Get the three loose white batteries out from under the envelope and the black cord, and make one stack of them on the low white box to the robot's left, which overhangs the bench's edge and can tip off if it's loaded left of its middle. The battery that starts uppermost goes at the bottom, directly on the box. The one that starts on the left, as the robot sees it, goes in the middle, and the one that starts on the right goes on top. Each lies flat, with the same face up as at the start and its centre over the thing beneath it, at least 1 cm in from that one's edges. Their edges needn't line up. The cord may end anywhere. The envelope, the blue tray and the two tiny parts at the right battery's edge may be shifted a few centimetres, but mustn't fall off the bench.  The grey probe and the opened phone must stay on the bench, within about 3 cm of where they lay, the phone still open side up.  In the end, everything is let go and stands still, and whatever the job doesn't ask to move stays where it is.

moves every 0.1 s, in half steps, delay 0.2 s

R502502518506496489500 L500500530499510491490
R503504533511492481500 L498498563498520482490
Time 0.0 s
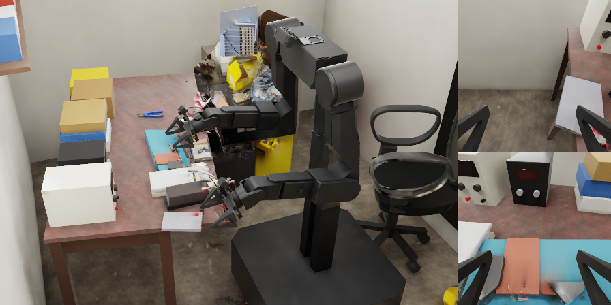C535 R438788679414539466464502593099e546784733 L477790572414541468465500594097e593784602

R496490539511494487500 L495486564496522488493
R494484545511496487500 L497482565495522490489
R499488538511492483500 L501488566494524483489
R491482535510494491500 L497486559494522487493
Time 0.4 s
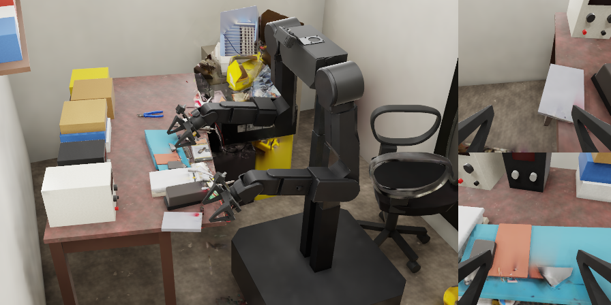C535 R440791686424555466460501592099e544783739 L477791584417552480478503598081e592784602

R487480542512494492500 L496482558493520489489
R495486537511492483500 L496484563493522485489
R489482536510494489500 L491478559495522490493
R485480539512494490500 L489476558495522492489
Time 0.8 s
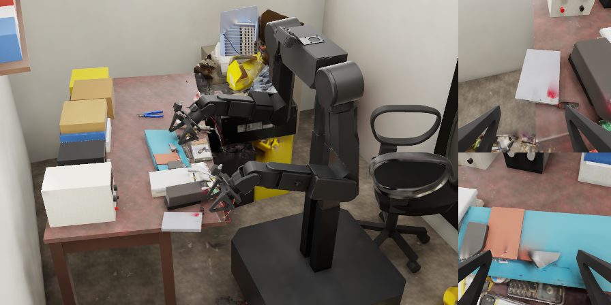C535 R441791693434567468456500590099e540780745 L478792597423563490493507599066e590785601

R494486538513492483500 L493482566497524486489
R489484536510494489500 L492480561497520490493
R487486540511494487500 L489478560497520490489
R494494540511492481500 L491482576499524485489
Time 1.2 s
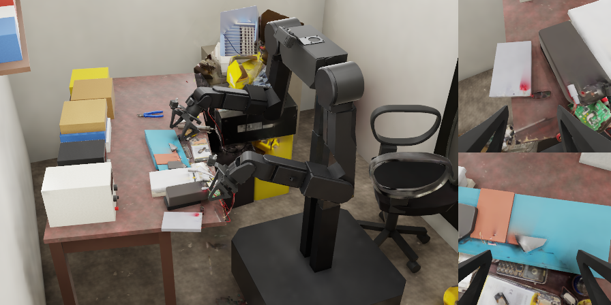C535 R442790700442576470452498588099e535777751 L478792605429571497505510599055e585785600

R487492540511496487500 L487478570499522491494
R487496546512496485500 L489480570501522492489
R495500541512492479500e455454558 L496488575499524485489
R488498543514496486500e455448564 L489484569502522490493
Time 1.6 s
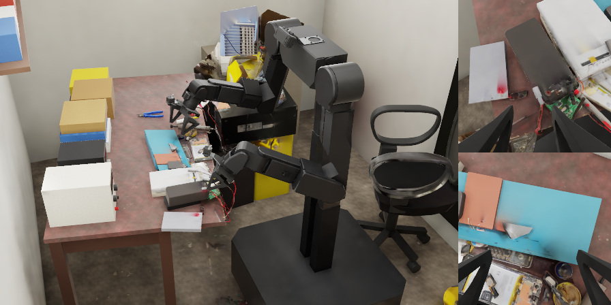C535 R443790706457586472447501585099e528771760 L479791618441581504521511597036e577785601

R489498547518492485500 L486484572502522490489
R498502540513492477500 L494496573499524480489
R494504532511494483500e458448544 L491494569501522485494e444492496
R485498524507498494500e465444549 L487490570500520487489e428478454
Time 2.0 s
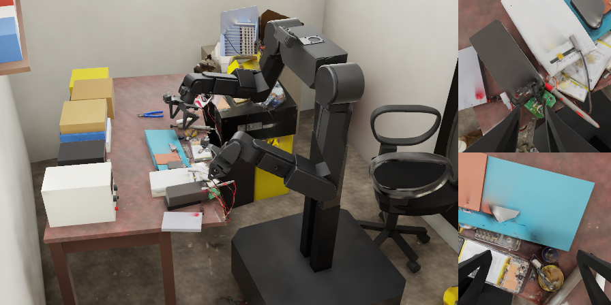C535 R444790713469592478443501582099e523764768 L479790629451587510534508594021e569784601

R492500516507498498500 L495498560497522484489
R493500502 L496504545488526487493
R495502496e482470521 L497508509485516494500
R495500496e477460528 L501506520495512492490
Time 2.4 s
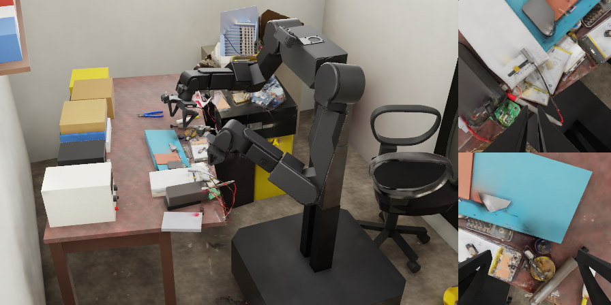C535 R443790716472594480443501582099e518756774 L477788643461591517547504588010e552777590

R495496507506496500500 L506508530500510489490e443460468
R490492503 L495502524491514495500
R495498496e482466521 L495502509494510493500
R501502496e481458527 L500506511496508492500e464470482
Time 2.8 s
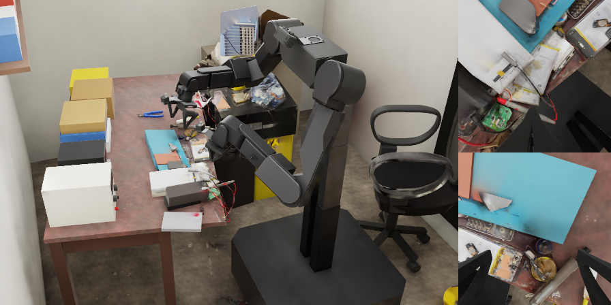C535 R442789716472594481442499581099e516752777 L477788649466592519553502585000e542770582

R506502507 L500504511496508494500
L498502506497506497500
R500498496 L497504508498504495500e465470485
R500498496e482464519 L501504513498506493500e457462484
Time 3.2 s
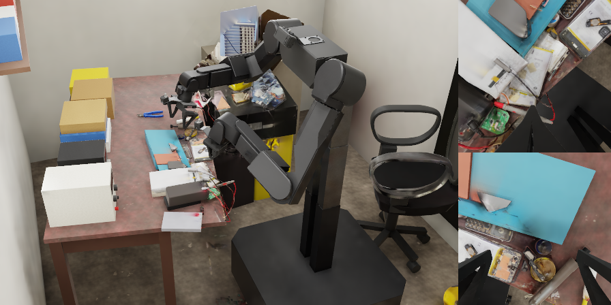C535 R443790717473595482442499581099e513748779 L477788651470594519556501583000e535765581

Re482466519 L493498502494506500500
R501498509506498502500 L495504492
L501508492
R504504495 L501506492
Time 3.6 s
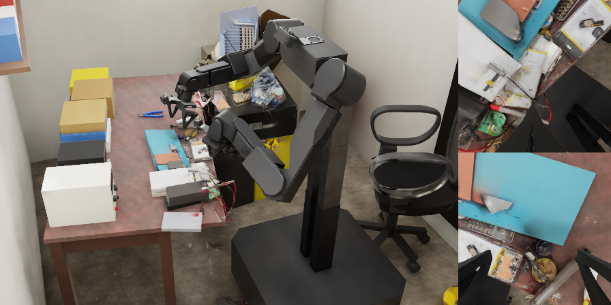C535 R442790717472594482442499581099e512745781 L477788654473594520558499582000e530762580

R504504495 L501506492
R503506497 L500506494
R503504499 L500504494
R504504500 L500502496
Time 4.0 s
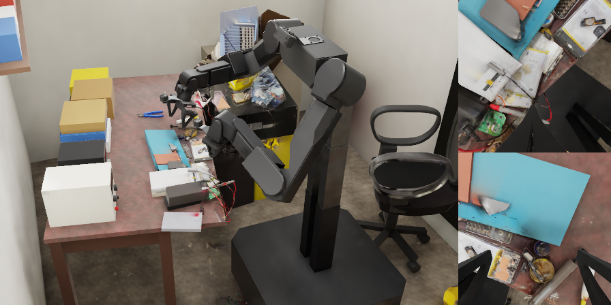C535 R442789716471594481443499582099e512745781 L477788653474595519558500582000e530762579

hold
hold
hold
hold
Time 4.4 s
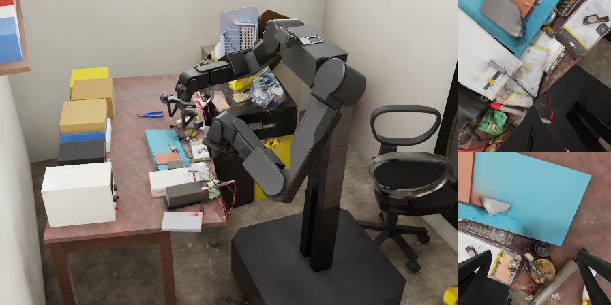C535 R442789716471594481443499582099e512745781 L477789653474595519558500582000e529761579

hold
L484518515492512493500
L465536530485524484500
L447544540479526482500e404440546
L446540553479528482500e397430560
L449542539476528485500
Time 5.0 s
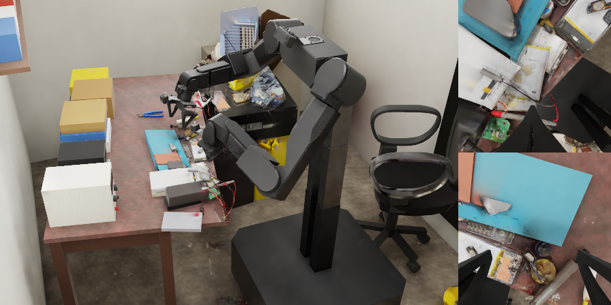C535 R442789716471594481443499582099e512745781 L473795657486598515568498573000e522756583

L458542533483520483500
L475534527488512487500e449456551
L477528515489506494500e454454536
L476522502489508500500
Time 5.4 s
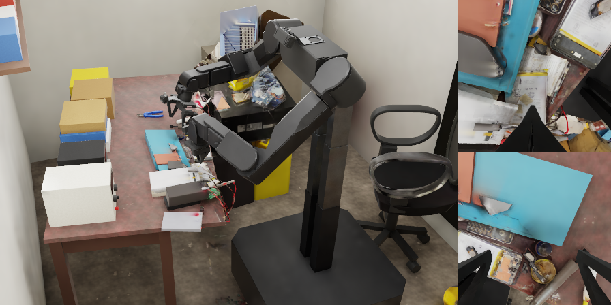C535 R442789716471594481443499582099e512745781 L466803663499600503579499561000e508746592

L484524509495504496500
L497518514e479476522
L500512517e479472518
L495506509496506505500
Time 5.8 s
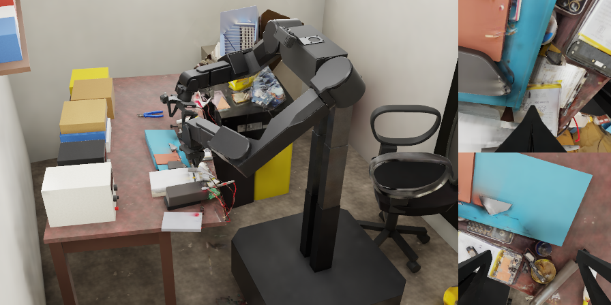C535 R442789716471594481443499582099e512745781 L463807662502600501580498560000e503741596

L499510515
L504514518
L506516519e489490519
L508514520e487486519
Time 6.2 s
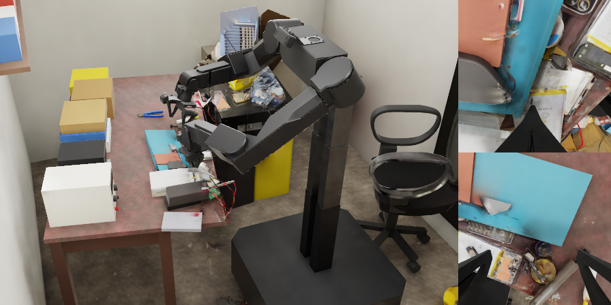C535 R442789716471594481443499582099e512745781 L462809661500600500580500560000e501737597

L507508515
L507506515
L508508514
L508506514
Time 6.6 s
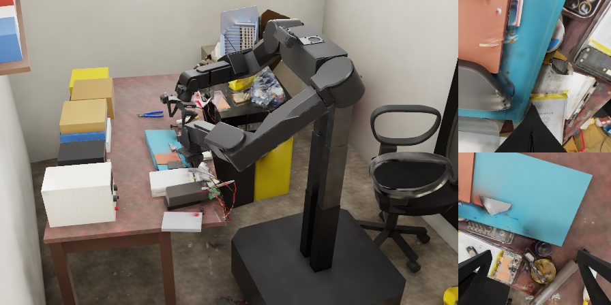C535 R442789716471594481443499582099e512745781 L461810661499600499581501559000e500735598

L508506514
L510506514
L508506514
L508506512
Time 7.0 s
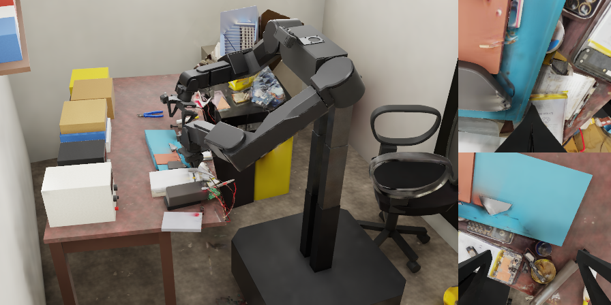C535 R442789716471594481443499582099e512745781 L461810662499600499581501559000e500735598

L509506510
L510506508
L510506508
L510506508
L510506508
L510506508
L510506508
L510506508
L510506508
L510506508
L514506514
L520506520
L527506525
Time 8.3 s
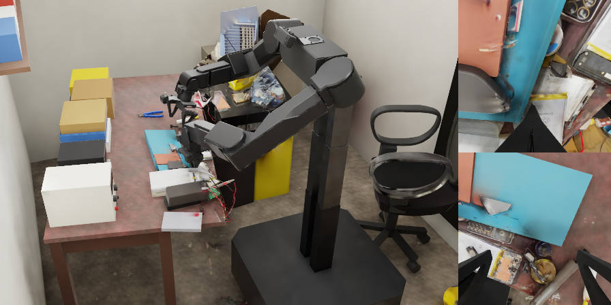C535 R442789716471594481443499582099e512745781 L461810662499600499580502559000e500735599

L532506529
L535506532503506497500e495496513
L535506532503506497500e493492514
L532506523499508497500
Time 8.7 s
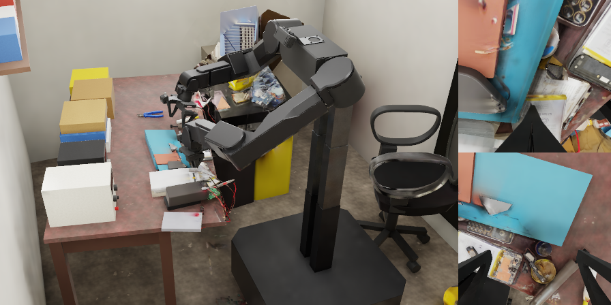C535 R442789716471594481443499582099e512745781 L463810664498600499579502561000e500736599

L500500500500500500500
L500500500
hold
hold
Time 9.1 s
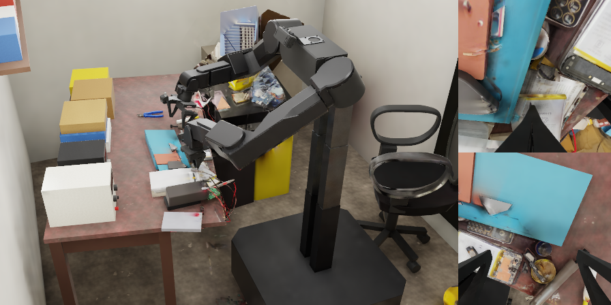C535 R442789716471594481443499582099e512745781 L463810665499600498580502560000e499735600

L501484498
L501470498
L499472502
L495478502e493482495
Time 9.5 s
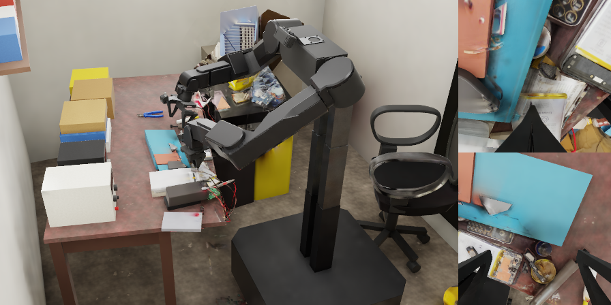C535 R442789716471594481443499582099e512745781 L464809664499600497579503561000e499735600

L491482497e493482495
L488482493
L493486495
L495486496
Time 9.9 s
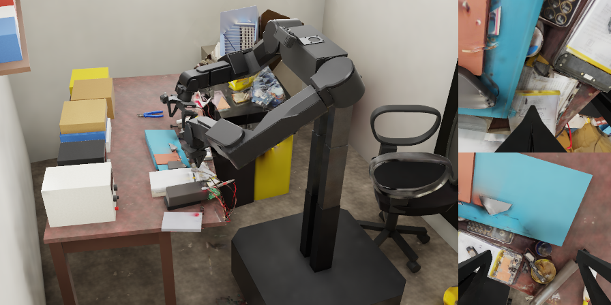C535 R442789716471594481443499582099e512745781 L464808665499600498579502561000e499734600

L493488495
L492492493
L496498494
hold
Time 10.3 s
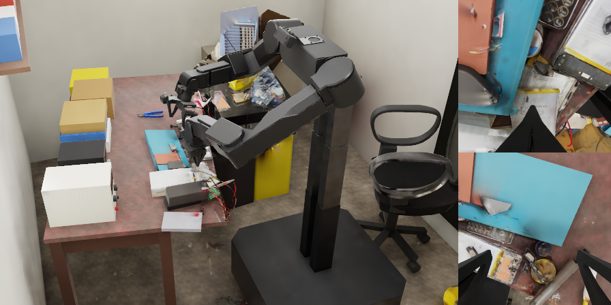C535 R442789716471594481443499582099e512745781 L463806665498600498580502560000e499733599

hold
hold
L501498509501504498500
L504496518502506494500
L502504518501504496500
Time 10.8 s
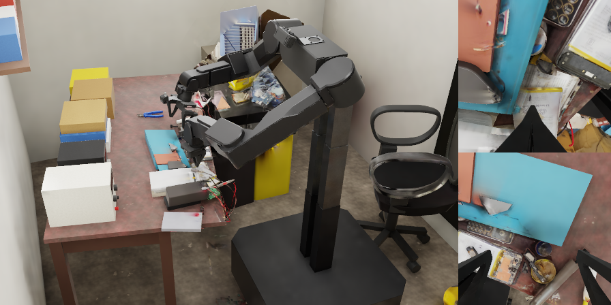C535 R442789716471594481443499582099e512745781 L464806665499600498581502559000e498733599

L498512512e491488518
L498516510e489486517
L498516506
L497516508
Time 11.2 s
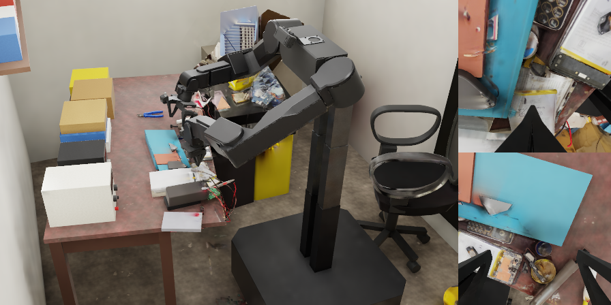C535 R442789716471594481443499582099e512745781 L464808665500600499582501558000e498732600

L501518509
L505514510
L507510511
L506508513
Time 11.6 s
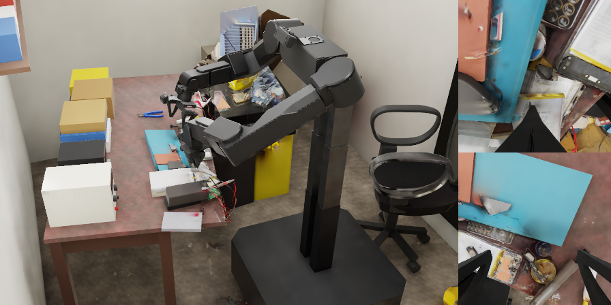C535 R442789716471594481443499582099e512745781 L463809665499600498581501558000e497731601

L506508513
L506508513
L506508513
L507506511
L508508507
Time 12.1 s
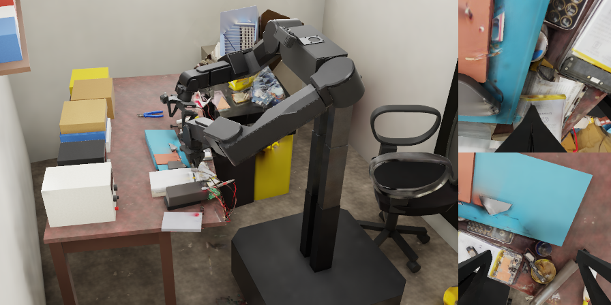C535 R442789716471594481443499582099e512745781 L463809666499600498581502558000e497732602

L506506502
L504504501
L504504501
L504504501
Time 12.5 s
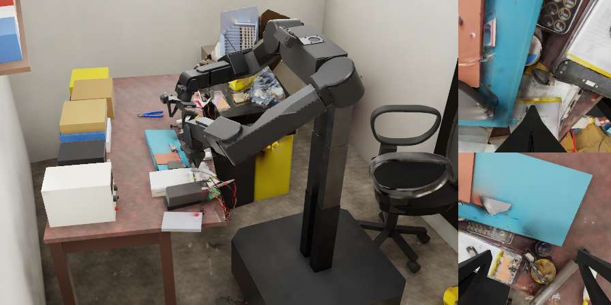C535 R442789716471594481443499582099e512745781 L463810666500600498581501558000e497732602

L504504501
L504502501
L504502501
L504502501
L504502501
L504502501
L502502501
L509504505
L514506507
L522506510
L526506512
L526506512
L527508512
L528508510e497496501
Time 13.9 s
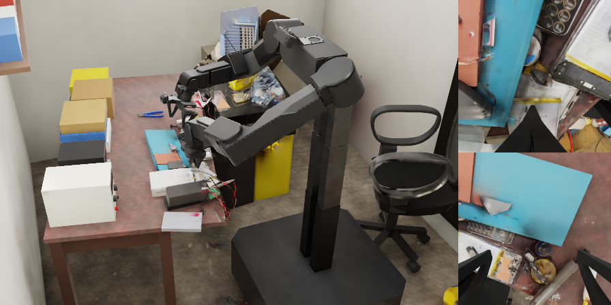C535 R442789716471594481443499582099e512745781 L464810667500600499580501560000e497732603

L528508510e497492503
L525506507501508498500
L522504504499506497500
L519504501499506497500
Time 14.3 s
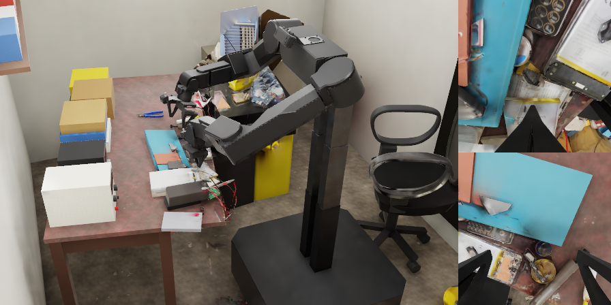C535 R442789716471594481443499582099e512745781 L466810668499600499580501560000e497731603

L516504502
L515504501
L515504501
L515504501
L515504501
L515504501
L515504501
L515504501
L515504501
L515504501
L515504501
L515504501
L515490501
L515474501
L514472490500504500527
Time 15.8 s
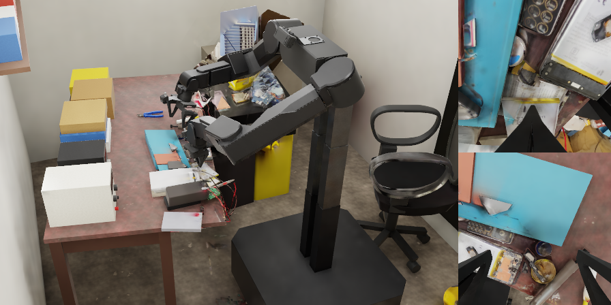C535 R442789716471594481443499582099e512745781 L467810669500600499580501560000e497731603

L503472480501502503527
L499476468501500503540
L491478462500496504532e495468466
L489476466500498504522e491464471
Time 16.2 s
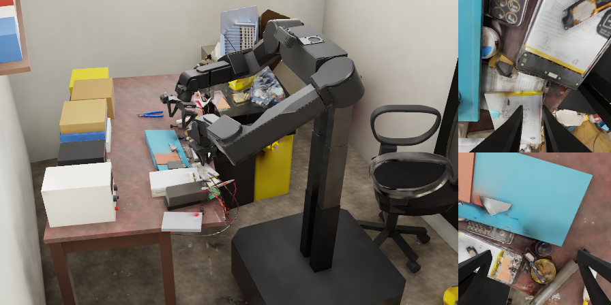C535 R442789716471594481443499582099e512745781 L472809669502600500582498558032e497731601

L486472469497502508535
L491476473498500506529
L494480470499500504518
L488478474
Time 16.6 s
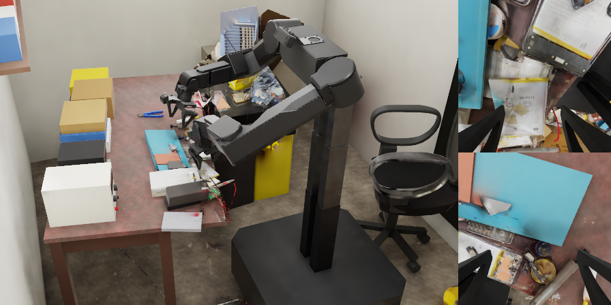C535 R442789716471594481443499582099e512745781 L473807666502600500581498559078e497729598

L485478477
L483478483498500506500e492472488
L482480485498500506500e493472491
L480480484497500508500
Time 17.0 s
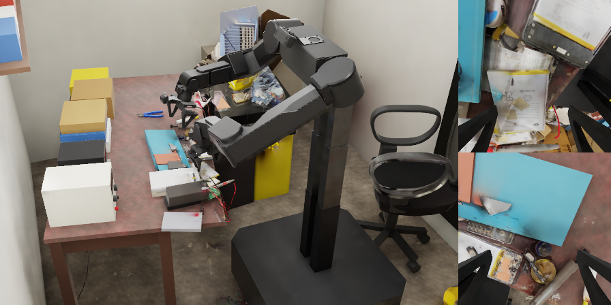C535 R442789716471594481443499582099e512745781 L474807664503600500580498559080e497728596

L483478489500500506500
L486484491
L491492490
L494496493
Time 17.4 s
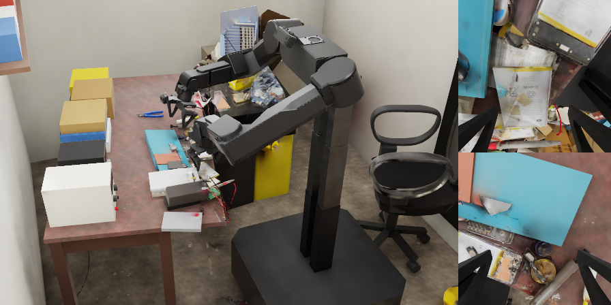C535 R442789716471594481443499582099e512745781 L472805663501600499581500559080e496726596

L497498497
hold
hold
hold
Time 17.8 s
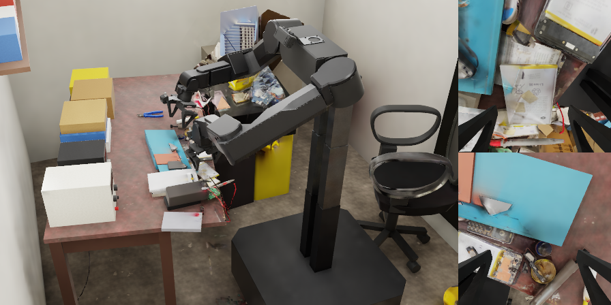C535 R442789716471594481443499582099e512745781 L472805662501600499581500559080e496726595

hold
hold
hold
hold
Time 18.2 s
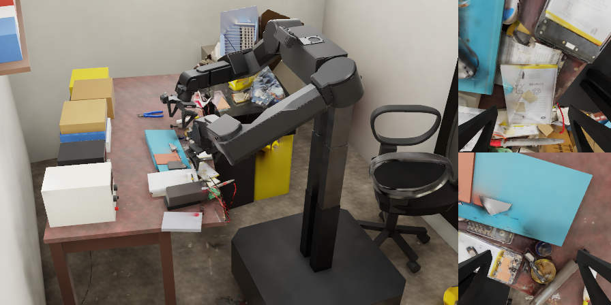C535 R442789716471594481443499582099e512745781 L472805662501600499581500559080e496725595

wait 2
L500500494500502500500
L503500486
L500506487
L500512494
L500516500
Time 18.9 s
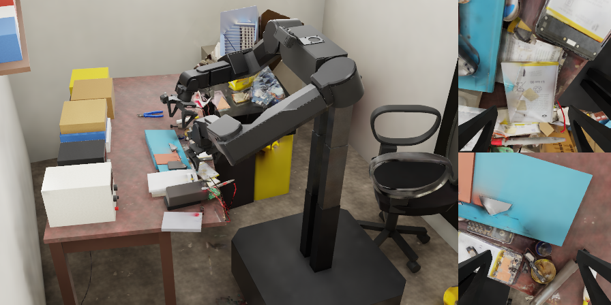C535 R442789716471594481443499582099e512745781 L472805661501600500581500559080e497725594

L502520501
L503526499e498504512
L503530499e499506515
L503528497
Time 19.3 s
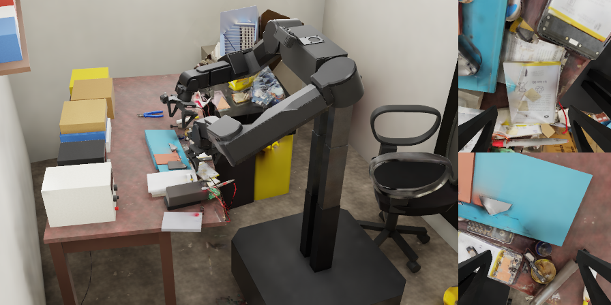C535 R442789716471594481443499582099e512745781 L471806661499600501581500558080e497725594

L502524505
L504526506
L508528507
L511524510
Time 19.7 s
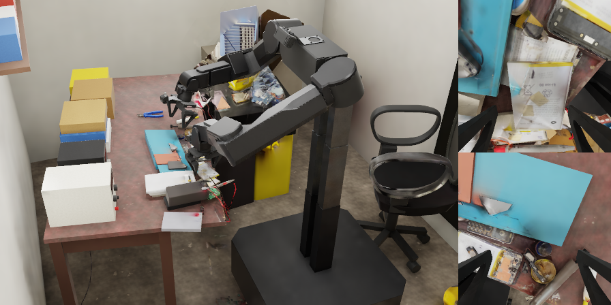C535 R442789716471594481443499582099e512745781 L470809659499600499581502559080e497726594

L511518510
L510516512
L511516510
L511516510
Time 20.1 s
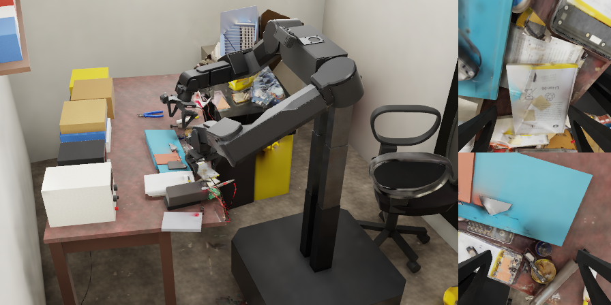C535 R442789716471594481443499582099e512745781 L470810659499600499581501559080e497726595

L511516510
L510512508
L507508505
L508508503
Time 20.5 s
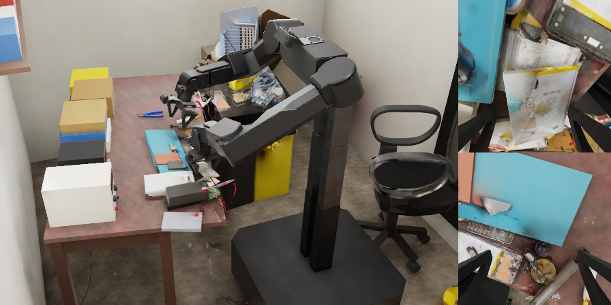C535 R442789716471594481443499582099e512745781 L471811660499600499581501559080e497727595

L508508503
L508508503
L508508503
L508508503
L508508503
L508508503
L508508503
L508508503
L506500502
L506492502
L503486503
L501478503
L504480506
L508480512
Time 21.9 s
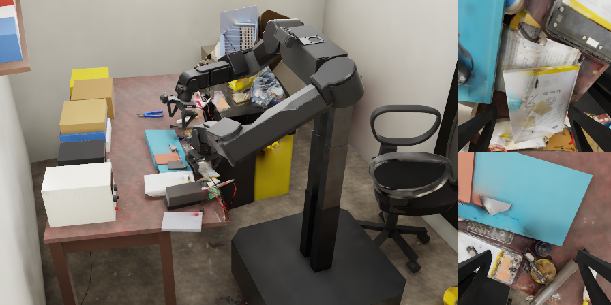C535 R442789716471594481443499582099e512745781 L471811660500600498581501559080e497727596

L512482513
L508484512
L503484510
L498486506
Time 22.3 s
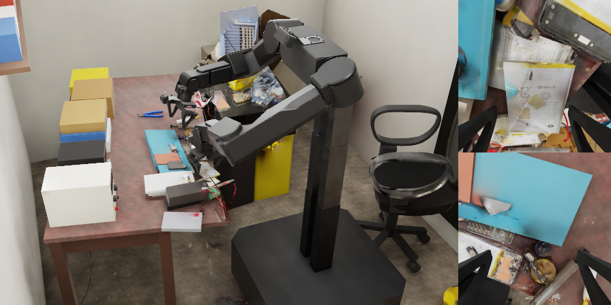C535 R442789716471594481443499582099e512745781 L473810661500600498580501559080e497727596

L498486506
L499490504
L497492501
L496492500
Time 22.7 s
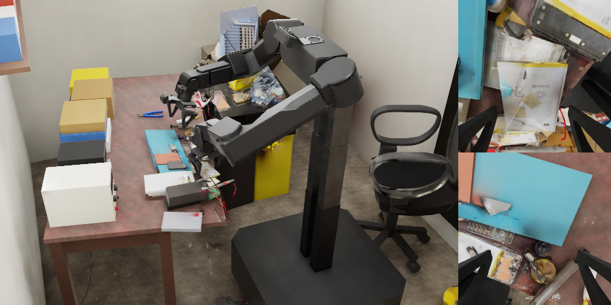C535 R442789716471594481443499582099e512745781 L474809661501600499581500559080e497727596

L496494500
L496496499
hold
hold
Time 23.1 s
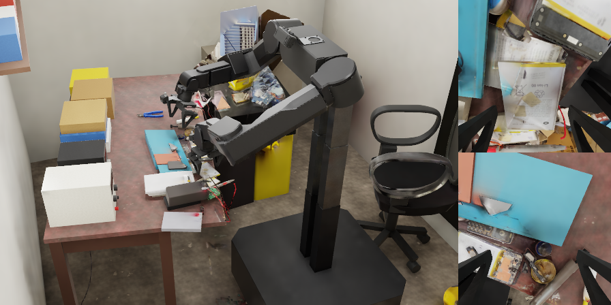C535 R442789716471594481443499582099e512745781 L473809661500600499581500558080e497726596

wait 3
L500506500
L500510500
L501516498
L501520498
L501524496
L501526498
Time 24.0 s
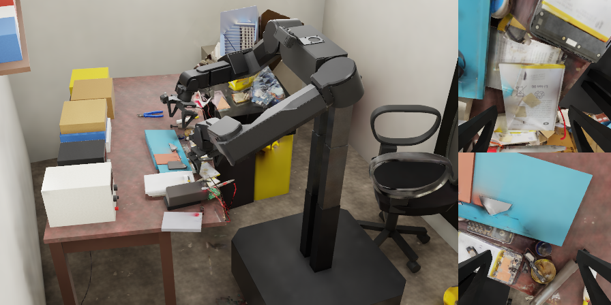C535 R442789716471594481443499582099e512745781 L473808662500600500581500558080e497726596

L506524500
L510522502
L510518502
L508516503
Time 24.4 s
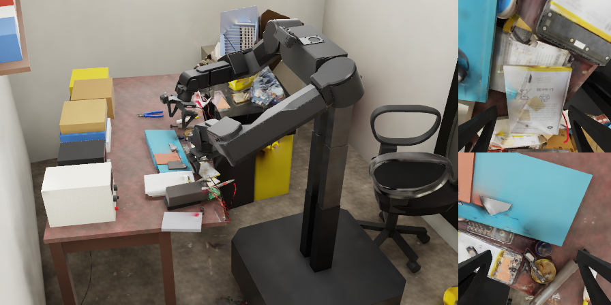C535 R442789716471594481443499582099e512745781 L472810661500600500581500559080e497727596

L508516503
L506512502
L503506499
hold
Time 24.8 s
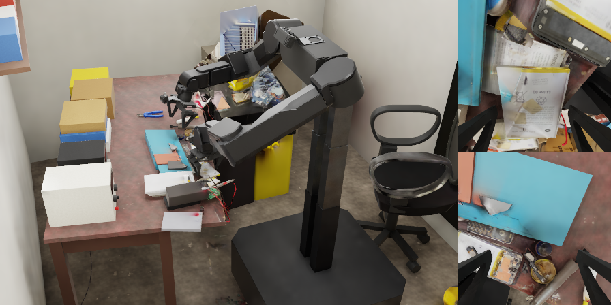C535 R442789716471594481443499582099e512745781 L473811662501600499581500559080e497728596

hold
hold
L500502500500502500494
L500502500500502500494
L499500497500500500488
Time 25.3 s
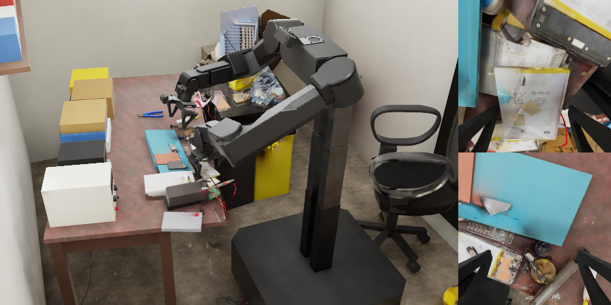C535 R442789716471594481443499582099e512745781 L473812662500600499581500558079e497728597

L500498500500500500488
L500498500500500500488
L500500500500500500489
L500500500500500500491
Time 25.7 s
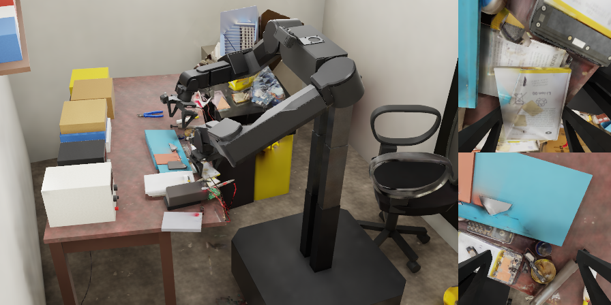C535 R442789716471594481443499582099e512745781 L473812662500600499581500558064e497728597

L500500500500500500494
L500500500500500500494
L500500500500500500504
hold
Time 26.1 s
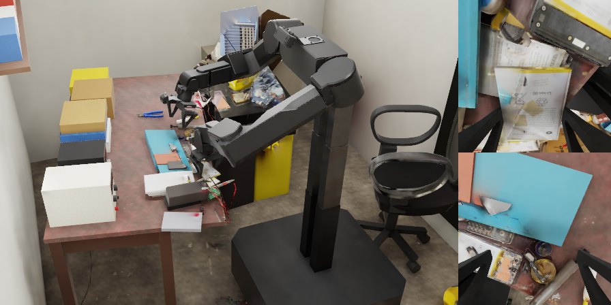C535 R442789716471594481443499582099e512745781 L473812662500600499581500558063e497728597

L502492501
L504484501
L507458505500506500500
L512434507502512501500
L502416505503520503500
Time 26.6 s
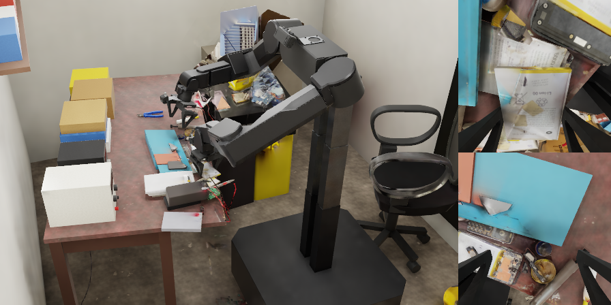C535 R442789716471594481443499582099e512745781 L476809662502600498583500556063e496725596

L493414495503526503500
L493420489502526501500
L495422490502526501500
L494446493502516501500
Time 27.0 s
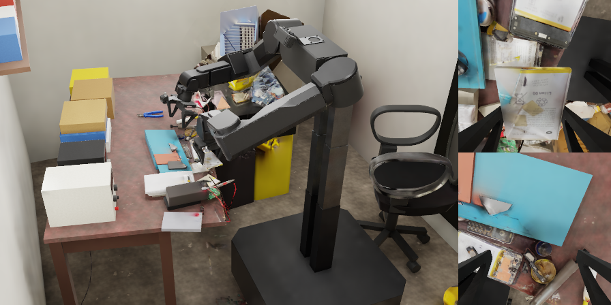C535 R442789716471594481443499582099e512745781 L476796663501600498592500540063e494718594

L494470493e496468492
L498488493e498482493
L496488492
L498490493
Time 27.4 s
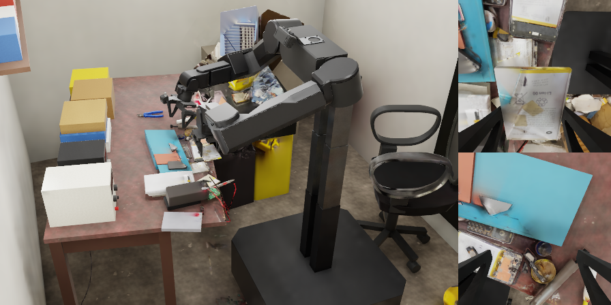C535 R442789716471594481443499582099e512745781 L475792663501600499593500536063e494713593

L498490493
L498492493
L498496493
hold
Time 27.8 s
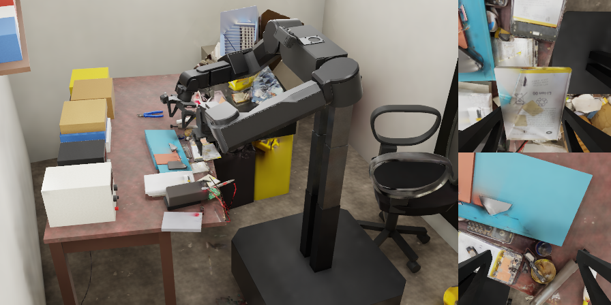C535 R442789716471594481443499582099e512745781 L475790662500600499593500536063e493712593

hold
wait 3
L492500469
L486500441
L477502417
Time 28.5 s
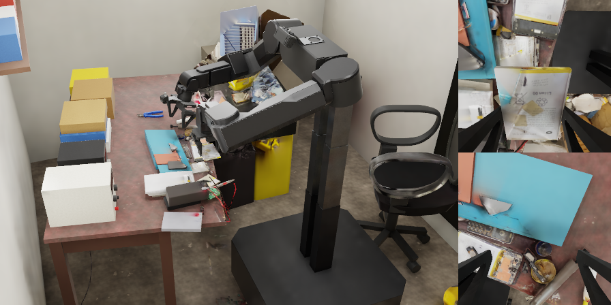C535 R442789716471594481443499582099e512745781 L475790662501600500594500535063e494711590

L484502441
L486500450
L484500445e513474466
L477498423e517472455
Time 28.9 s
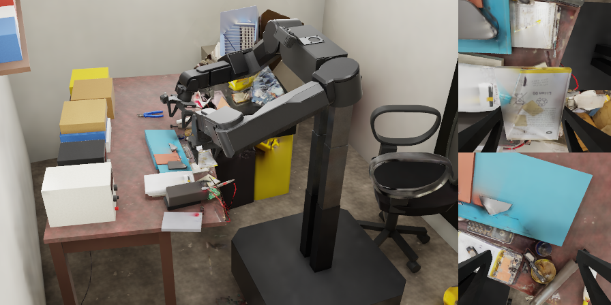C535 R442789716471594481443499582099e512745781 L473790649501600499593499536063e497708581

L478500432497494503500
L479502441
L482504440
L472502421
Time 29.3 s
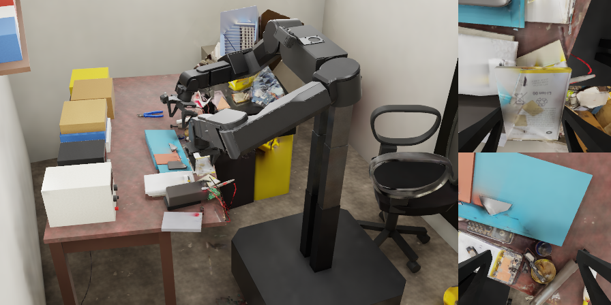C535 R442789716471594481443499582099e512745781 L471790638501600500593499536063e500705574

L469502429495494502500
L470502431495496502500
L473502435
L470502419
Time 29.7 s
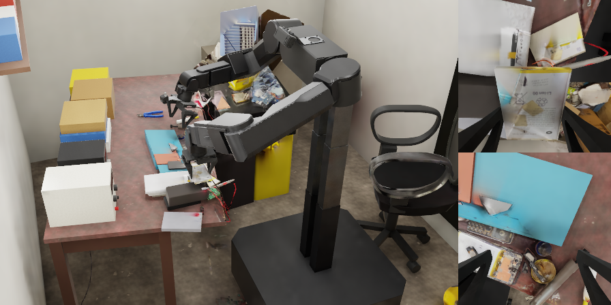C535 R442789716471594481443499582099e512745781 L469790626502600501594498535063e504702568

L470502425496492505500
L473502430496494505500e521502472
L476502433
L472502419
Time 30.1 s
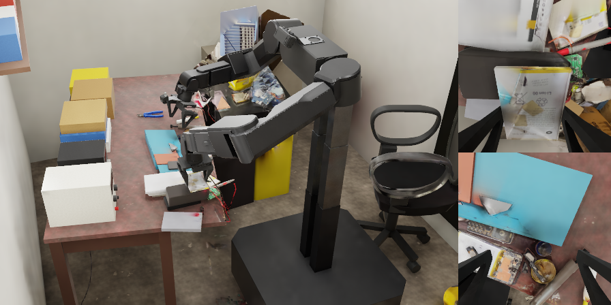C535 R442789716471594481443499582099e512745781 L466790613502600500594499534063e508701562

L476504433497494503500
L474510433497494503500
L474516433
L473518428495496502500
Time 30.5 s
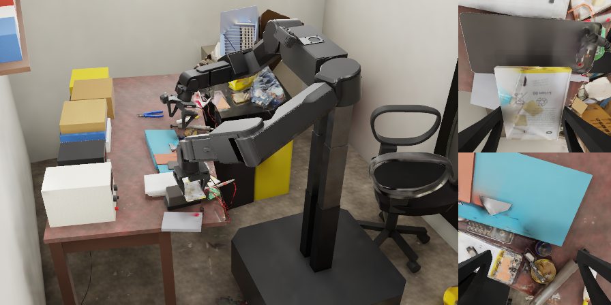C535 R442789716471594481443499582099e512745781 L463791603501600502594498534063e510700559

L483540442493500502500
L490554471496506500500
L498560489499506497500
L503558499497506497500e492546516
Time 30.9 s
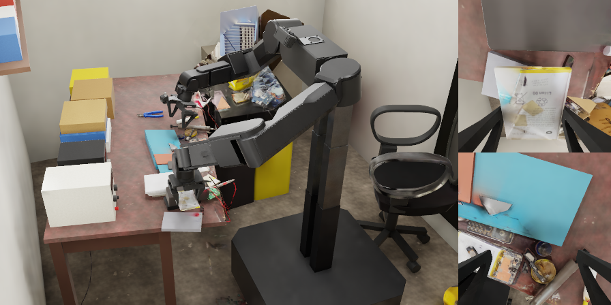C535 R442789716471594481443499582099e512745781 L459796593499600500595501533063e511702559

L500546504e493540514
L497536509501502498500
L495530509
L495528509499504502500
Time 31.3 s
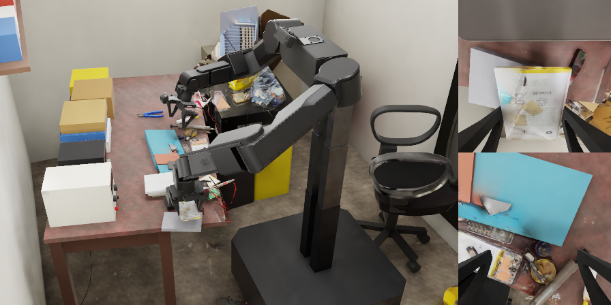C535 R442789716471594481443499582099e512745781 L460802592501600499595500530063e510706560

L501530509
L502524507
L500524506
L497526508
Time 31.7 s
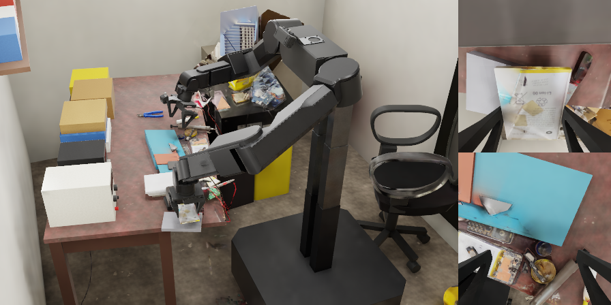C535 R442789716471594481443499582099e512745781 L460805592500600499596501529063e509708561

L501528509
L501522509
L501516509
L499514508
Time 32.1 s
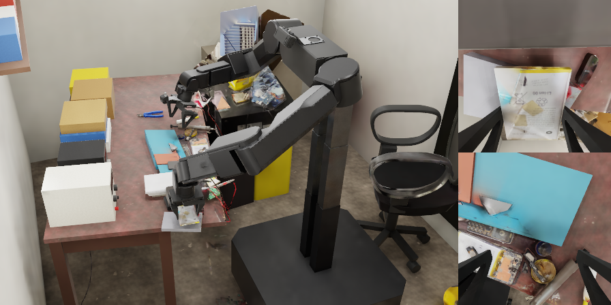C535 R442789716471594481443499582099e512745781 L459806592499600499596501529063e509709562

L499514508
L499514508
L499514508
L503510510
L501506503
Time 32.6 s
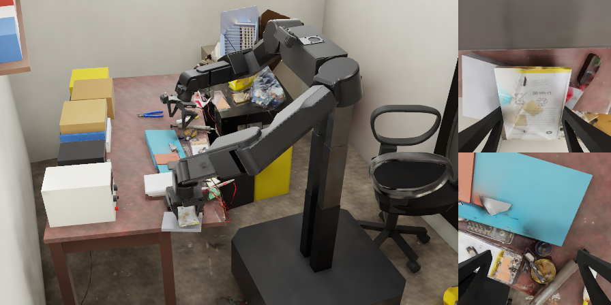C535 R442789716471594481443499582099e512745781 L459808593500600499596501529063e509710562

hold
hold
hold
hold
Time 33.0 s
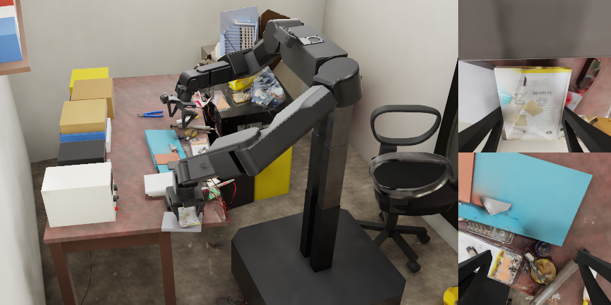C535 R442789716471594481443499582099e512745781 L459808593500600499596501529063e509711563

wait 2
L500502500
L500504500
L500504500500500500515
L500502500500500500515
L500500500500500500511
hold
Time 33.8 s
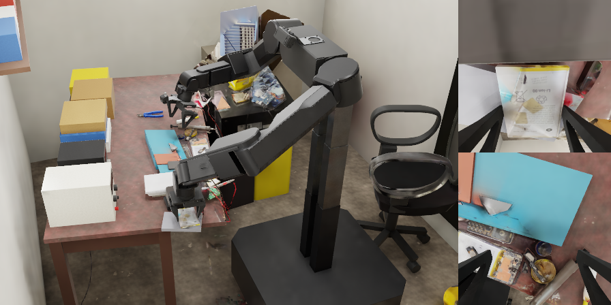C535 R442789716471594481443499582099e512745781 L459809593500600499596501528076e509711563

hold
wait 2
L501452498
L502404494
L503386516504508501495
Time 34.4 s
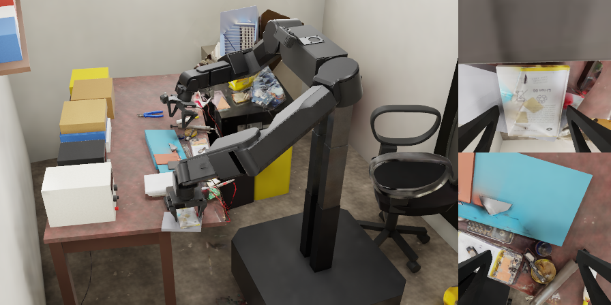C535 R442789716471594481443499582099e512745781 L460809593501600497596500529076e509709562

L500394523502512505495
L520444556504522501488e506478489
L530476575504530501488e499500502
L530492575504530501488
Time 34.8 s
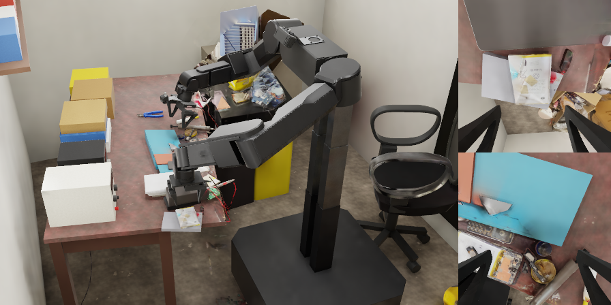C535 R442789716471594481443499582099e512745781 L461791598501600497598500521068e510702560

L534498581503530499488
L532498586503532499488
L533498585503532499488
L534500581503530499488
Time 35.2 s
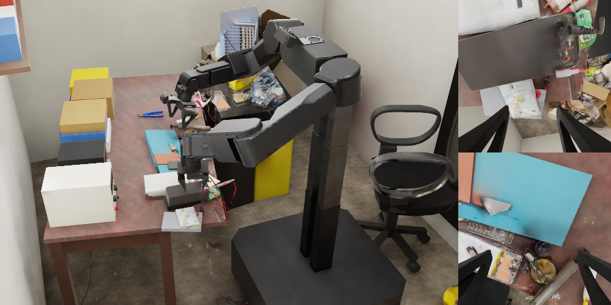C535 R442789716471594481443499582099e512745781 L466790613499600498600501500046e507702563

L535500579503530499488
L534500581503532499488
L533504578501534498488
L533508578501534498488
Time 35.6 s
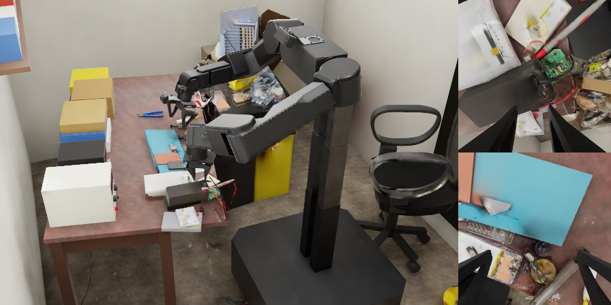C535 R442789716471594481443499582099e512745781 L471790627499600499598501480028e502704570

L529510564501528498488e482524538
L522530555501532498488e483536541
L514548550503534499491
L505536538501522496500
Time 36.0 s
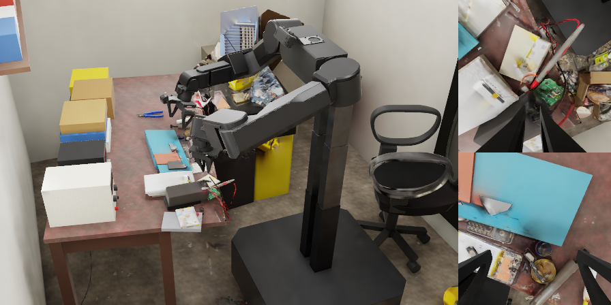C535 R442789716471594481443499582099e512745781 L475793637499600498592500460011e499707578

L498536523501514498495
L489540507499512502495
L497542508499508497500
L500534511
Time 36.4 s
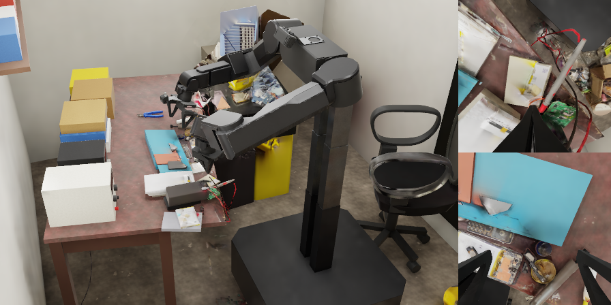C535 R442789716471594481443499582099e512745781 L475801643499600500585501447000e496712584

L496528505
L497526497498498499504
L500518494
L501514498
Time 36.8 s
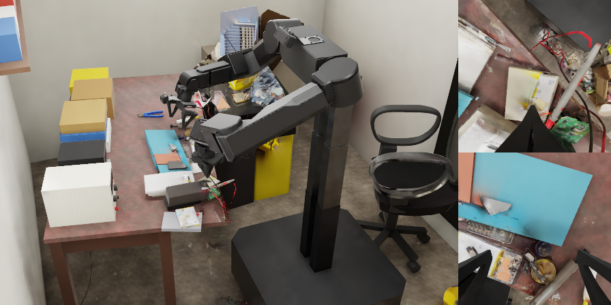C535 R442789716471594481443499582099e512745781 L475807645500600500583500445000e496717587

L499516497
L501520498
L503520497
L501518498e506520500
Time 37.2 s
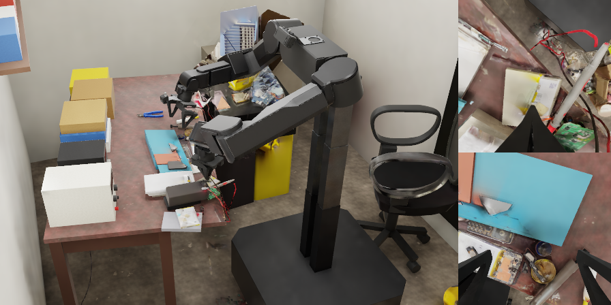C535 R442789716471594481443499582099e512745781 L475809645500600500583500445000e496718588

L501512498e505516498
L501506503
L501504498
L501504498
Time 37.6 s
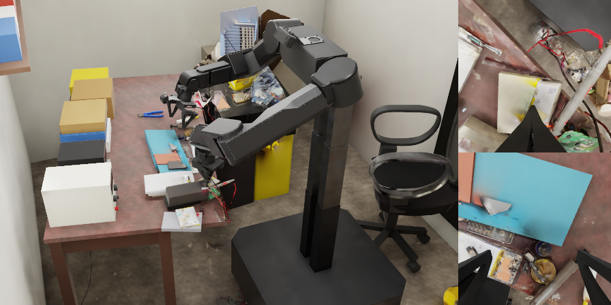C535 R442789716471594481443499582099e512745781 L475811645500600499583500444000e497721589

L501504498
L501504498
L501504498
L501504498
L501504498
L501504498
L501504498
L501504498
L501504498
L501504498
L501502503
L502502507
L504502512
L505502517
L506502517
L508502520
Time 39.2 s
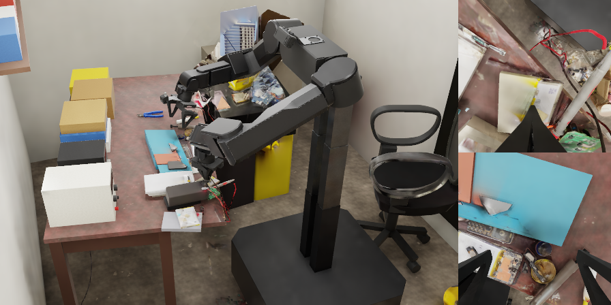C535 R442789716471594481443499582099e512745781 L474811646499600498583500445000e497721589

L509502516
L510500512
L510500508
L510500508
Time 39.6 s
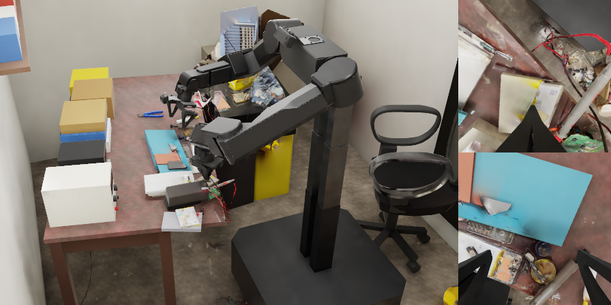C535 R442789716471594481443499582099e512745781 L474811648498600498584500445000e496721590

L509500505
L509500505
L507500505
L507500505
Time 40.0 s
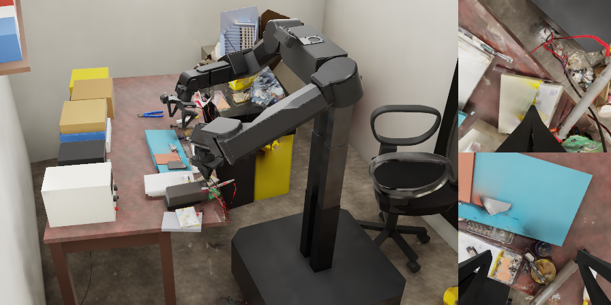C535 R442789716471594481443499582099e512745781 L474811648499600499584500445000e496721590

L505500504
L504500501
hold
L502488501
L502474501
L493472502501510503525
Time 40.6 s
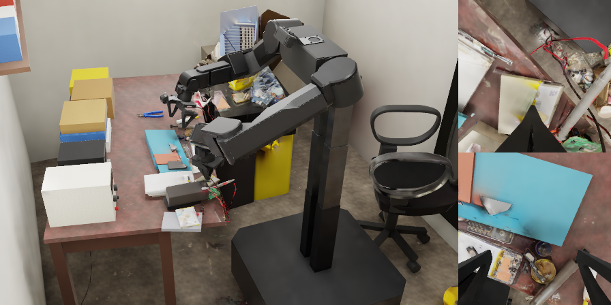C535 R442789716471594481443499582099e512745781 L476811649501600499584498446000e496721591

L485474499500516504525
L470474495498518510540
L470472500499520508529
L476474502500518506540
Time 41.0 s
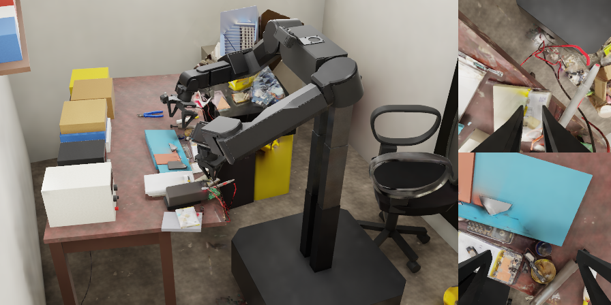C535 R442789716471594481443499582099e512745781 L477809649503600500578498437038e496720591

L472474500499518508530
L475476497499512508518
L478480496497504508505e499490497
L481482495498502506500e500494496
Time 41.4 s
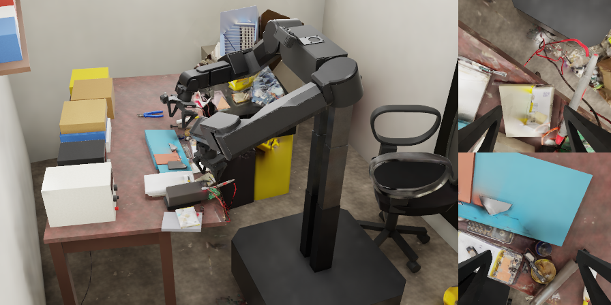C535 R442789716471594481443499582099e512745781 L477808650502600500572498430073e495719593

L481484499
L479488499500500506500
L480488497500500506500
L486490497
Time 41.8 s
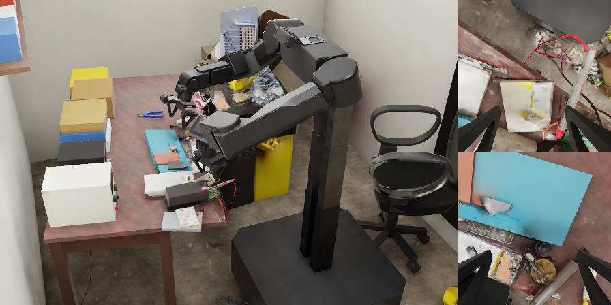C535 R442789716471594481443499582099e512745781 L476807650502600499571498429074e495718593

L490492498
L493494495
L493496495
L495496496
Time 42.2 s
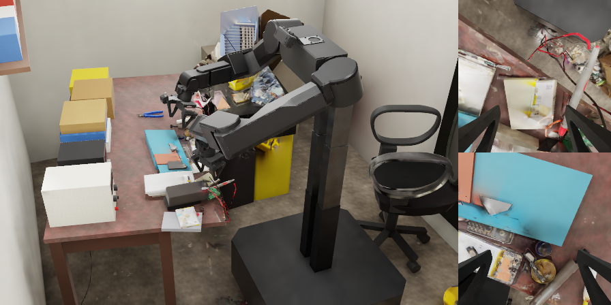C535 R442789716471594481443499582099e512745781 L475807650501600499571499430074e495718593

L495498496
hold
hold
hold
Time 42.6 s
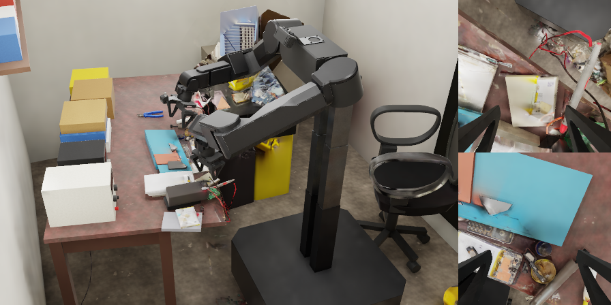C535 R442789716471594481443499582099e512745781 L474806650500600499571500429074e495718593

L500506500
L500512500
L503516499
L504522500
L505526498
L510528502
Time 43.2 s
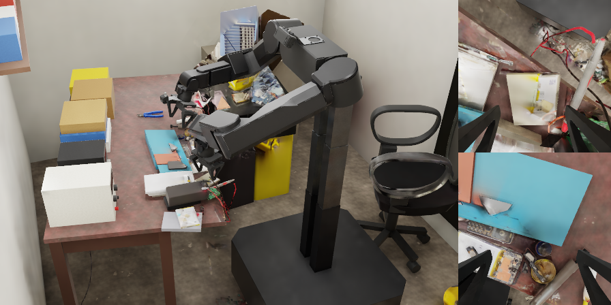C535 R442789716471594481443499582099e512745781 L473807649498600499570501429074e495718593

L515524506
L515526506
L513528505e507528505
L513526505e507528505
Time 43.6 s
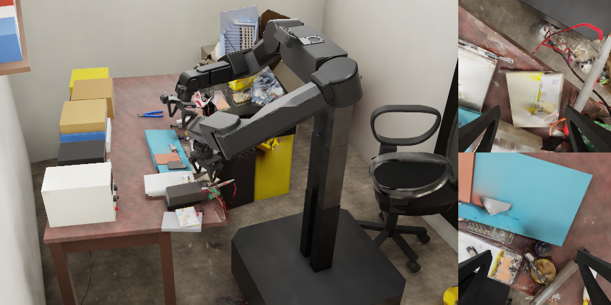C535 R442789716471594481443499582099e512745781 L472809649497600499571501429074e495720593

L517520511502498494500
L508510507
L509510505
L509510505
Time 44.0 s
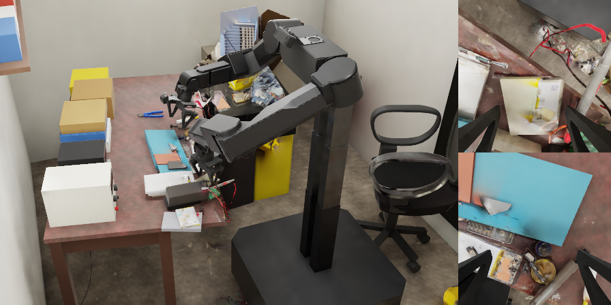C535 R442789716471594481443499582099e512745781 L473811649499600499571500429074e496722593

L509510505
L509508505
L507506505
L504502506
L503502503
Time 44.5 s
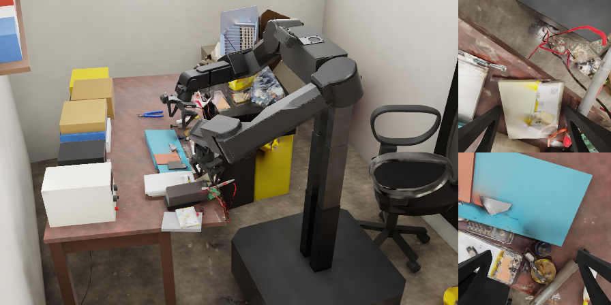C535 R442789716471594481443499582099e512745781 L474812649499600499571500430074e496722593

hold
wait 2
L500500500500500500494
L500500500500500500494
L500500500500500500488
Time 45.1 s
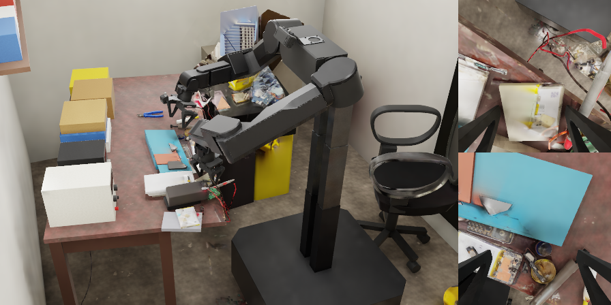C535 R442789716471594481443499582099e512745781 L474812650500600499571500430073e496722593

L500500500500500500488
L500500500500500500490
L500500500500500500492
L500500500500500500494
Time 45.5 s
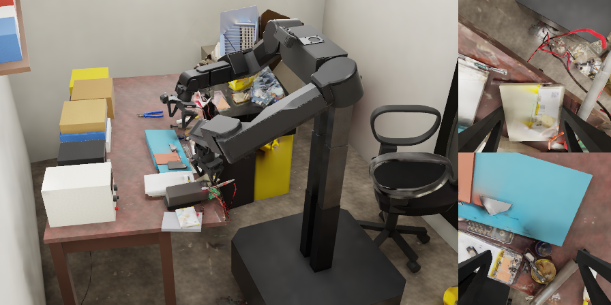C535 R442789716471594481443499582099e512745781 L474812650500600499571500430062e496722593

L500500500500500500494
L500500500500500500504
hold
L504492501
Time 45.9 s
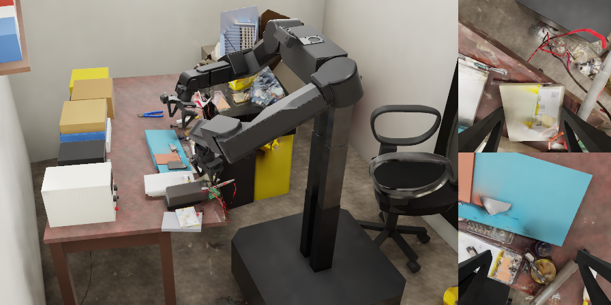C535 R442789716471594481443499582099e512745781 L474812650500600499571500430062e496722593

L508484503
L524482515
L536484524
L543482529503500499500
L546480526
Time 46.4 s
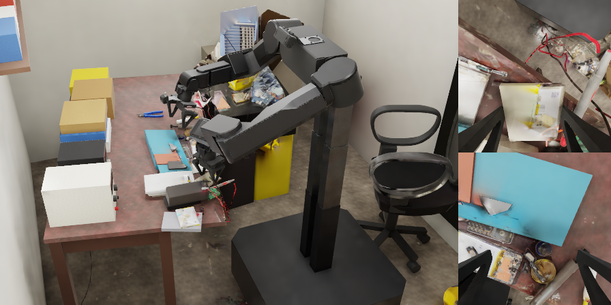C535 R442789716471594481443499582099e512745781 L477810652499600498572499430062e496723593

L525452507502488501500e507492470
L508424490503476499500e506470455
L486408475503470503500
L474400467500470506500
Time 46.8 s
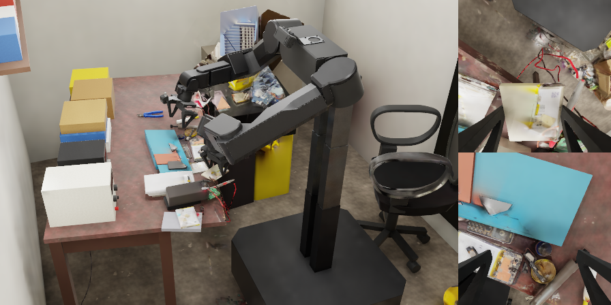C535 R442789716471594481443499582099e512745781 L484803656503600499579497438062e496721591

L482430479500486506500
L493470489
L502494494
L502496494
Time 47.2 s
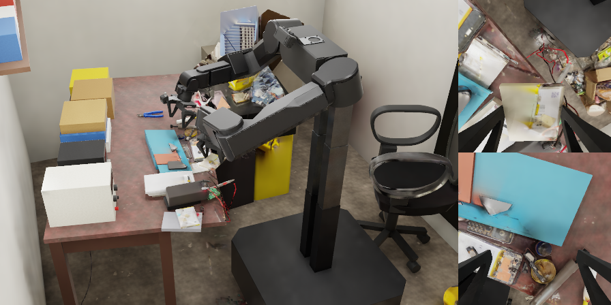C535 R442789716471594481443499582099e512745781 L480791652500600499586499449062e496714585

L502496494
L502496494
L501496492
L498498493
L498498495
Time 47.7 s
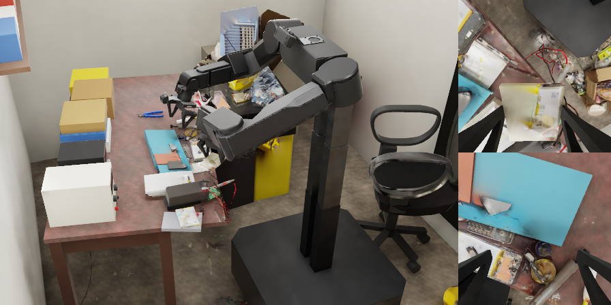C535 R442789716471594481443499582099e512745781 L481791653500600499586499449062e497714585

L497498497
hold
hold
hold
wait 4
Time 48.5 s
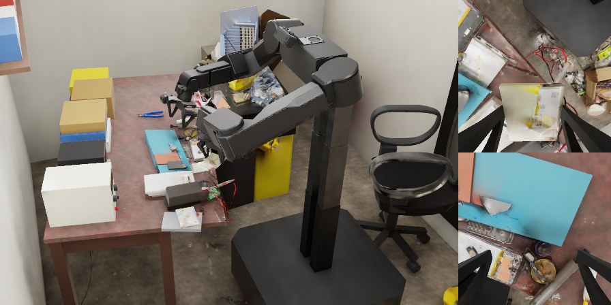C535 R442789716471594481443499582099e512745781 L481790652500600499586499449062e497714584

hold
R510504474501502496478 L489500472500490500500
R522506446503506492478 L478500445500480500500
R531504411500502494488 L469500422500474500500
R522496418e464510472 L475498446500480500500
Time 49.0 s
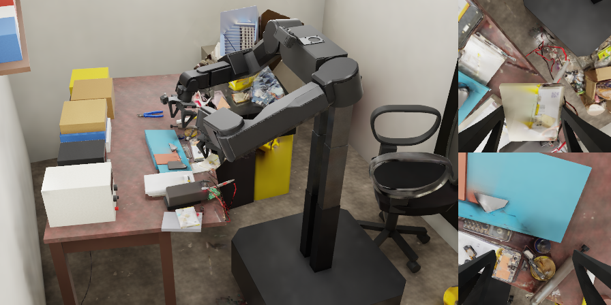C535 R444791715474596486447498585075e510747779 L480791647500600499588499453062e498714581

R520496429496498499479e458498476 L474496454502482501500
R522498446506502496478 L469498450502478501500
R525496428503504497487 L463498429500472500500
R523500427e460510459 L469500439498476499500
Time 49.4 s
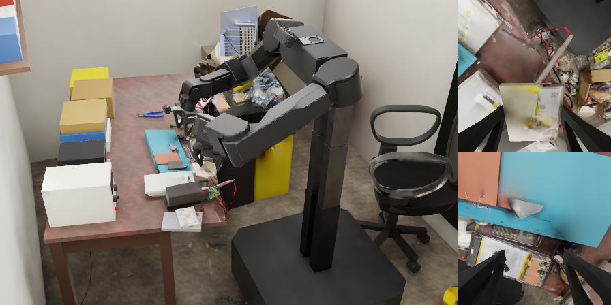C535 R449793702477597489450498587052e503751771 L475790635500600499594500465063e502712572

R527500422498498495479e453502459 L471498446500478500500
R522496440506500496478 L473498447503478499500
R522496425501502496487 L466498432503474499500
R526502429e452498452 L471500440501476498500
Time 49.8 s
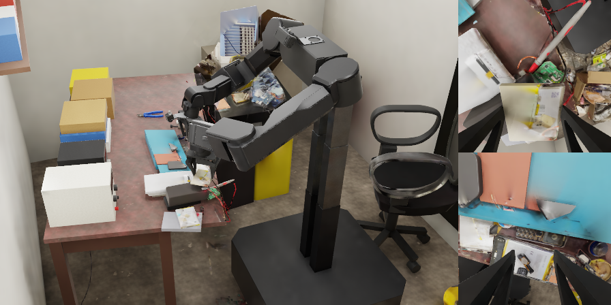C535 R453793692480598491453498588030e497753764 L471790626499600498597500476063e505711567

R521502437501498496480e442482455 L471498445501476498500
R518504447504504495480 L471498446503478499500
R520510435504504495488 L464498429502472501500e522502474
R518510445e451484448 L470498438500476500500e519504477
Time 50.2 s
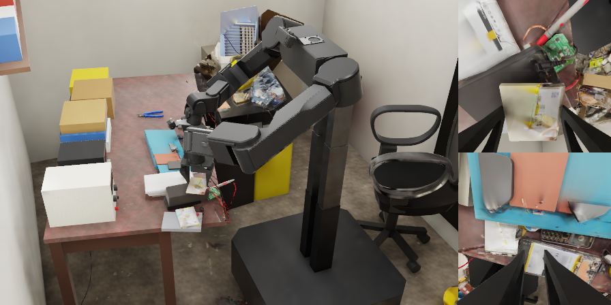C535 R459795679485599492457501590007e487752754 L466790613500600499600500491063e509710562

R514528456503500499493e468496454 L474508443503476499500
R510544467504506501493 L477518447503474499500
R515554465503508499500 L477522440501472498500
R516544470 L488544453501470496500
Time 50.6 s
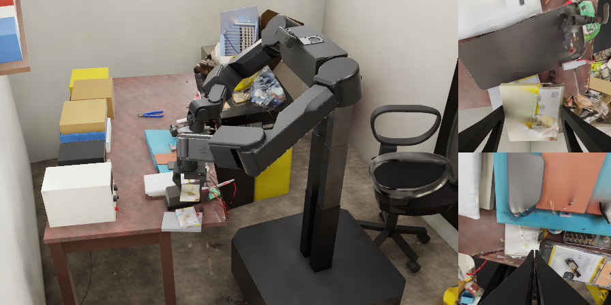C535 R461799672485599494459500591000e482751747 L460790603499600499600501503063e512710559

R514540490e490496486 L496560477501472496500
R509536503e485484494 L506566496502478494500
R500522504506496500500 L507554498501484496500
R481510506502502505500 L501542503501488498500
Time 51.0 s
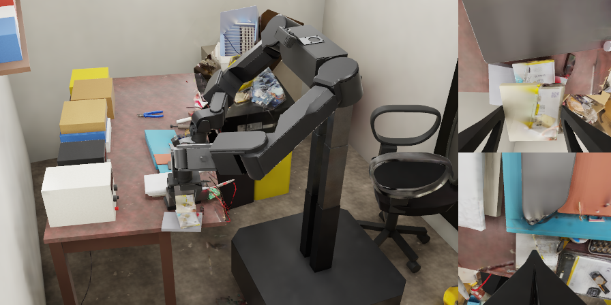C535 R466808667488599493459502591000e482754742 L458798595500600498598501521063e513713558

R487518506 L503536510503492499500
R493520506e492490499 L502534511503494497500
R496520505e488488498 L503532514503494497500
R495516507 L501528515501494498500
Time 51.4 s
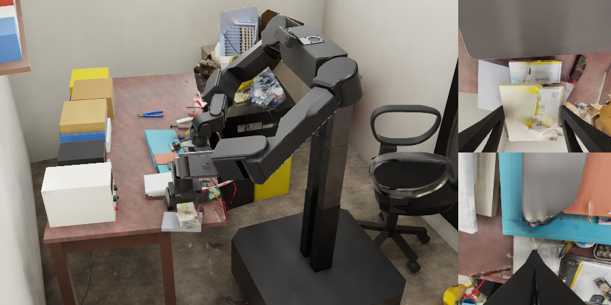C535 R464810667486599492461502592000e481753741 L458802594499600498597501526063e514716558

R488508508 L503524516
R492508510 L503524516
R492508510 L501526513
R492508510 L503526514
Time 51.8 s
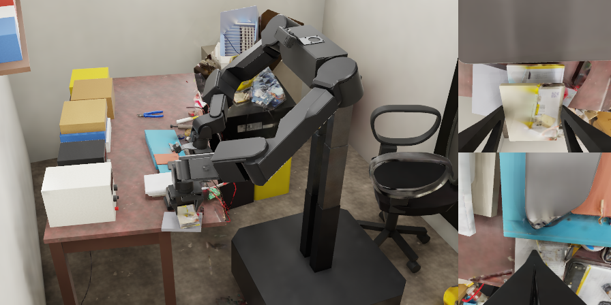C535 R464811666486599492460502592000e480753741 L458804594499600498596502528063e513718559

R492508510e489486500 L505522515
R494508511e489488500 L505518515
R495508513 L503516514
R497506509 L503516514
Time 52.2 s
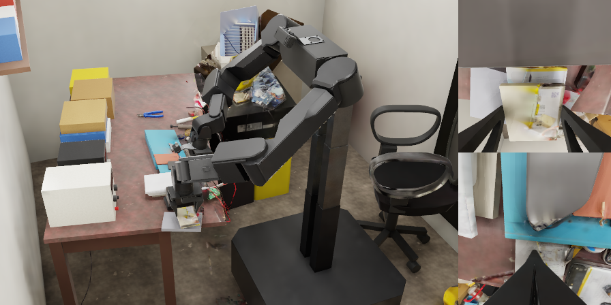C535 R463811666486599492460502591000e479752740 L458805594499600498596502528063e513719560

R499506508 L505512510
R499506508 L502506505
R499504508
R499504508
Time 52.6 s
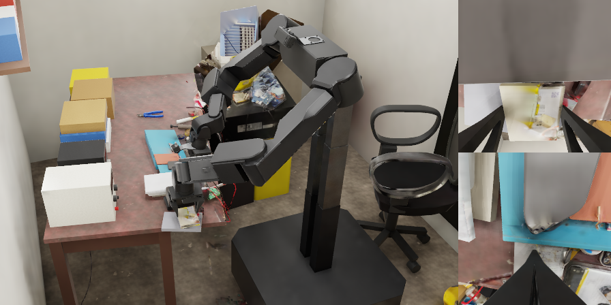C535 R463811666486599493460501592000e479752740 L459807596500600498596500528063e513720561

R499504508
R499504508
R499504508
R499504508
R499504508
R499504508
R507504505 L500500500500500500516
R512502502 L500500500500500500516
R517502500 L501470498500500500512
R521504495 L502440494
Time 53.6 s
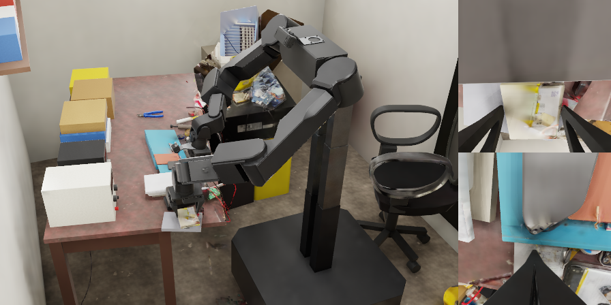C535 R463811667485599493461500592000e478752740 L459807596501600498596500529076e513719560

R527504491 L503418499
R525502490 L494428487
R531504486497496497500 L504440465504494506500
R534502483497496497500 L526448454508486503500
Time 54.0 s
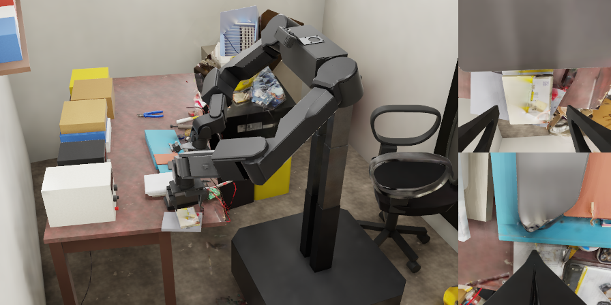C535 R463811667483598494462499593000e478751740 L459797596501600499596500529077e516715556

R537502482498494495500e493498485 L525450450505486504500
R542504479498494495500e492498482 L523460438504484506507
R543502477498492493500 L529472445508482507507
R545502476498492493500 L540478438508480507505e576498445
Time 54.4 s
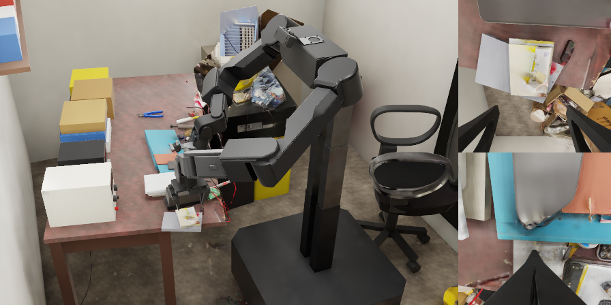C535 R464811667482598495463498593000e478751739 L463791586498600502592501539080e524712548

R542504479498492493500 L534486449506486502500e558500460
R541504475496492494500 L536494456506486502505
R544502474496492494500 L538494456508484503505
R549502471496492492500 L549492437509480503500
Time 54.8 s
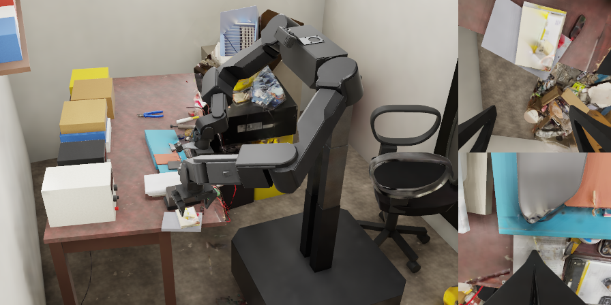C535 R465811668482598495463498593000e477750739 L467789577494600504587503548084e534711541

R549504471496492492500 L541494443506482502500
R548502469496492492500 L536492454506484502505
R550504468496492492500 L535490462509484503505
R554504464495490492500 L547490443509480503500
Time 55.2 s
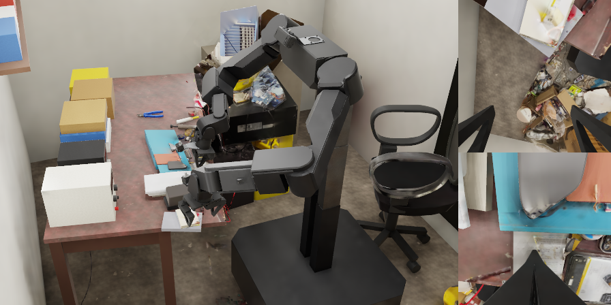C535 R466811668481598496465497594000e477751738 L473788567490599507580504560089e545710535

R550504468495490492500 L540494444506482502500
R548502469495490492500 L538494450506484502506
R545502470495490492500 L534490459509484503505
R545502470495492492500 L545490442509478503500e569496481
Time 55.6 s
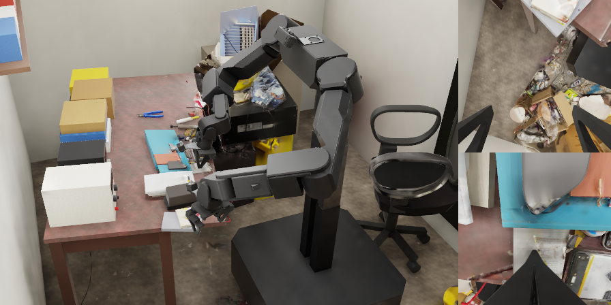C535 R467811667481598496465497593000e477751737 L479787557486598510573503568093e555708531

R545502472496492492500 L540492444504482501500e559498486
R543494471495492492519 L533494457506484502505
R540488472495492492519 L523492468508488503505
R533484474494494493517 L527492461506486502500
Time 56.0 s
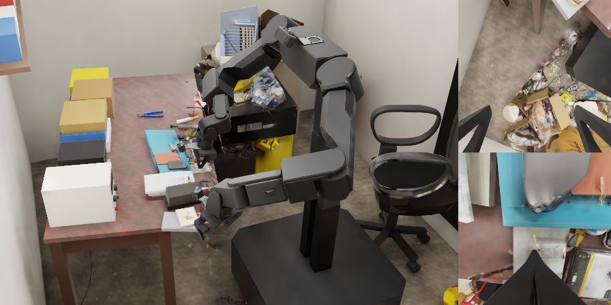C535 R468811667482598496465497593002e477751737 L484786549483598511566503575096e562708530

R528482472495494496500 L533496450504484500500
R521478472494494498500 L527496461504486500500
R519478471492492497500 L519496471502490501500
R516478470492492499500 L518496479504492501500
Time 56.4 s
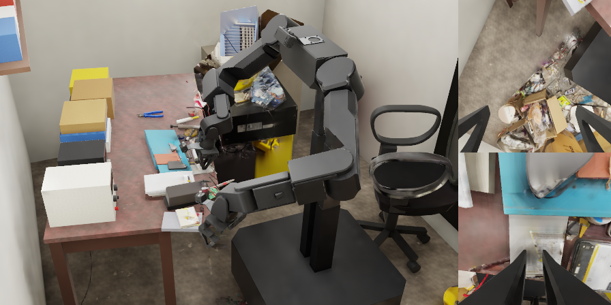C535 R470811668485599498465496594019e477751737 L487785543481597513560501580098e566707529

R513476471491494501500 L518496479502492501500
R508474473491498501540 L515496482503494499500
R503470475492502499540 L510496489
R498468478491502501540 L507496492
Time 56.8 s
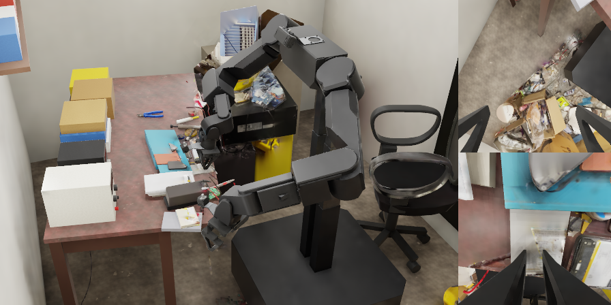C535 R471810668486599499466497594041e476751737 L489785541480597514558501581098e568706528

R496468475490500503525 L507496494
R502472473491498501514 L507496494
R502474471491496501505 L507496492
R500474470490496503500 L507496492
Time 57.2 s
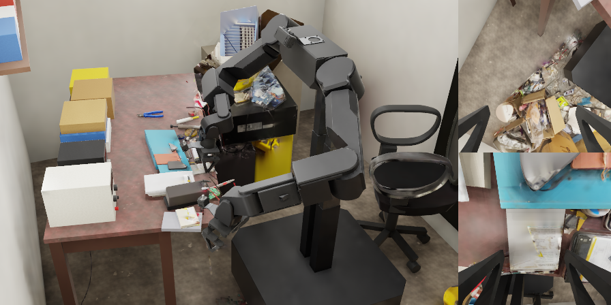C535 R471810669486599499468496595074e476750737 L489785541480597514558500582098e568706528

R502474471490496503500 L505498493
R504476472491496501500
R502480477493496502500
R502488484
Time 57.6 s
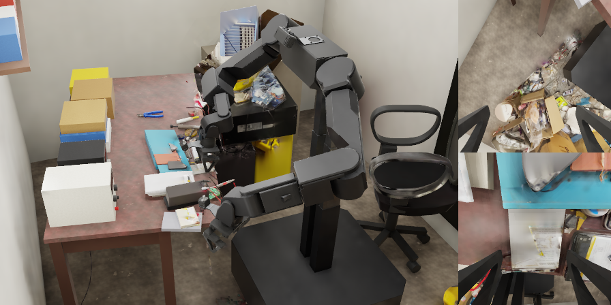C535 R471808667485599497467498595075e476750736 L490785540480597514557500582098e569706528

R505494487
R503498491
R501498496
hold
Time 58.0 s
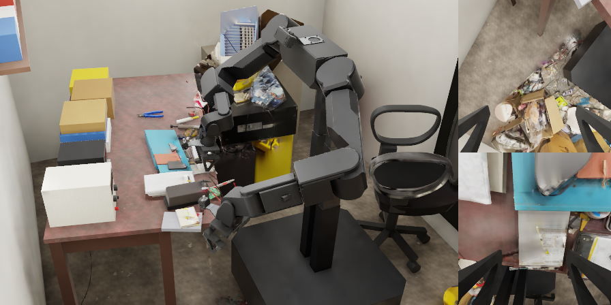C535 R471807666485599495466500594075e475750736 L490785540480597514557500582098e569706528

hold
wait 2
R499502504500498500482
R496502505500496500482
R496504511501496498470
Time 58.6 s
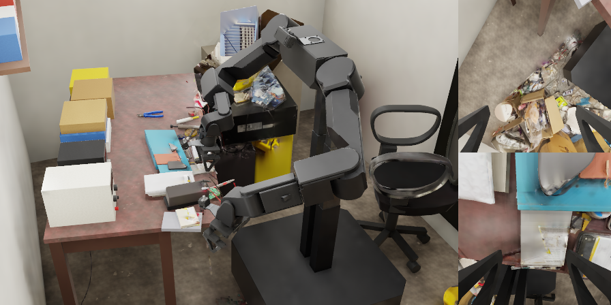C535 R471806665485599494465500594062e475750736 L490785540480597514557500582098e569706528

R496508516503498499483
R494508521503498499472
R492510527504498500483
R491512531504500500471
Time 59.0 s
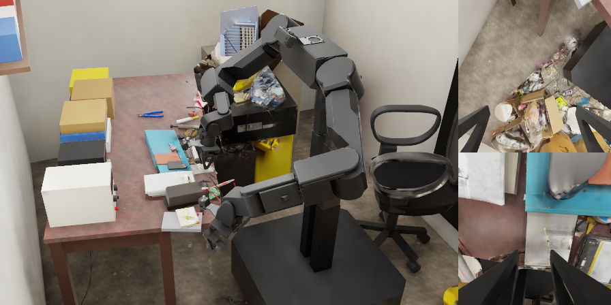C535 R471806664486599492461502592030e475750736 L490785540480597514557500582098e569706528

R494512528504498500483
R497520525503500499494
R495524524
R502528524505504498500e507504511
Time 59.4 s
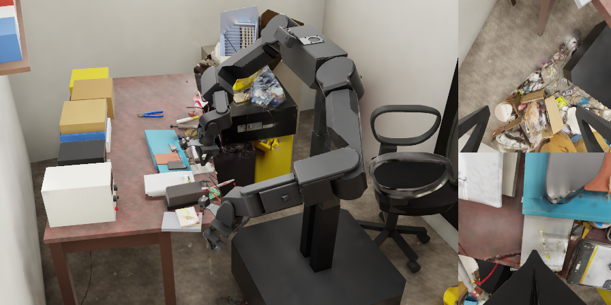C535 R469806665484598491458502591000e476749738 L490785540480597514557500582098e569706528

R505534527508506496500e507504509
R501534526507504498500
R502534524508504496500
R508532524507504494500
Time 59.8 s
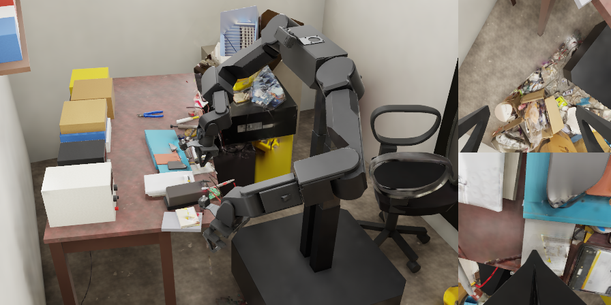C535 R468808665484598490459502591000e476750739 L490785540480597514557500582098e569706528

R507526522506502496500
R508520520505502498500
R506518519505504498500
R506518519505502498500
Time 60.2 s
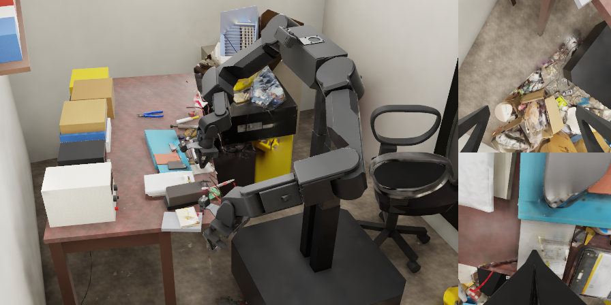C535 R469809665485598491459502591000e477750739 L490785540480597514557500582098e569706528

R506518519505502498500
R504516518505502498500
R500510513
R497504509
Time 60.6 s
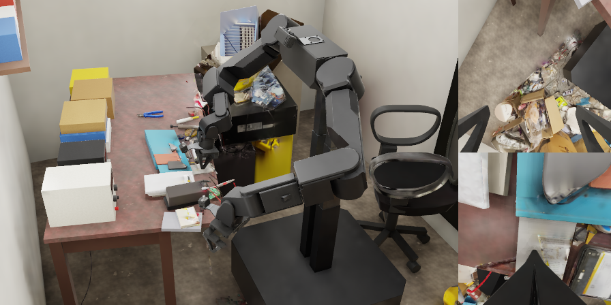C535 R470811666486599492459501591000e477750739 L490785540480597514557500582098e569706528

R497504509
R497504509
R497504508
R498504506
R498504506
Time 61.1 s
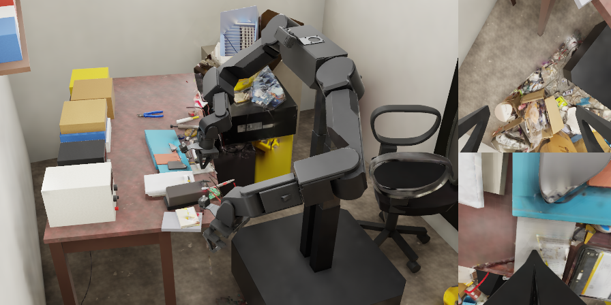C535 R469811667485599492459501591000e477750739 L490785540480597514557500582098e569706528

R499504504
R499504504
R499504504
R499504504
R499504504
R499504504
R499504504
R499504504
R499504504
R501502496
R503502492
R503504486
R506504479
R507504475
R509504471
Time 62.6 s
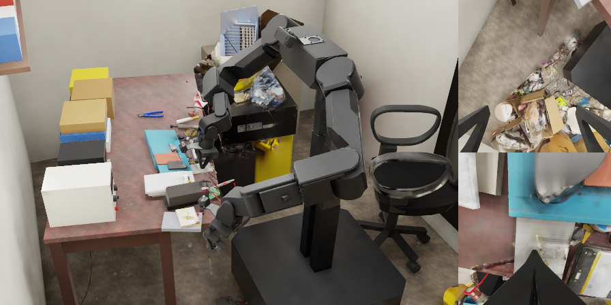C535 R469811667486599493461501592000e477750739 L490785540480597514557500582098e569706528

R509502471
R508502473
R510502474
R509502476
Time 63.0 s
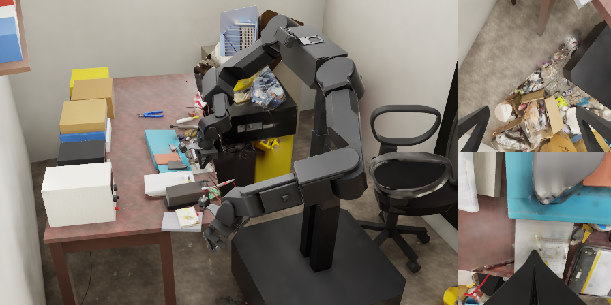C535 R469811667486599495462500593000e477750738 L490785540480597514557500582098e569706528

R509502476
R510502474
R509502476
R509502476
R509502476
R510502474
R509502476
R509502476
R509502476
R509502476
R509502476
R514502469
R516502463
R517504459
R520504458496494499500
R522504457496494499500
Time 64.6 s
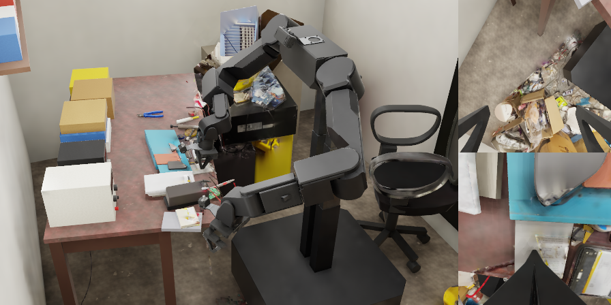C535 R469811665484599495463499593000e476751736 L490785540480597514557500582098e569706528

R524504458499494497500
R523502462499494497500
R521500467497492497500
R521500472497492497500
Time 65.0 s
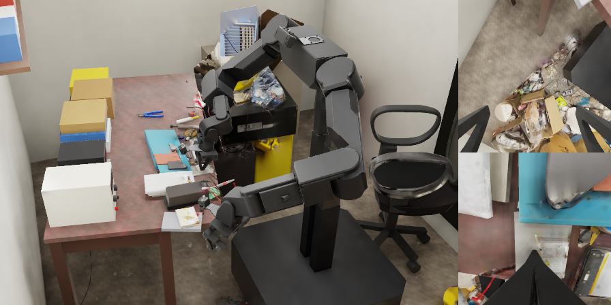C535 R469811663484599495464499593000e476751735 L490785540480597514557500582098e569706528

R521502472497492497500
R521500472497494497500
R521500472497494497500
R521500472497494497500
R521500472497494497500
R521500472497492497500
R521500472497492497500
R521500472497492497500
R521500472497494497500
R521500472497494497500
R521500473497494497500
R521500472497492497500
R521488472497492497500
R521474473497492497500
R515472478496496499525
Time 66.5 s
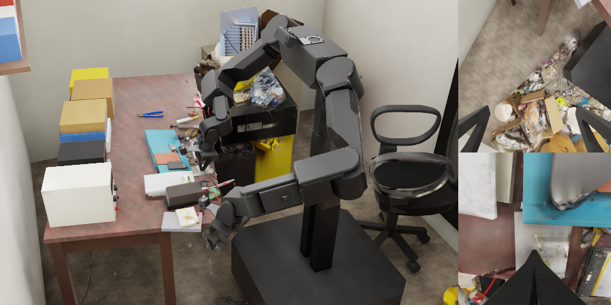C535 R469811663484599495463498593000e476751734 L490785540480597514557500582098e569706528

R506472483494498500525
R499472487491498501540
R495470485490498503529
R495474492493500502519
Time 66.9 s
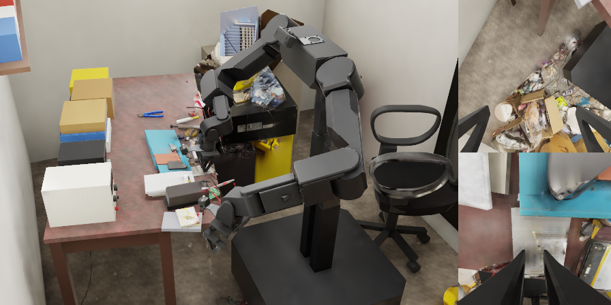C535 R471810664486599497464498593032e475750734 L490785540480597514557500582098e569706528

R497476490494500500531
R498474489494500500527
R495472492493500502516
R497474486492498504500
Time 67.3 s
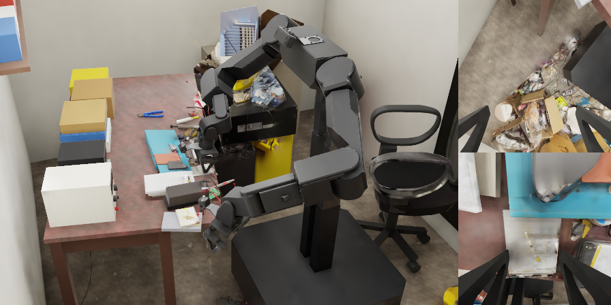C535 R469810667486599498467497594074e475750736 L490785540480597514557500582098e569706528

R499474480491496501500
R503478475491494501500
R502478477493496502500
R503478480493496502500
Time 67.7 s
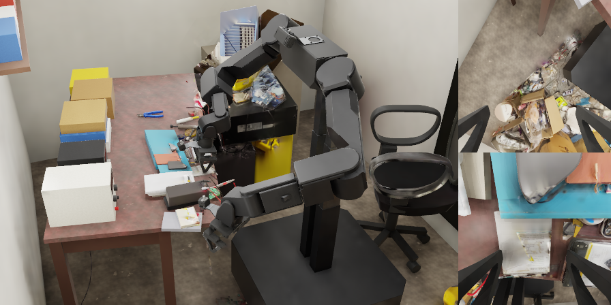C535 R469809668486599498468497595074e475749737 L490785540480597514557500582098e569706528

R504480478493494502500
R501482481493496502500
R497486486
R498490489
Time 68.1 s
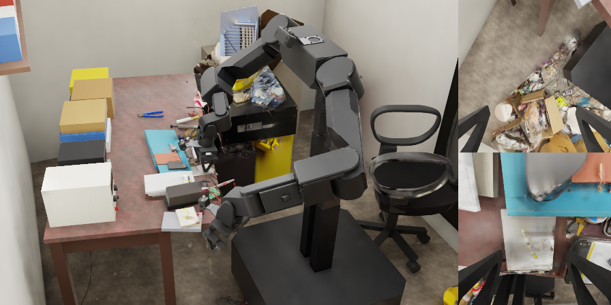C535 R469808667486599496467499594074e475749737 L490785540480597514557500582098e569706528

R501496492
R501498496
hold
hold
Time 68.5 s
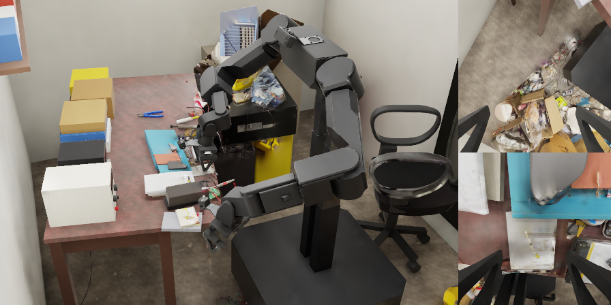C535 R469807666485599495467500594074e475749737 L490785540480597514557500582098e569706528

R501506496
R504512495
R507518494501498498500
R511522493
R510526497
R512530502
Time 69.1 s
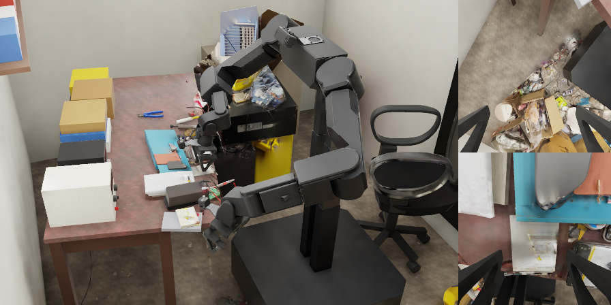C535 R468807664484598493465501594074e475749736 L490785540480597514557500582098e569706528

R513530505
R513530505
R512530502
R514528503
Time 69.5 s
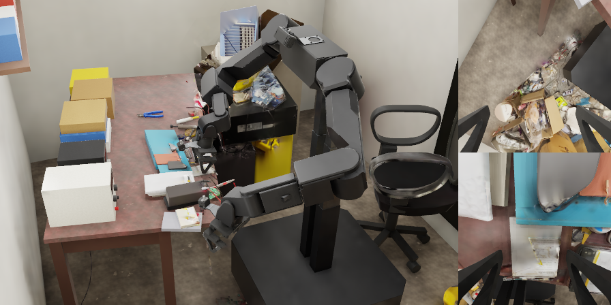C535 R467809665483598493465501594074e476750736 L490785540480597514557500582098e569706528

R514522503
R512516502
R512516502
R512516502
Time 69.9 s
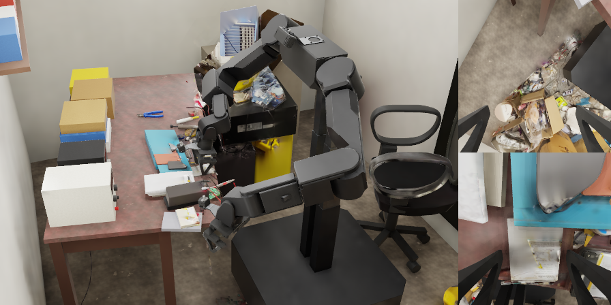C535 R468810665484598494465501594074e477751736 L490785540480597514557500582098e569706528

R512516502
R510514502
R506508500
hold
hold
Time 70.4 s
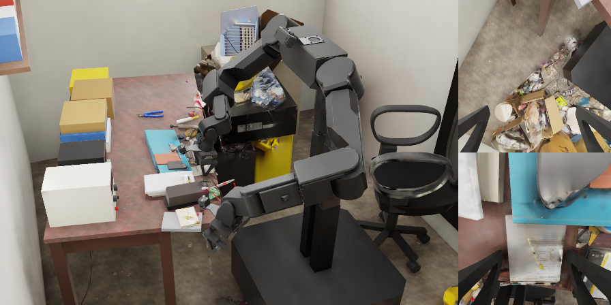C535 R469812665485599494466500594074e477752736 L490785540480597514557500582098e569706528

hold
R500500500500500500494
R500500500500500500494
R500500500500500500488
R500500500500500500488
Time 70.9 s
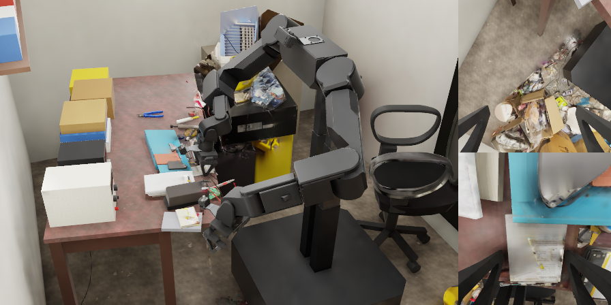C535 R469812665485599494466500594068e477752736 L489785540480597514557500582098e569706528

R500500500500500500491
R500500500500500500494
R500500500500500500494
R500500500500500500494
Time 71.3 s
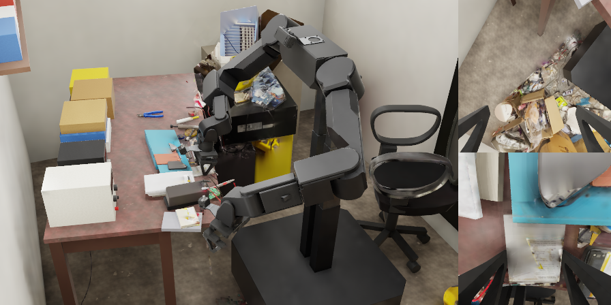C535 R469812665485599494466500594062e478752736 L489785540480597514557500582098e569706528

R500500500500500500504
hold
R509498503
R521494506
R530478505500492500500
R532460499500484500500
R511430493499478504500
R480402486495472507500
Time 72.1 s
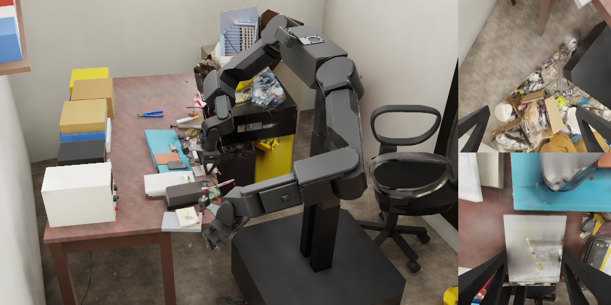C535 R476811665489599495463500593062e476750736 L489785540480597514557500582098e569706528

R466390489497470509500
R470396493497472508500
R485436499498482506500
R489470507499494504500e483464506
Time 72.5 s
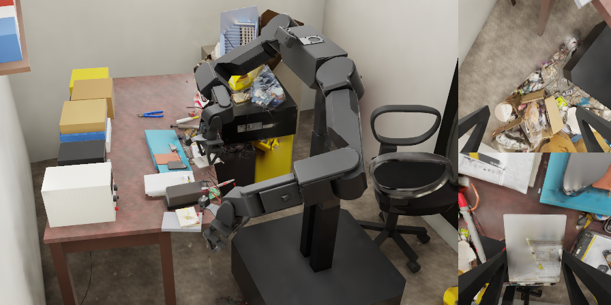C535 R474794662489599492446501584062e469741734 L489785540480597514557500582098e569706528

R495492513e491478507
R491488514
R486484508500500506500
R486484508500500506500
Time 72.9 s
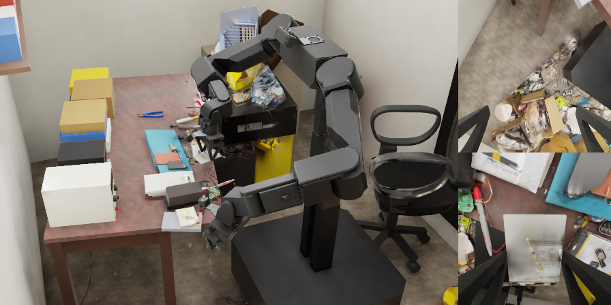C535 R475793661490599491444502583062e466736734 L489785540480597514557500582098e569706528

R491490507
R496496505
hold
hold
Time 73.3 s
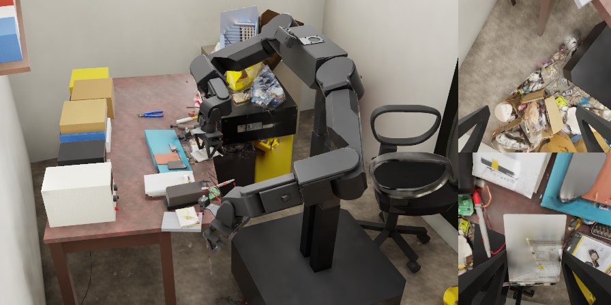C535 R473791662488599491444501583062e466735735 L489785540480597514557500582098e569706528

hold
R492498469500486500500
R488500440500474500500
R481502435499478502500
R487504425500476500500e477476436
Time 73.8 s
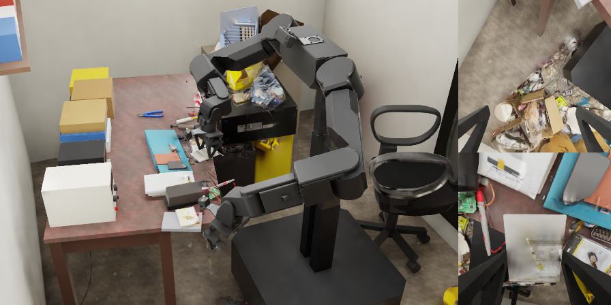C535 R471790657488599489435500576062e464733731 L489785540480597514557500582098e569706528

R488506423501472498500e476470433
R477498430500474504500
R480500428499478502500
R487506427501474498500
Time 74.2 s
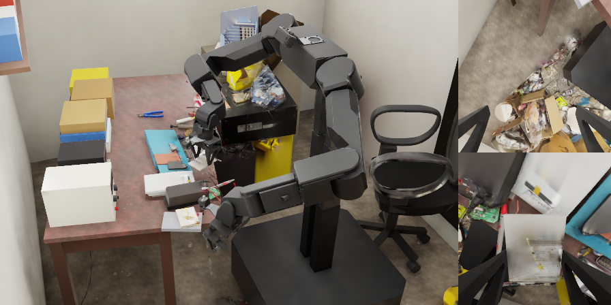C535 R469790646489599487422500563062e461729723 L489785540480597514557500582098e569706528

R484504428501478498500
R481502425500478500500e487472431
R482504423500474500500e490470428
R479502430503476503500
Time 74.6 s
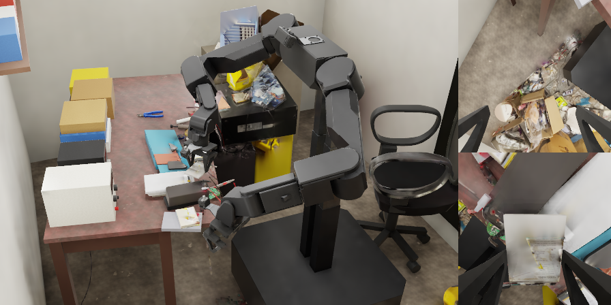C535 R468790634494599485412502548062e459726714 L489785540480597514557500582098e569706528

R482504427502478501500
R483504425500474500500
R481504429500478500500
R481500429502478501500
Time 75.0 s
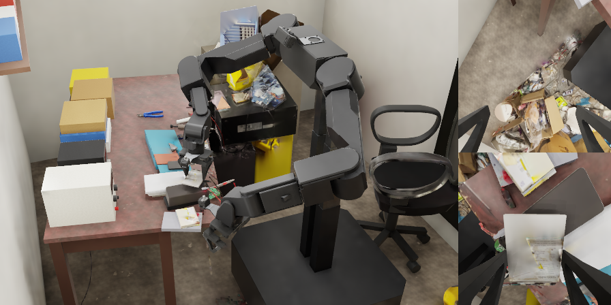C535 R465790619496599484403501526062e458721701 L490785540480597514557500582098e569706528

R482504423502474501500
R482502427500480500500
R480504427500478500500
R480510427502472501500
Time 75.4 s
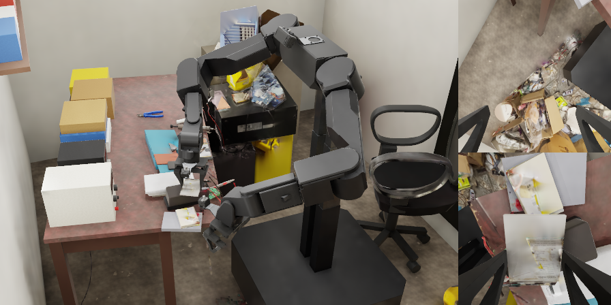C535 R463790608499599484400500509062e459719691 L489785540480597514557500582098e569706528

R480508439501482503500
R487526455499484502500
R490544475500480500500
R487554482504484501500
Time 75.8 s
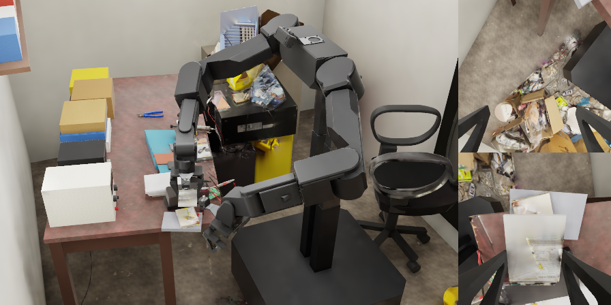C535 R461792597503598482401501489062e462716679 L490785540480597514557500582098e569706528

R497536484503492499500
R509534488503494497500
R515538493501492496500
R515542495503494499500
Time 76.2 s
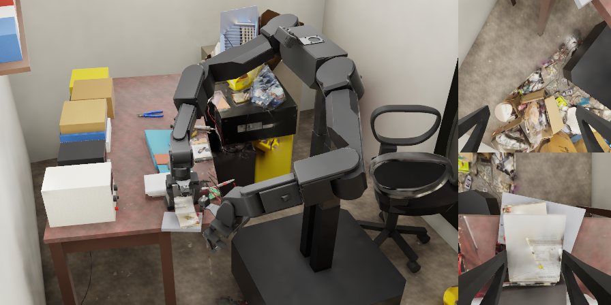C535 R457797595502599483402499479062e465717673 L490785540480597514557500582098e569706528

R517538495503496497500
R517532494501496496500e516528487
R518526492e515526488
R522528491498500493500
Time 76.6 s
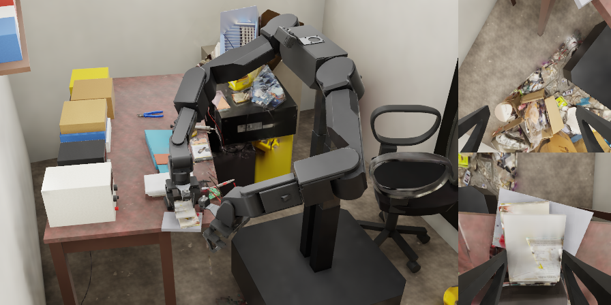C535 R457802596501599485403497475062e466718672 L490785540480597514557500582098e569706528

R519524490
R517522489
R521520491
R522516491
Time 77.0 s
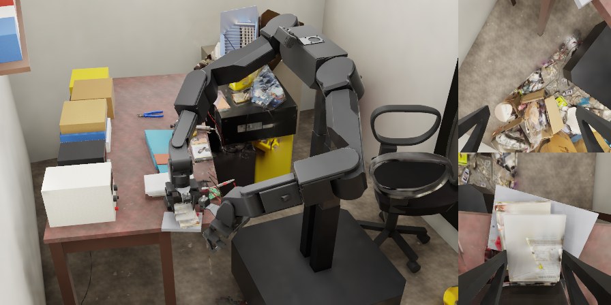C535 R457804596502599484403498476062e467720671 L490785540480597514557500582098e569706528

R521514491
R521514491
R521514491
R517510494
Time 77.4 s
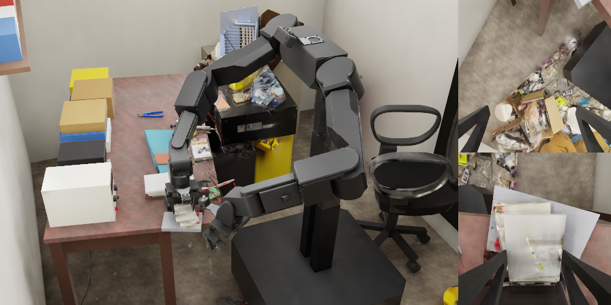C535 R457805596503599484403499476062e467721670 L489785540480597514557500582098e569706528

R508504496
hold
hold
hold
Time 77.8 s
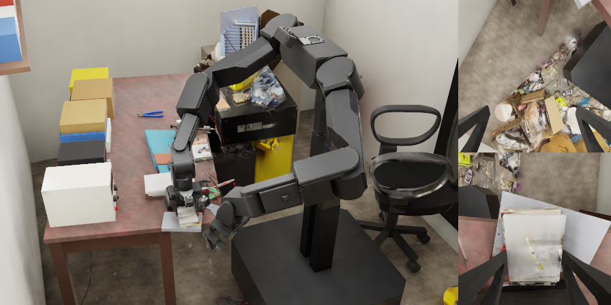C535 R459806595504599484403500475062e468722670 L489785540480597514557500582098e569706528

hold
R500500500500500500517
R502500501500500500517
R500500500500500500514
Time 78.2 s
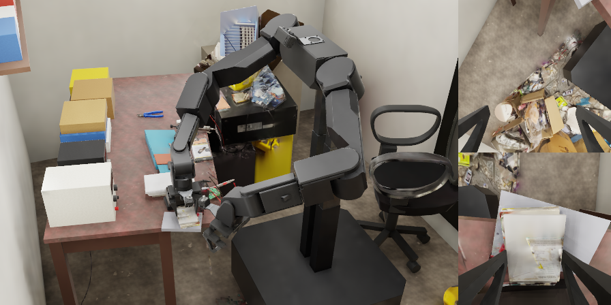C535 R459806595504599484403500475065e468722670 L489785540480597514557500582098e569706528

hold
hold
hold
hold
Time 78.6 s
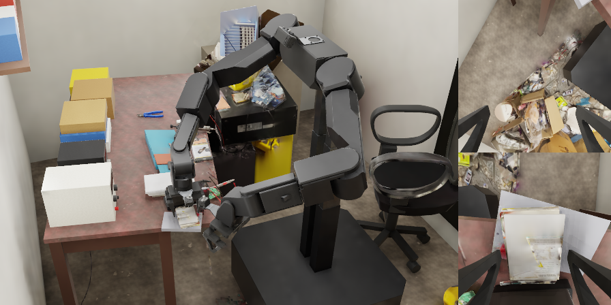C535 R459806595504599486403500476078e467720670 L489785540480597514557500582098e569706528

R503452497
R504404495
R505380498494500500506
R479380516494506504506
R481406540497512501512
R490420545497512501510e467476573
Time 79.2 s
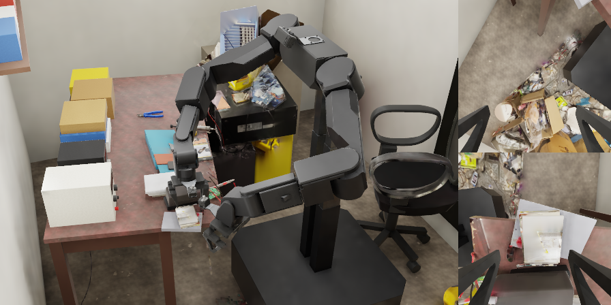C535 R461788596504599486402501480084e463715676 L489785540480597514557500582098e569706528

R496418545497510501515e470472570
R495414543496512500510
R491438529497506503506
R491466512
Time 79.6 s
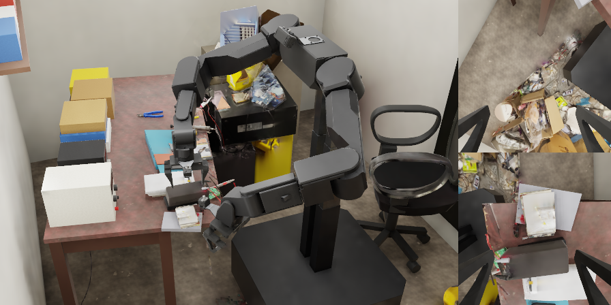C535 R461776604503599486401501489099e459711685 L489785540480597514557500582098e569706528

R496488505
R494490504
R496490505
R494490504
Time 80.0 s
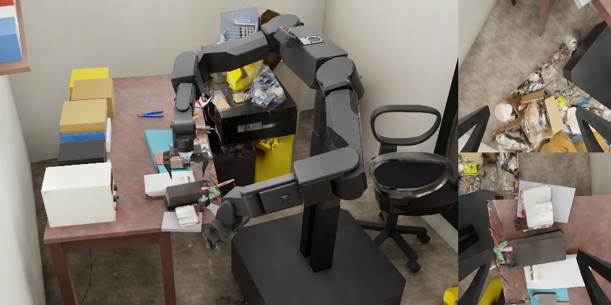C535 R461774604502599485401501488099e458709688 L489785540480597514557500582098e569706528

R492492505
R490492505
R492494505
R497496503
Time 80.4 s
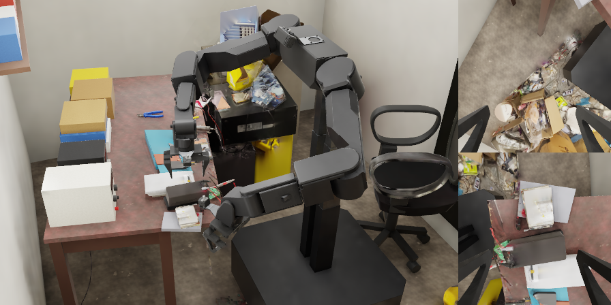C535 R460773605502599485401500488099e457709689 L489785540480597514557500582098e569706528

hold
hold
hold
hold
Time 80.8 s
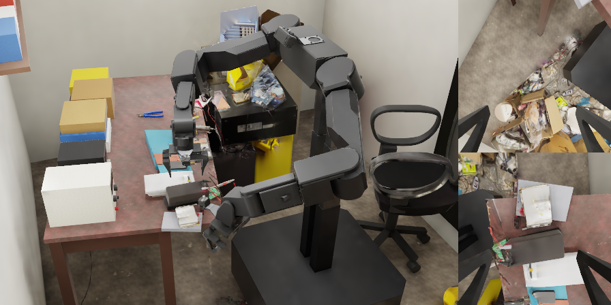C535 R460773605502599485401500488099e457709689 L489785540480597514557500582098e569706528

hold
hold
hold
hold
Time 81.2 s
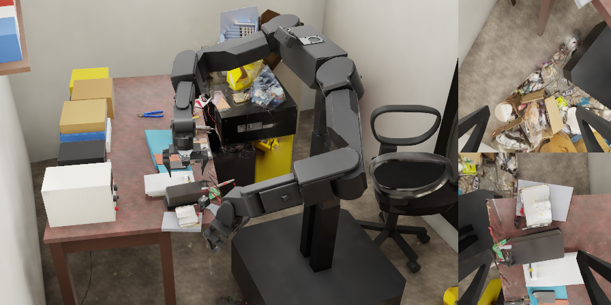C535 R460773605502599485401500488099e457709689 L489785540480597514557500582098e569706528

hold
hold
hold
hold
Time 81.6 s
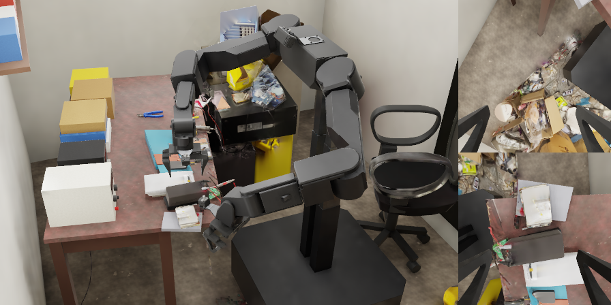C535 R460773605502599485401500488099e457709689 L489785540480597514557500582098e569706528

hold
hold
hold
hold
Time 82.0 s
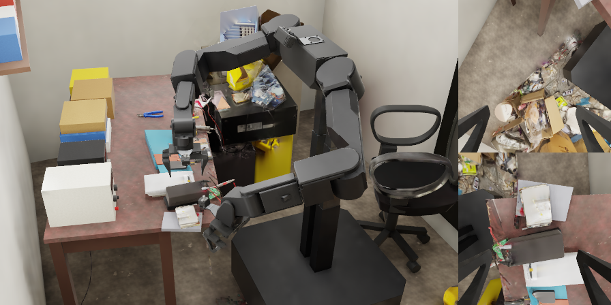C535 R460773605502599485401500488099e457709689 L489785540480597514557500582098e569706528

done
